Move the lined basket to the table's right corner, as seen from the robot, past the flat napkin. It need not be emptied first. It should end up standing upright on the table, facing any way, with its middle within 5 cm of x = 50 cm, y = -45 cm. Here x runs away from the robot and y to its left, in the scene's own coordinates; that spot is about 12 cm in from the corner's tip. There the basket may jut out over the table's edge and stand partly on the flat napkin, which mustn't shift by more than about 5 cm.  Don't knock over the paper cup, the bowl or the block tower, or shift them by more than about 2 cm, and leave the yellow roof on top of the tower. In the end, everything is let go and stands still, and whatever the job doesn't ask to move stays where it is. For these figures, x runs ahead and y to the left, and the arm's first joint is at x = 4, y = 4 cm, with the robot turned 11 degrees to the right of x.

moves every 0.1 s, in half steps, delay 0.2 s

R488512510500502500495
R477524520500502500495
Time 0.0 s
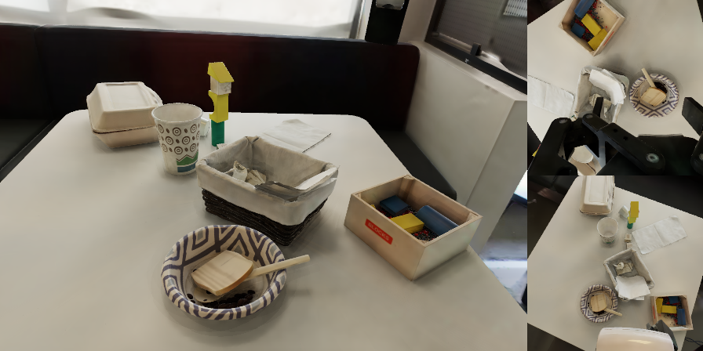C532 R526512326505598521466522408088e636423279

R458542535497506501486
R446554549497510501490
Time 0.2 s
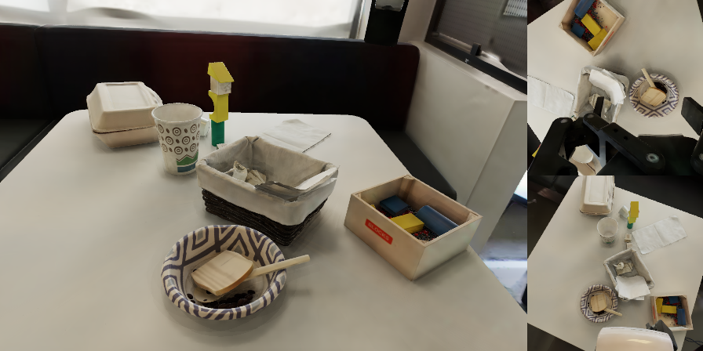C532 R525513327504598521466521408083e635423280

R443556557496512498493
R436558562496514498490
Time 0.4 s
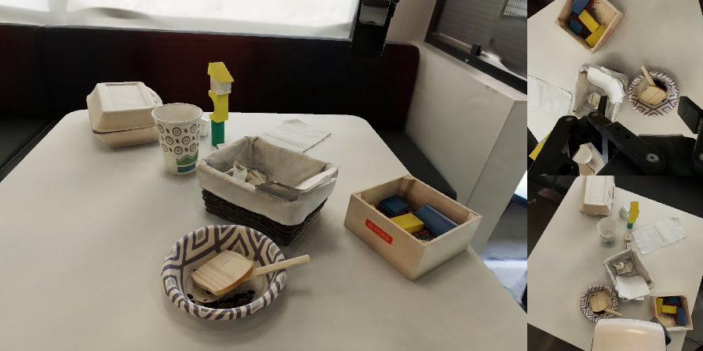C532 R523517328504598520465520409072e631422281

R430556564496514500489
R426558564496516500489
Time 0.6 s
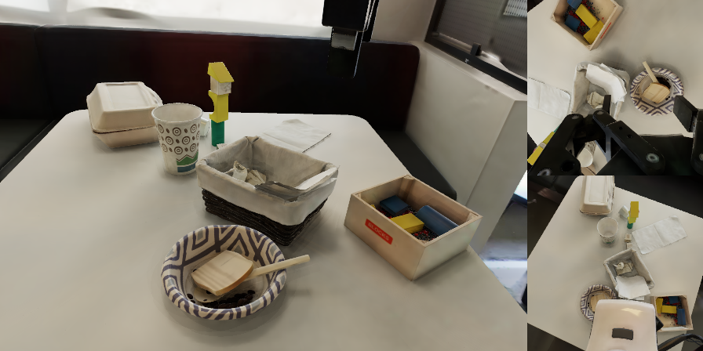C532 R519522332505598519462519409073e625421284

R441542551498512499500
R441544551496512498489
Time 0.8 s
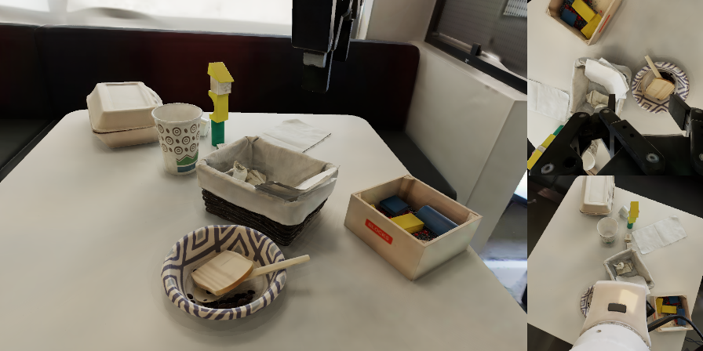C532 R515526336505598517459518410062e618420288

R438544554497514501489
R432550560497516501492
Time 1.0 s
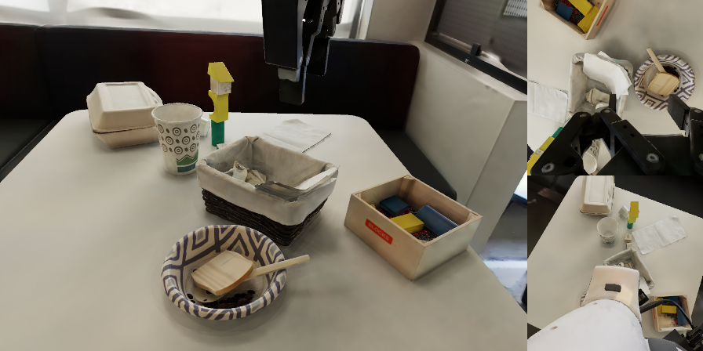C532 R512530338506599516457517411059e613420292

R446542551497512501500
R445548553497512501493
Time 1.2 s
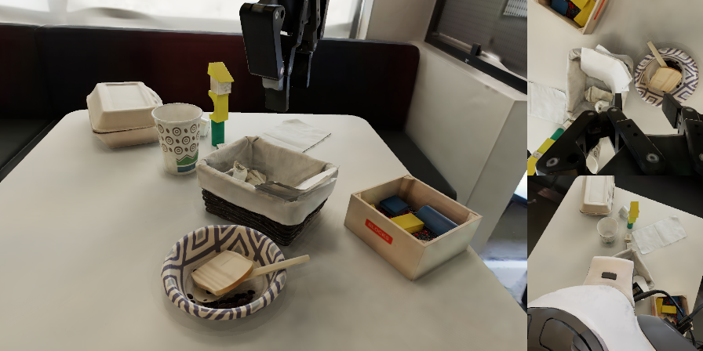C532 R508533341506599514454515412051e607421295

R444554555497512501493
R440560557497514501495
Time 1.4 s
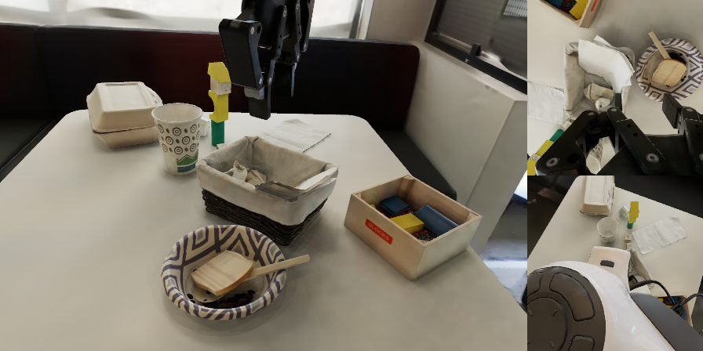C532 R504537344506599512452514413049e603422299

R451548549498512499500
R452550548498510499500
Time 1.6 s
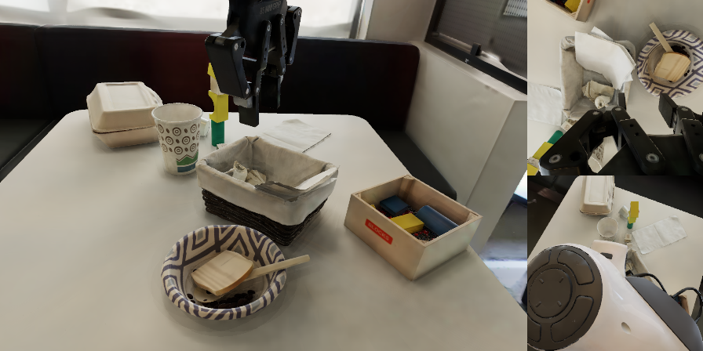C532 R501541347506599511449513415043e598423302

R455548545500508500500
R459544542500508500500
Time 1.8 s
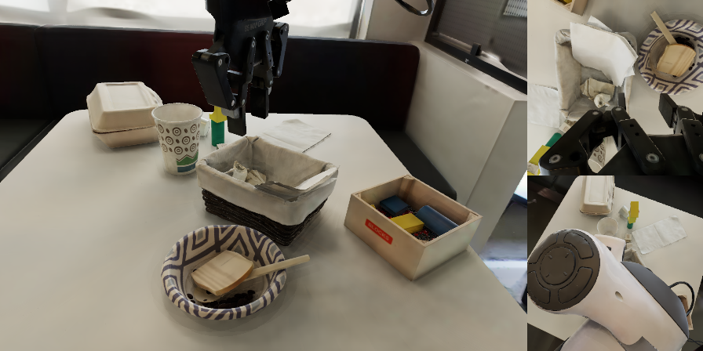C532 R499546350507599510447512416044e593425306

R465540539502506501500
R469534536
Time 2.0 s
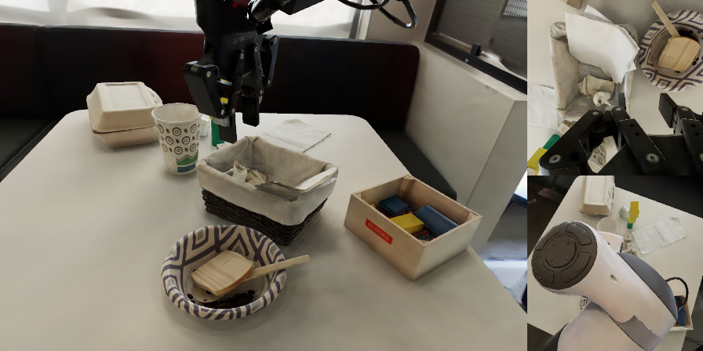C532 R496549352507599509446511417044e590426308

R477522529
R481516524
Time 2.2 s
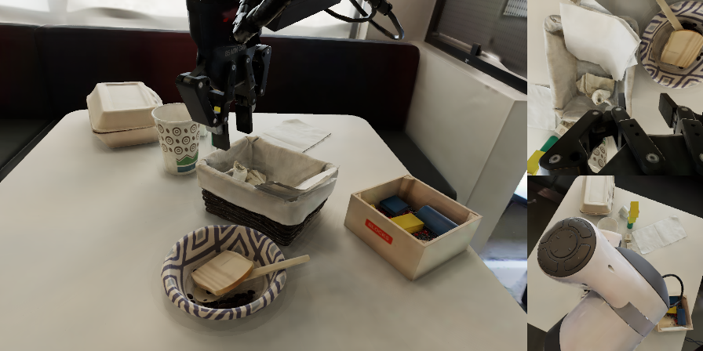C532 R494552353507599509445511417044e587428310

R484512523
R486512524
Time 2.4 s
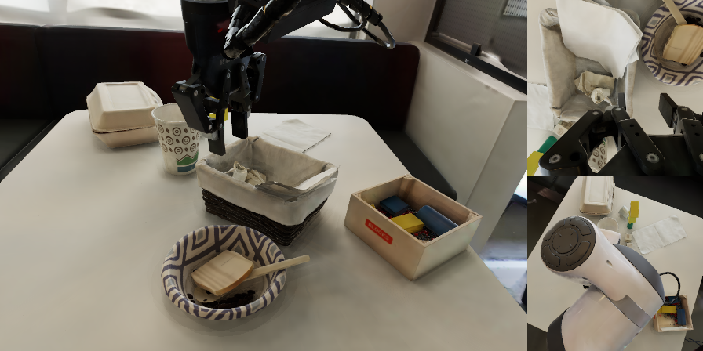C532 R493554354507599508445511417044e585429312

R486514524
R488516523
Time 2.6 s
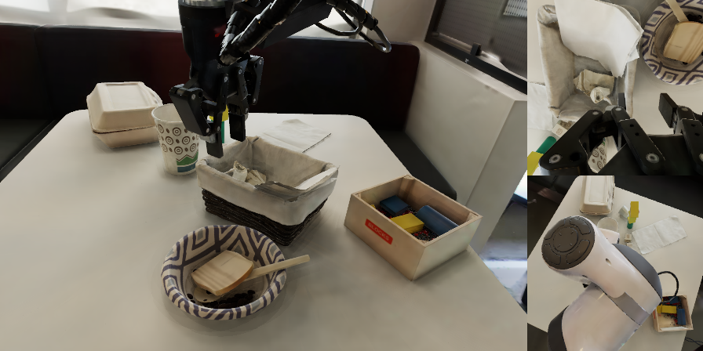C532 R493555355507599508445511417044e584429312

R487516522
R489512521
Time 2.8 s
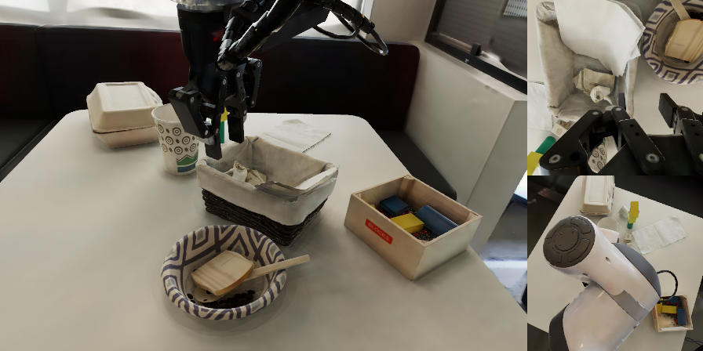C532 R492556355507599509445511417044e584430313

R490506520
R491500518
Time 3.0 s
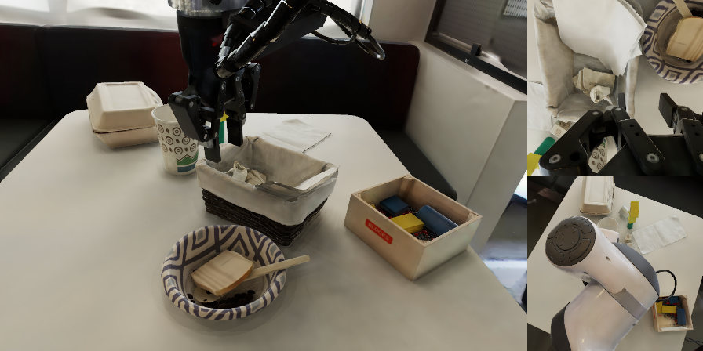C532 R492558356507599508445511417044e583431314

R492498516
R493496514
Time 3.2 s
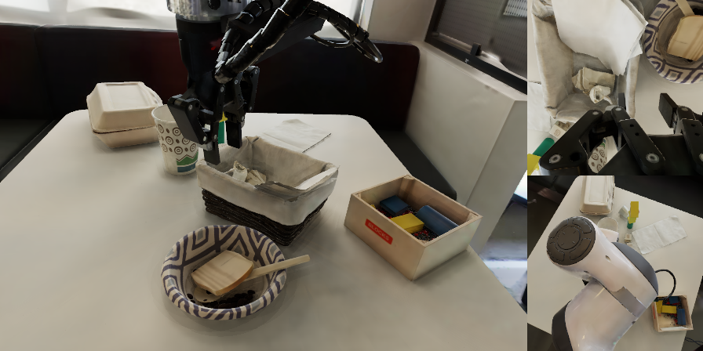C532 R492558356507599508445511417044e582431314

R496498513
R497500510
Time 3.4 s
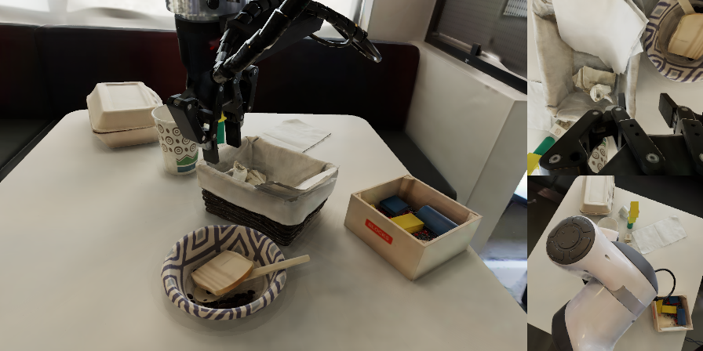C532 R491558357506599509445511417044e582431314

R500500504
R499500502
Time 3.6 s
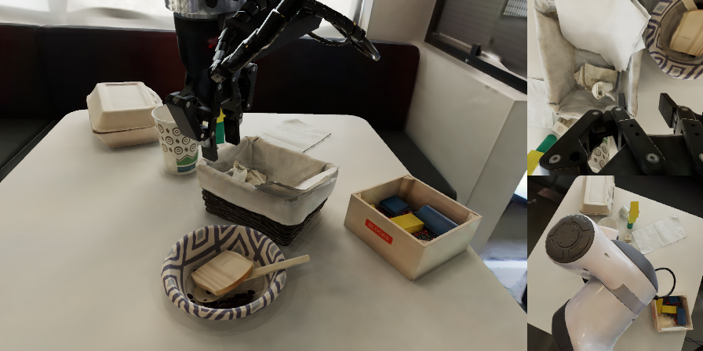C532 R491558358506599510445512418044e582431314

hold
hold
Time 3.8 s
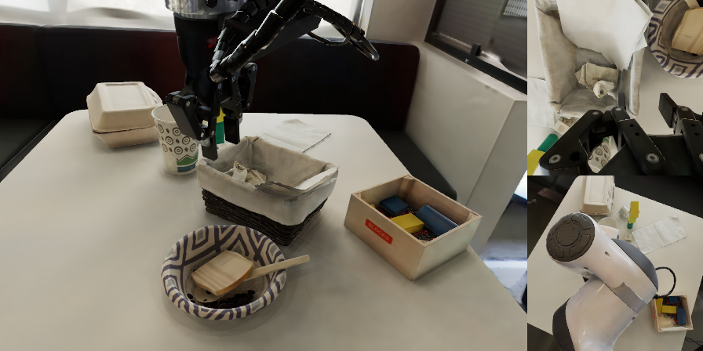C532 R491558358506599510444512418044e582431315

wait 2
R502514501498502499500
R502530505
R502556510498504499500
R499576515498506499500
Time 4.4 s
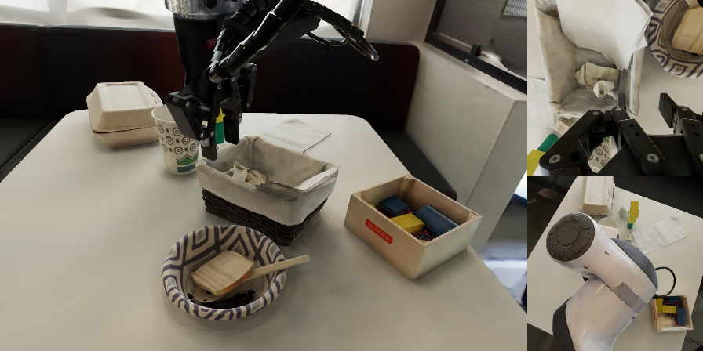C532 R491559358507599510444512418044e581432315

R501588516
R500590513
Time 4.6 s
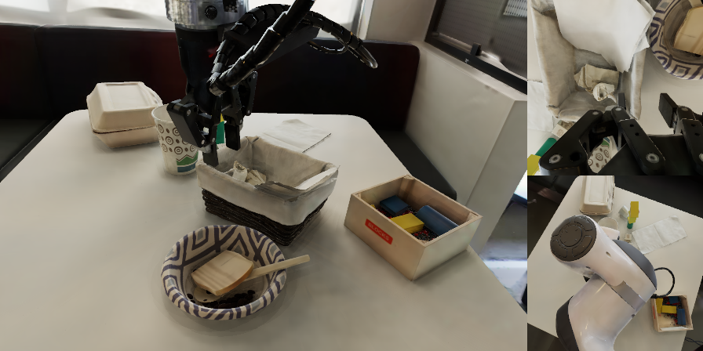C532 R491563359507599509443512419044e579433316

R499574511
R498558508
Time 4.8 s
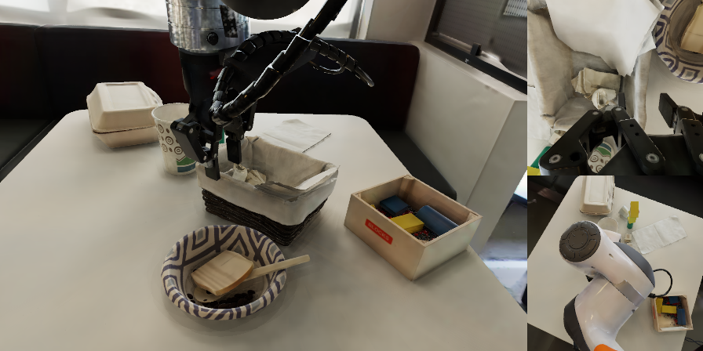C532 R492570360508599509442512419044e577436319

R496532504
R496512503
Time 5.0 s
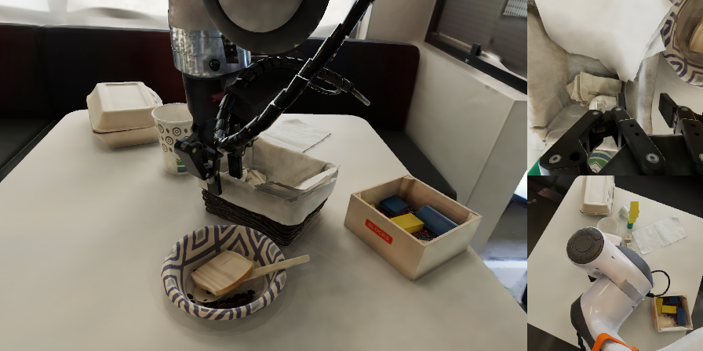C532 R492576361508599508442511419044e574438321

R495500502
R496496503
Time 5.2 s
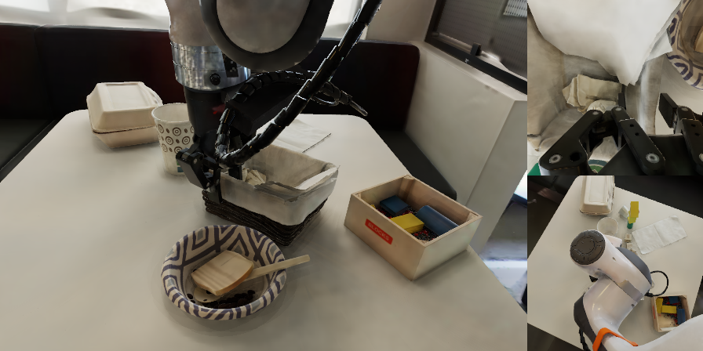C532 R492578361508599508442511419044e573439321

R497496501502500501460
R500498500502500501460
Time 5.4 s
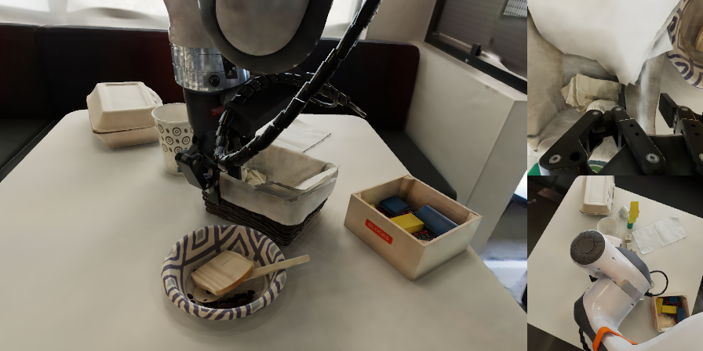C532 R492578361508599508442511419044e573439321

R500498500502500501460
R501498498500500500468
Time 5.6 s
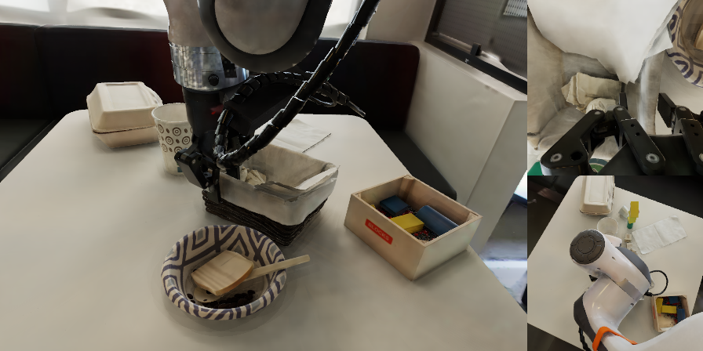C532 R492577361507599509442511419031e573439321

R501498498500500500478
R503498499500500500482
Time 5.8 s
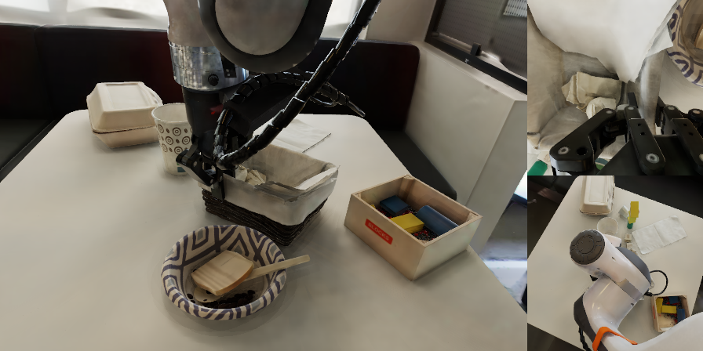C532 R491577361507599509442511419017e573439321

R503498499500500500483
R503498499500500500483
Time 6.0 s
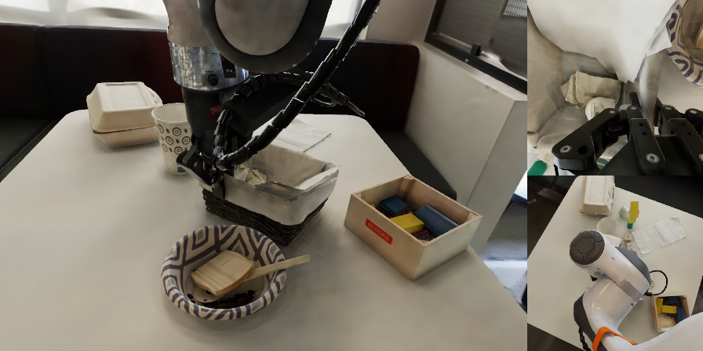C532 R491577361507599509442512419017e573439321

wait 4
R503480499
R503462499
R503430499
R504400496
R508396493
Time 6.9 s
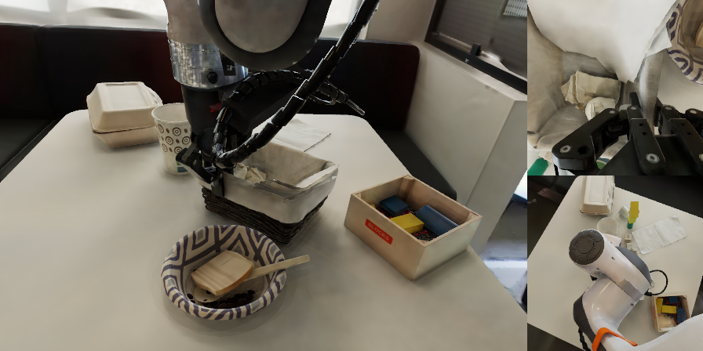C532 R491575362506599510442512419017e574438320

R510402489
R509432487
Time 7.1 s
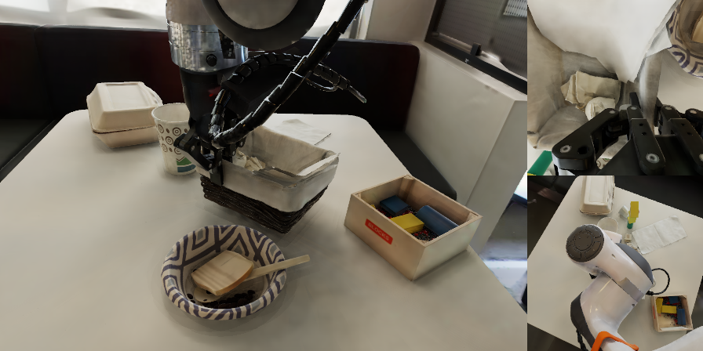C532 R491568363506599511441512420017e577436319

R510462485495498497490
R508486484495496497490
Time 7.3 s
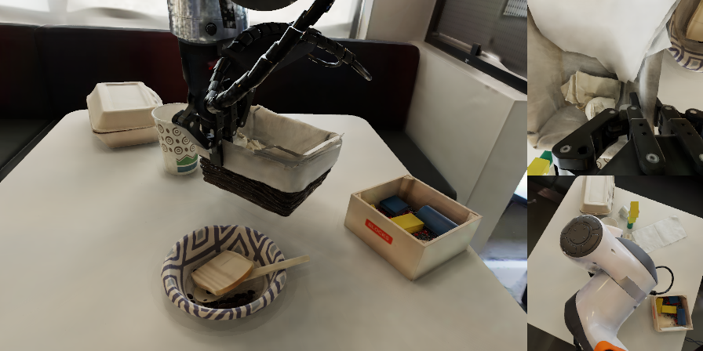C532 R491562363506599511441512420017e579433317

R510496485493496496490
R507498486494496495490
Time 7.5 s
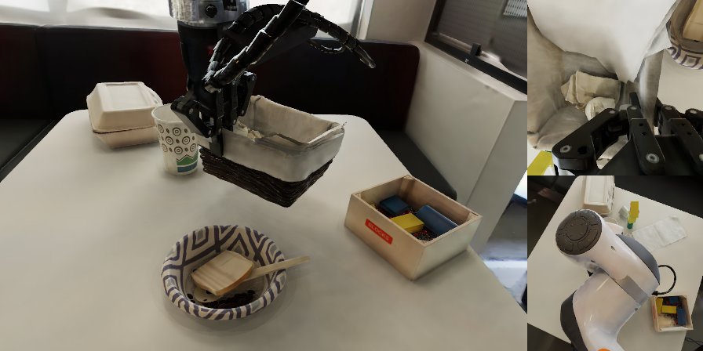C532 R491560363506599511441512421017e580433316

R506496487495498497490
R503494490
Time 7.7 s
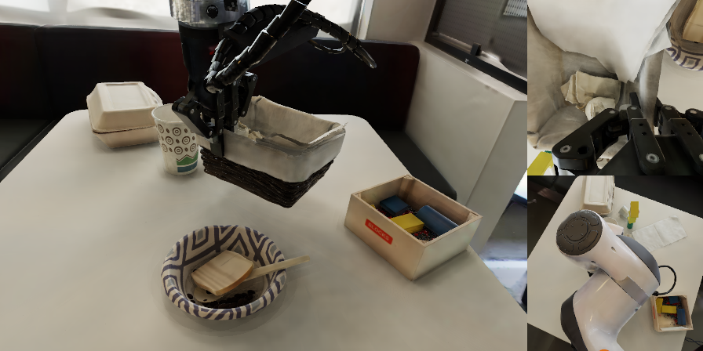C532 R491560362506599510441512420017e580433316

R502494496
R502494501
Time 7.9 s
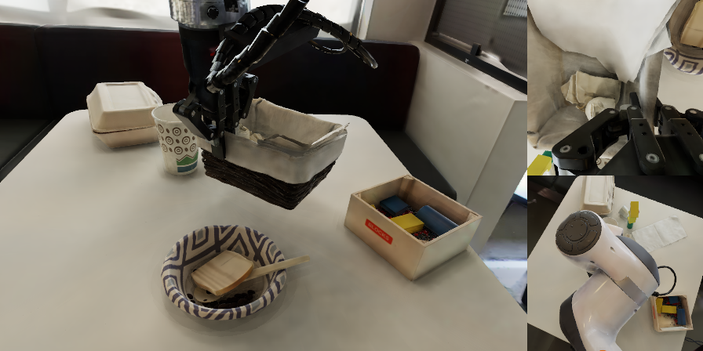C532 R491561361507599509441512420017e580433316

R501494503
R501496503
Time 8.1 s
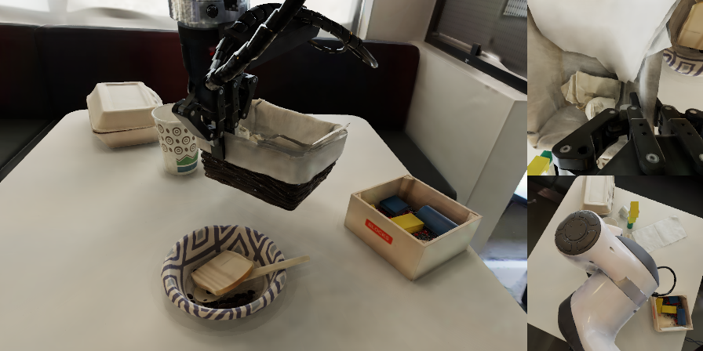C532 R492560361507599509442511419017e581432316

hold
hold
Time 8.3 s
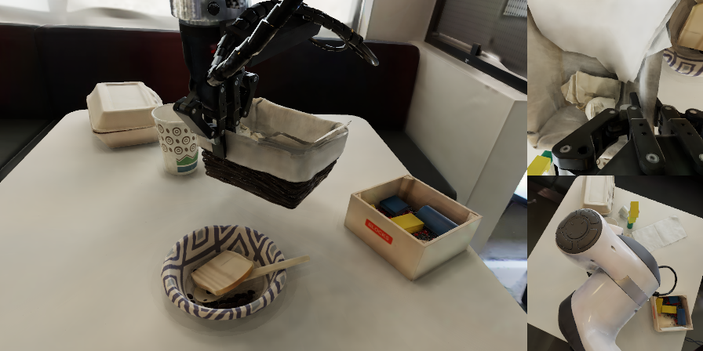C532 R492560361507599509442511420017e581432316

hold
hold
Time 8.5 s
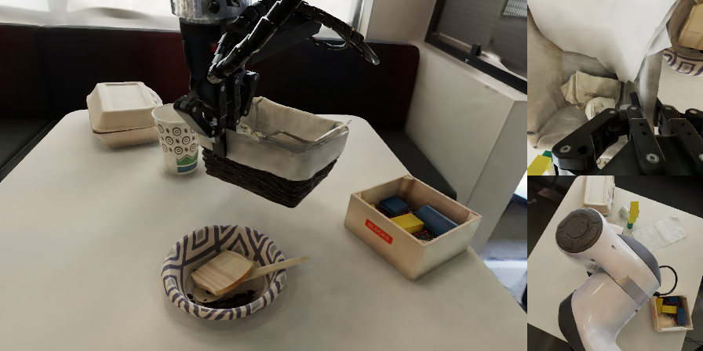C532 R492559361507599509442511420017e581432316

R506494514
R517486529
R531474551
R542466568
R544464569
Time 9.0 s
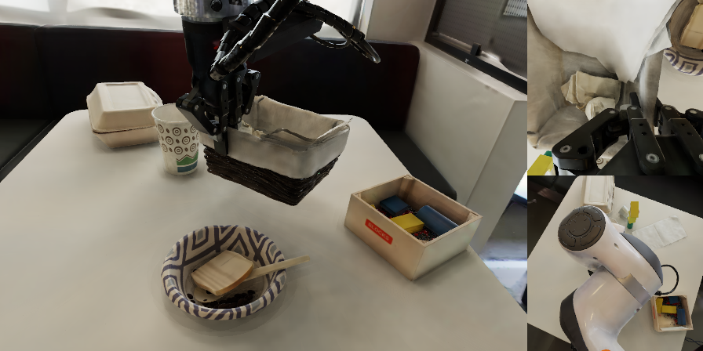C532 R493558364507599509442511420017e582432316

R547468572
R549472573
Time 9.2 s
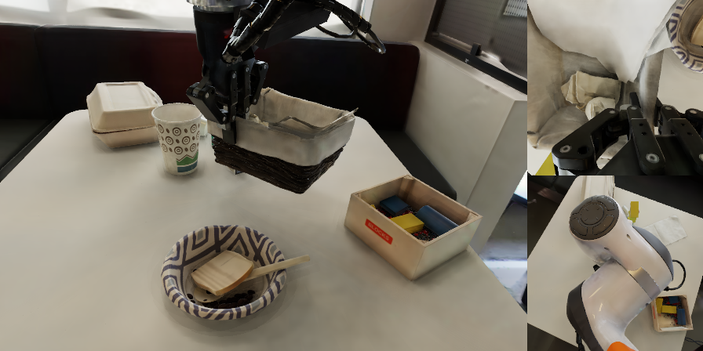C532 R497556369507599508441511420017e584431317

R549474576
R537482556
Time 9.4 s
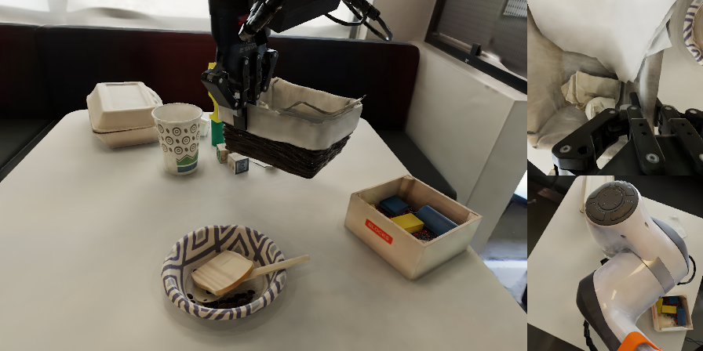C532 R500553375507599509441511420017e586430317

R536486558
R539488562
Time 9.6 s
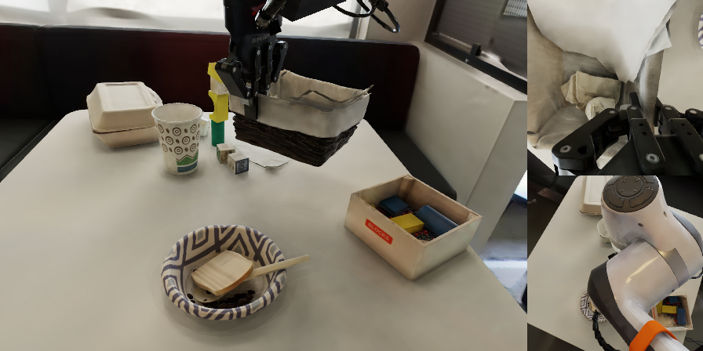C532 R504552380507599509441511420017e588430318

R544488573
R535492560
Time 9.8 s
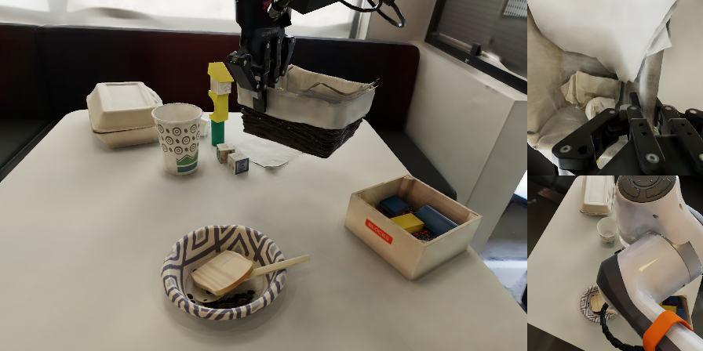C532 R506551384507599508441511420017e589429318

R537494565
R538498568
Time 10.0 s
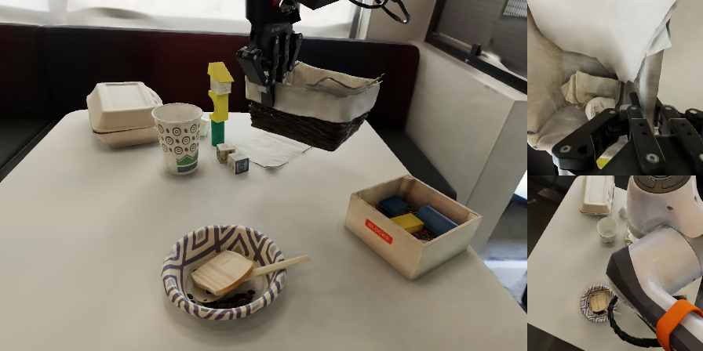C532 R510550389507599508441511420017e590429319

R541498579501498498490
R531500563
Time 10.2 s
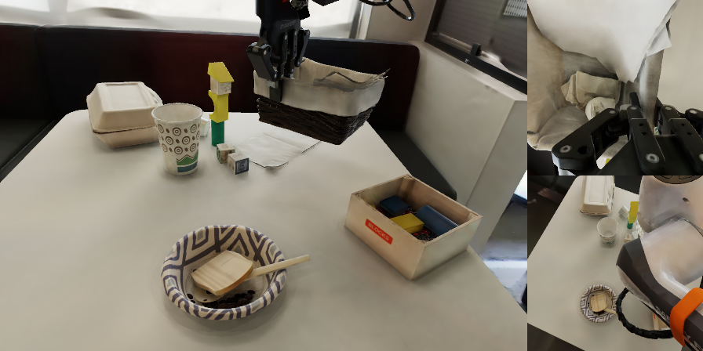C532 R513550393507599509441511420017e590429320

R532504567
R532510571
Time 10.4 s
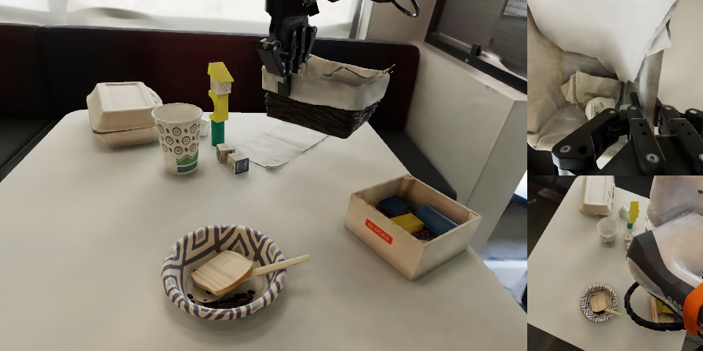C532 R517549398507599509442511420017e591429321

R537512583
R526514569
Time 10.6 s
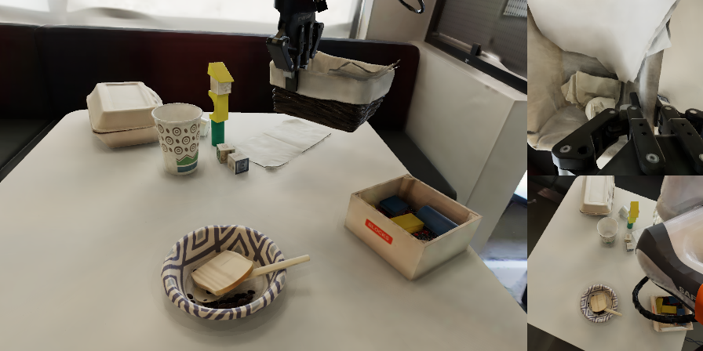C532 R519548402507599509442511419017e592430322

R528516574
R529516577
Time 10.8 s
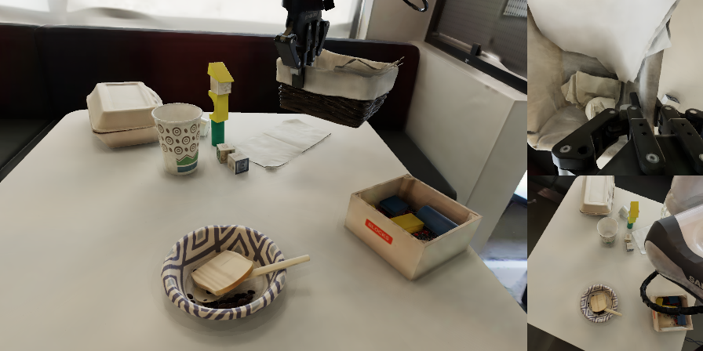C532 R523548407507599509442511419017e592430323

R534514588
R526514573
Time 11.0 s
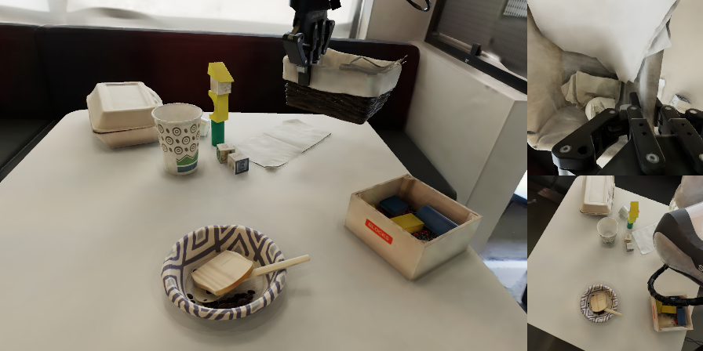C532 R525549411507599509442511419017e592431325

R527518576
R531524578
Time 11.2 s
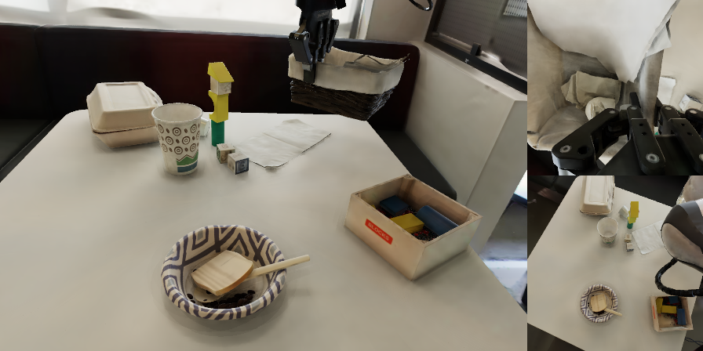C532 R529549417507599509442511419017e592432327

R535528587
R527526571
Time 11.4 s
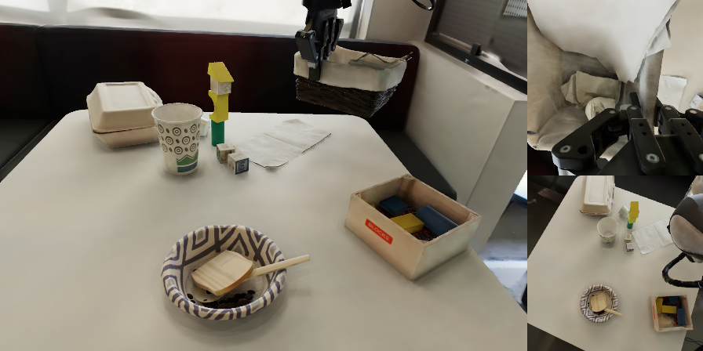C532 R531549421507599509442511419017e592433329

R525540571
R523554571
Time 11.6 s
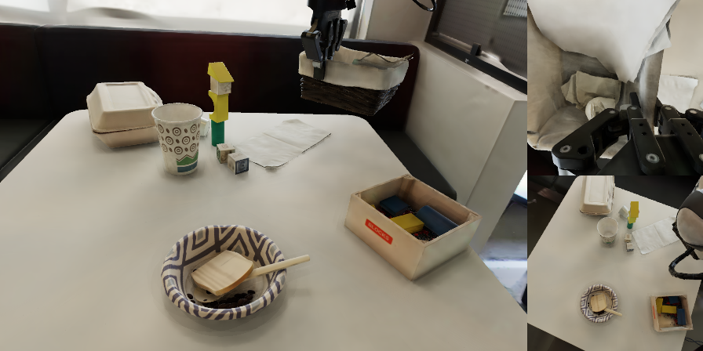C532 R535550426507599509442511419017e592434332

R526566578
R523582576
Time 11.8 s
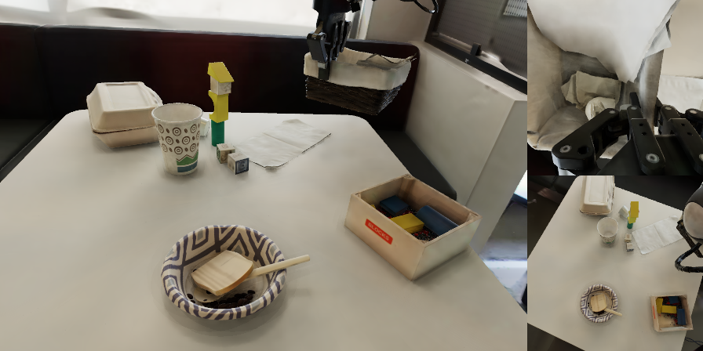C532 R537552429507599508442511419017e592436334

R515590568
R507590557
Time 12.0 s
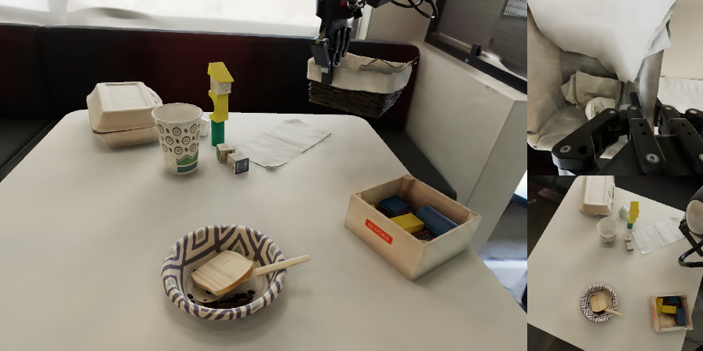C532 R540556433508599507442510419017e591438337

R499576547505498503490
R495564538505498503490
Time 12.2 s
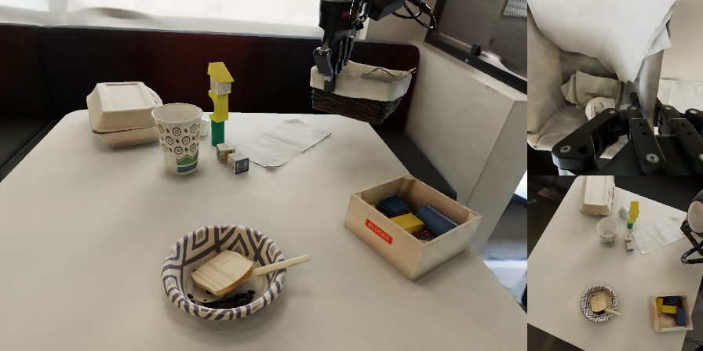C532 R542563436508599507442510419017e590441341

R495552533506498501490
R495544529506498501490
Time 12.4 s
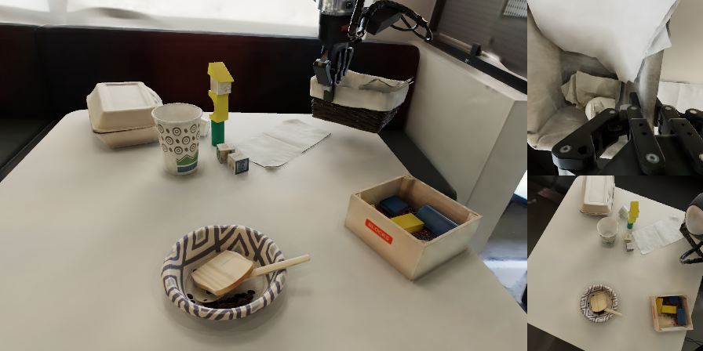C532 R542567437508599507442510419017e590443343

R496540527506498501490
R496536527506498501490
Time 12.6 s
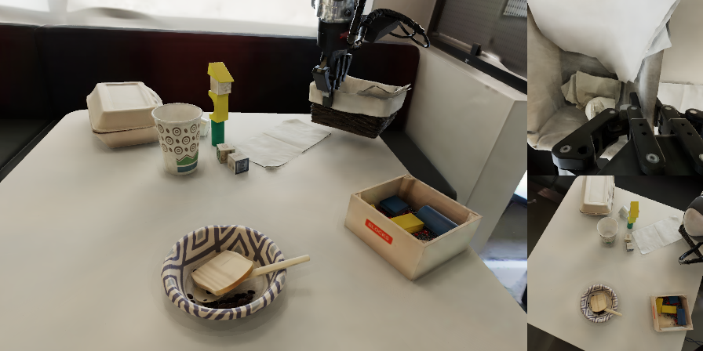C532 R542570438508599507442510419017e589445344

R496534525506498501490
R496534525
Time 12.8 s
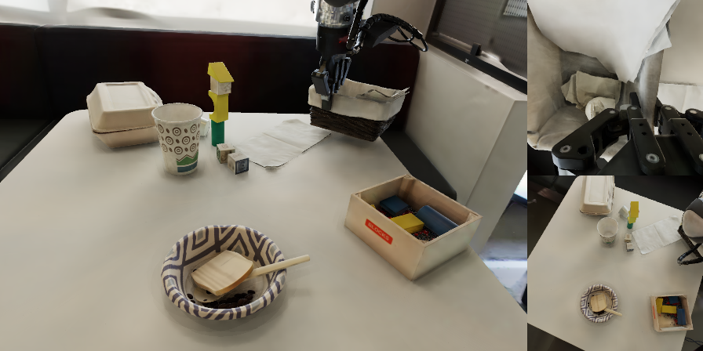C532 R542572438507600507442510419017e589445345

R497534523
R497532523
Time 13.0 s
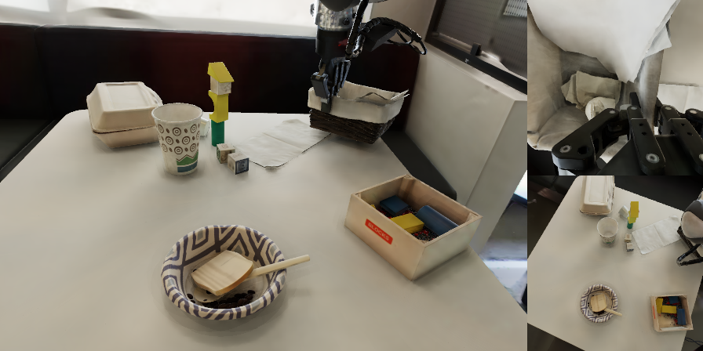C532 R542573438507600507442510419017e588446345

R497528523
R497522523
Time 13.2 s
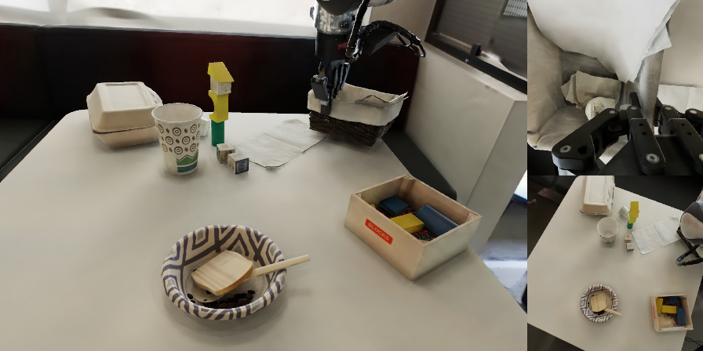C532 R542574438507600507442510419017e588447346

R497518523
R497514523
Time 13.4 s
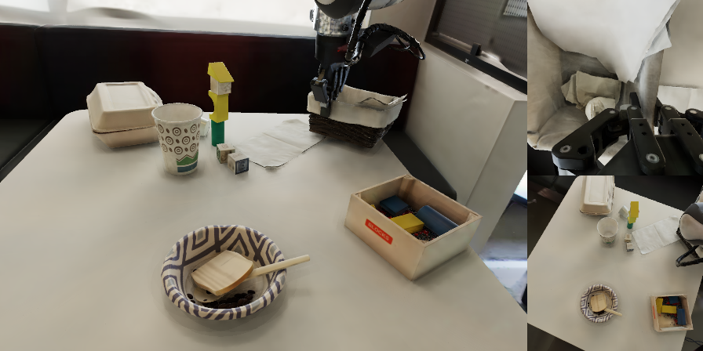C532 R542575438507600507442510419017e588447346

R497514523
R497514519
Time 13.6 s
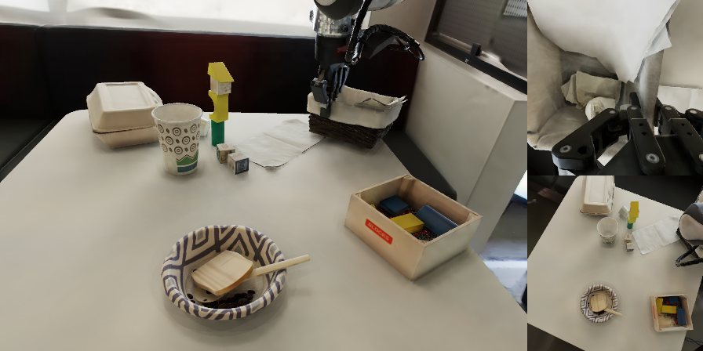C532 R542575438507599507442510419017e588447347

R498512513
R497506505
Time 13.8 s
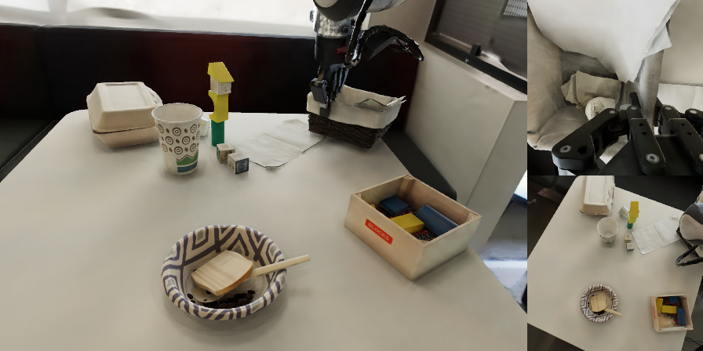C532 R542576440506599508442511419017e587448347

hold
hold
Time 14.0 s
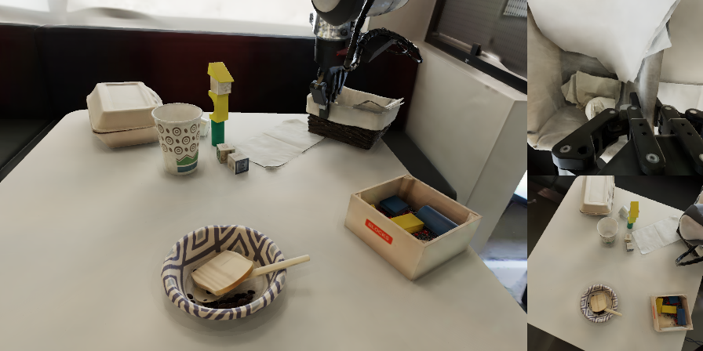C532 R542577441506599509442511419017e587449348

hold
hold
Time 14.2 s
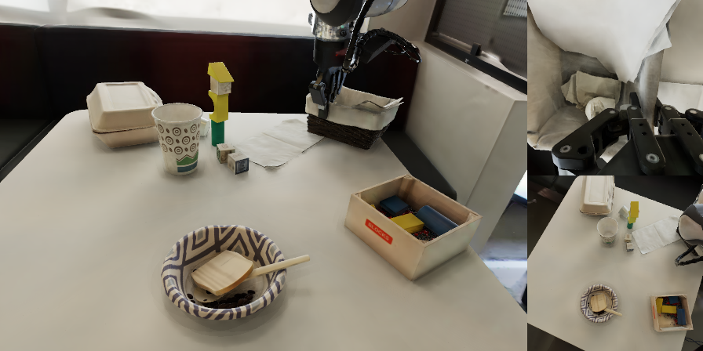C532 R541577441507599509443511419017e587449348

hold
hold
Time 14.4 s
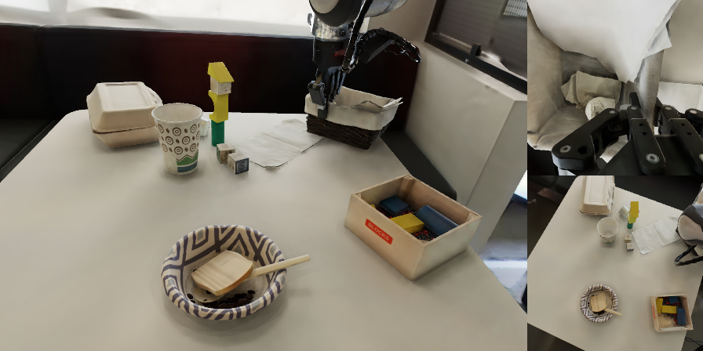C532 R542577441507599510443512419017e587449348

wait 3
R501500498500502500527
R501500498500502500527
R501500498500502500527
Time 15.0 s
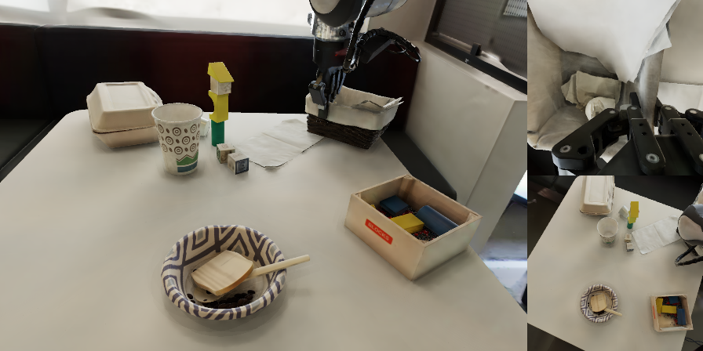C532 R542577441507599510443512419017e587449348

R501500498500502500518
R501500498500502500510
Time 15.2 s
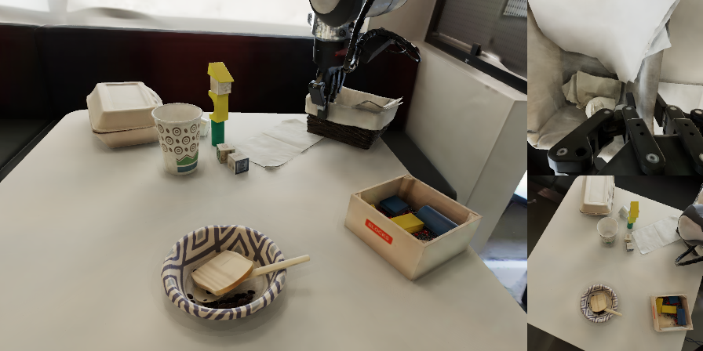C532 R542577441507599510443512419034e587449348

hold
hold
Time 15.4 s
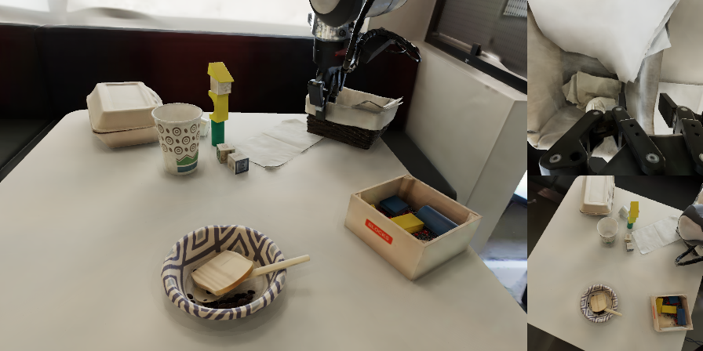C532 R542577441507599510443512419044e587449348

hold
hold
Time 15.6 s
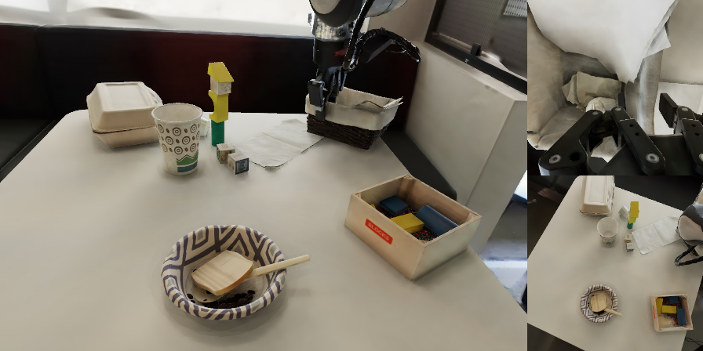C532 R542577441507599510442512419044e587449348

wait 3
R500482496
R498464495
R496428491
R495396484
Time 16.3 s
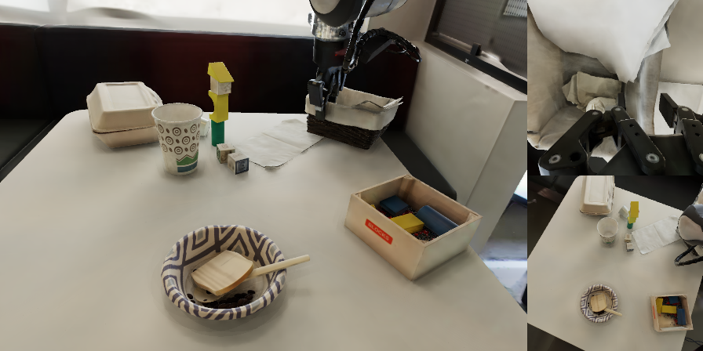C532 R542576441507599510442512419044e587448347

R495374478
R495364473
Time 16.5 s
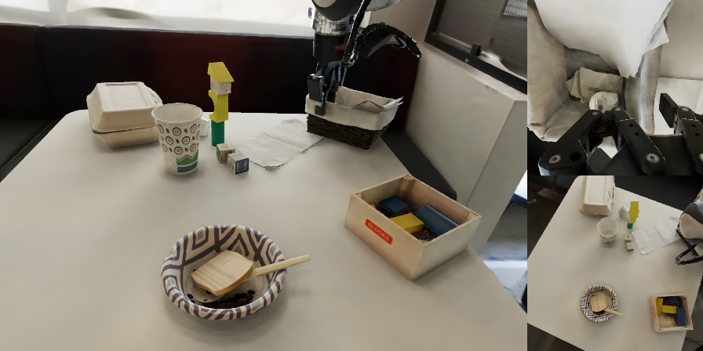C532 R541571442507599511442513419044e588446345

R497384474
R497408474
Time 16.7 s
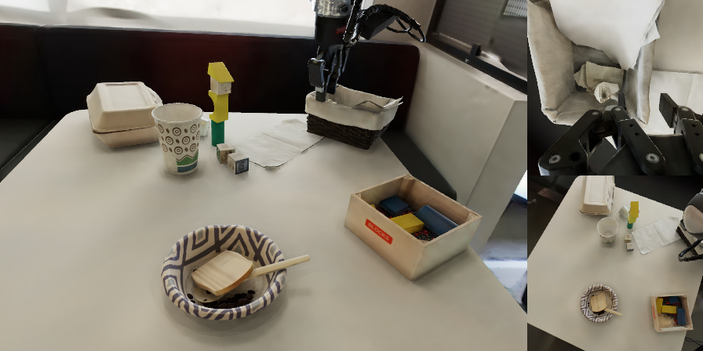C532 R540561441507599511442513419044e589443342

R500448478
R500478482494498499500
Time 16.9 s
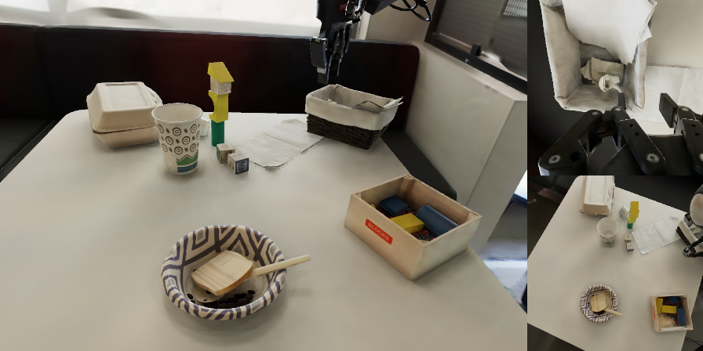C532 R540553441507599512442514420044e591439339

R499496484494498499500
R498502486494498499500
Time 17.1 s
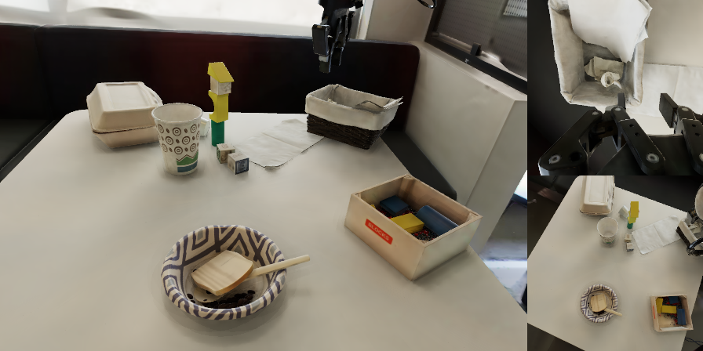C532 R540549440507599512442514420044e591438338

R498502486
R497502487
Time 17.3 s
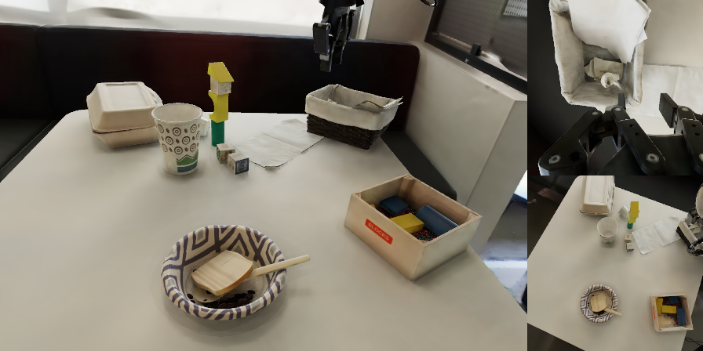C532 R540550440507599511442514420044e592438337

R496500489
R496500494
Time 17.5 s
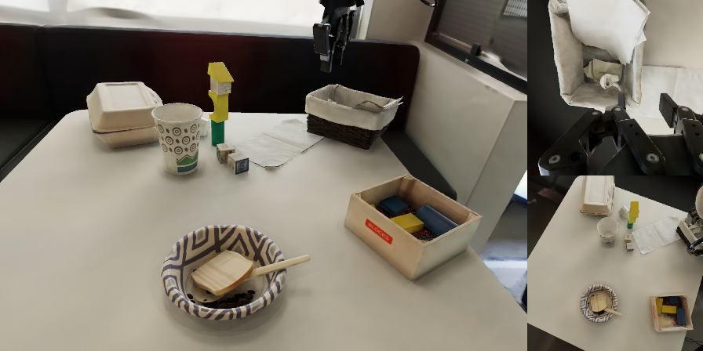C532 R540550439508599510442513419044e591438337

hold
hold
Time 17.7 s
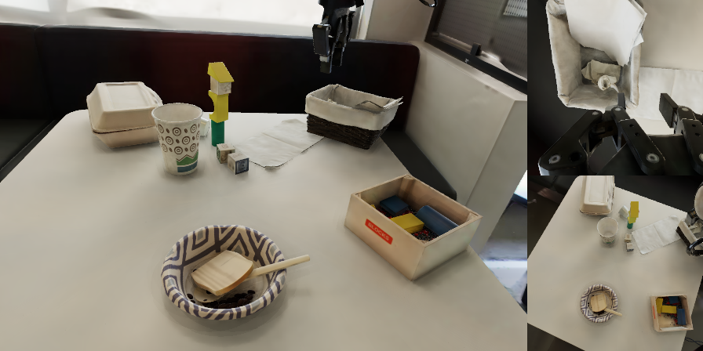C532 R540550438508599510443513419044e591438337

hold
hold
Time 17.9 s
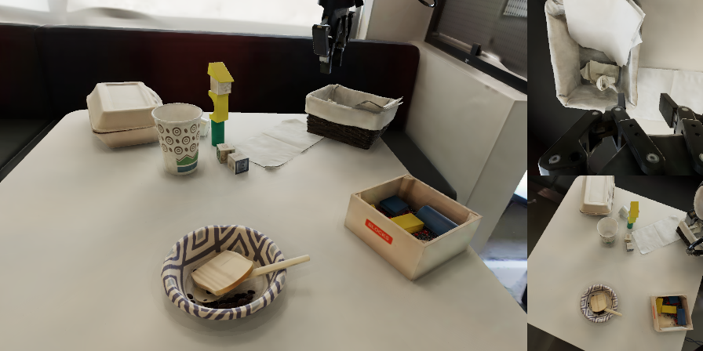C532 R540550438508599510443512419044e591438337

hold
hold
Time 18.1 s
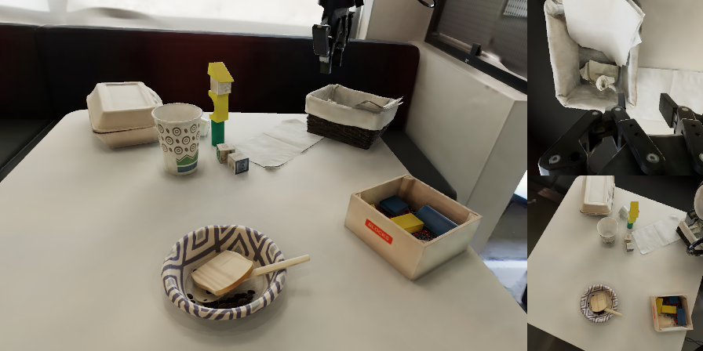C532 R540550438508599509443512419044e591438337

hold
hold
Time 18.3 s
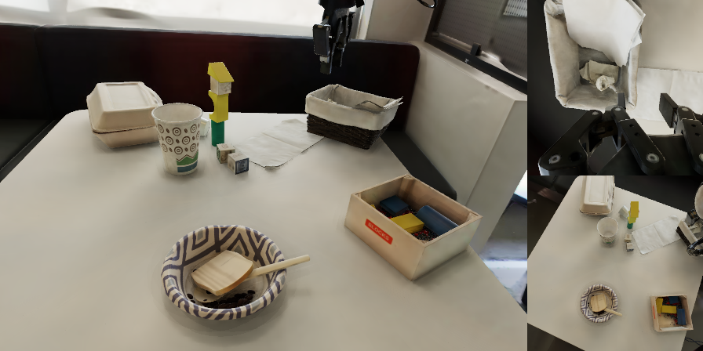C532 R540550438507599509443512419044e592438337

hold
hold
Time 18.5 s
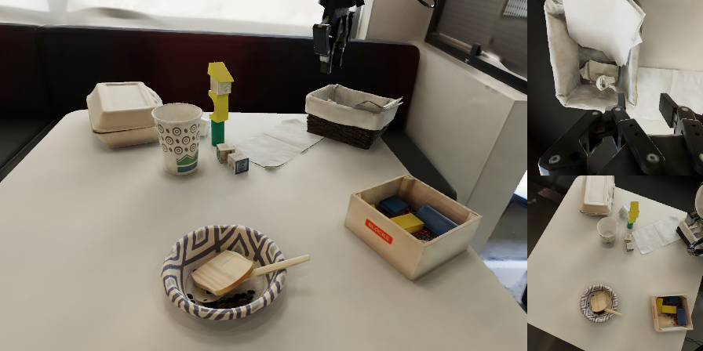C532 R540550438507599509443512419044e592438337

hold
hold
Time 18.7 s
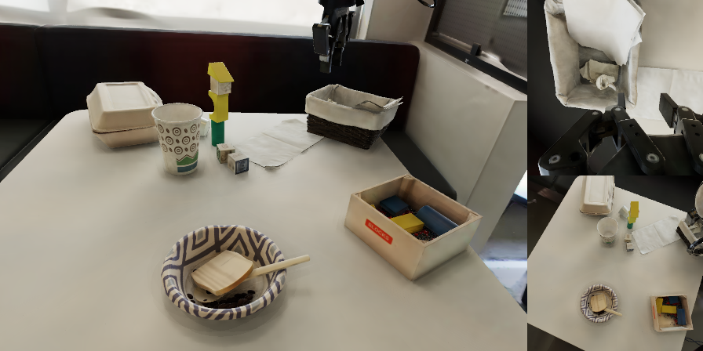C532 R540550438507599509443512419044e592438337

hold
hold
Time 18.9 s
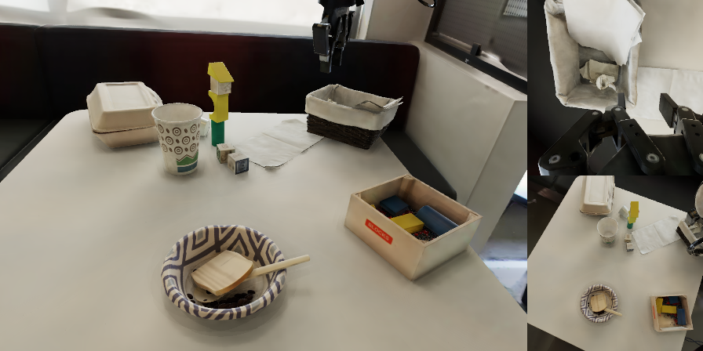C532 R540550438507599509443512419044e592438337

hold
hold
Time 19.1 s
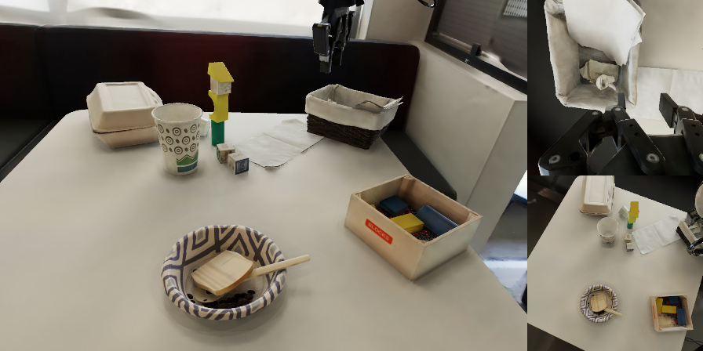C532 R540550438507599509443512419044e592438337

hold
hold
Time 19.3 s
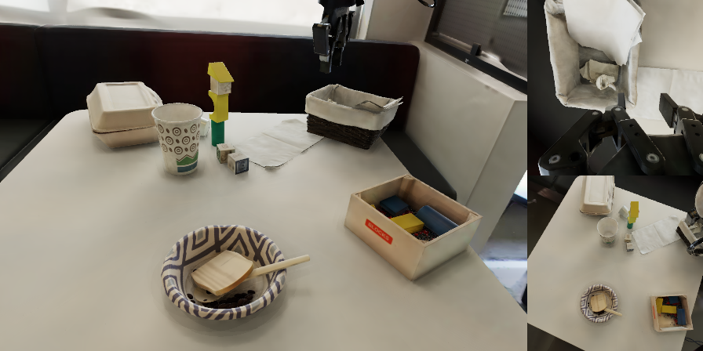C532 R540550438507599509443512419044e592438337

hold
hold
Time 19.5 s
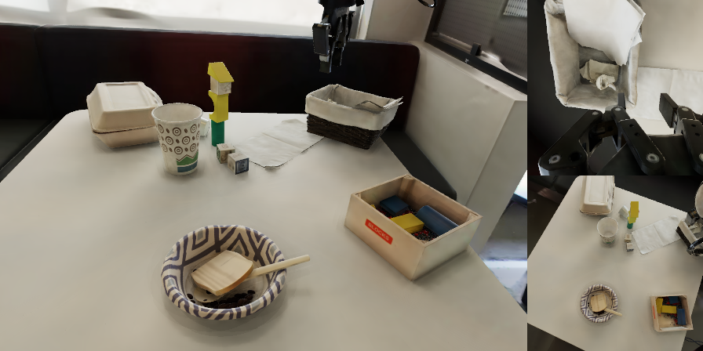C532 R540550438507599509443512419044e592438337

done
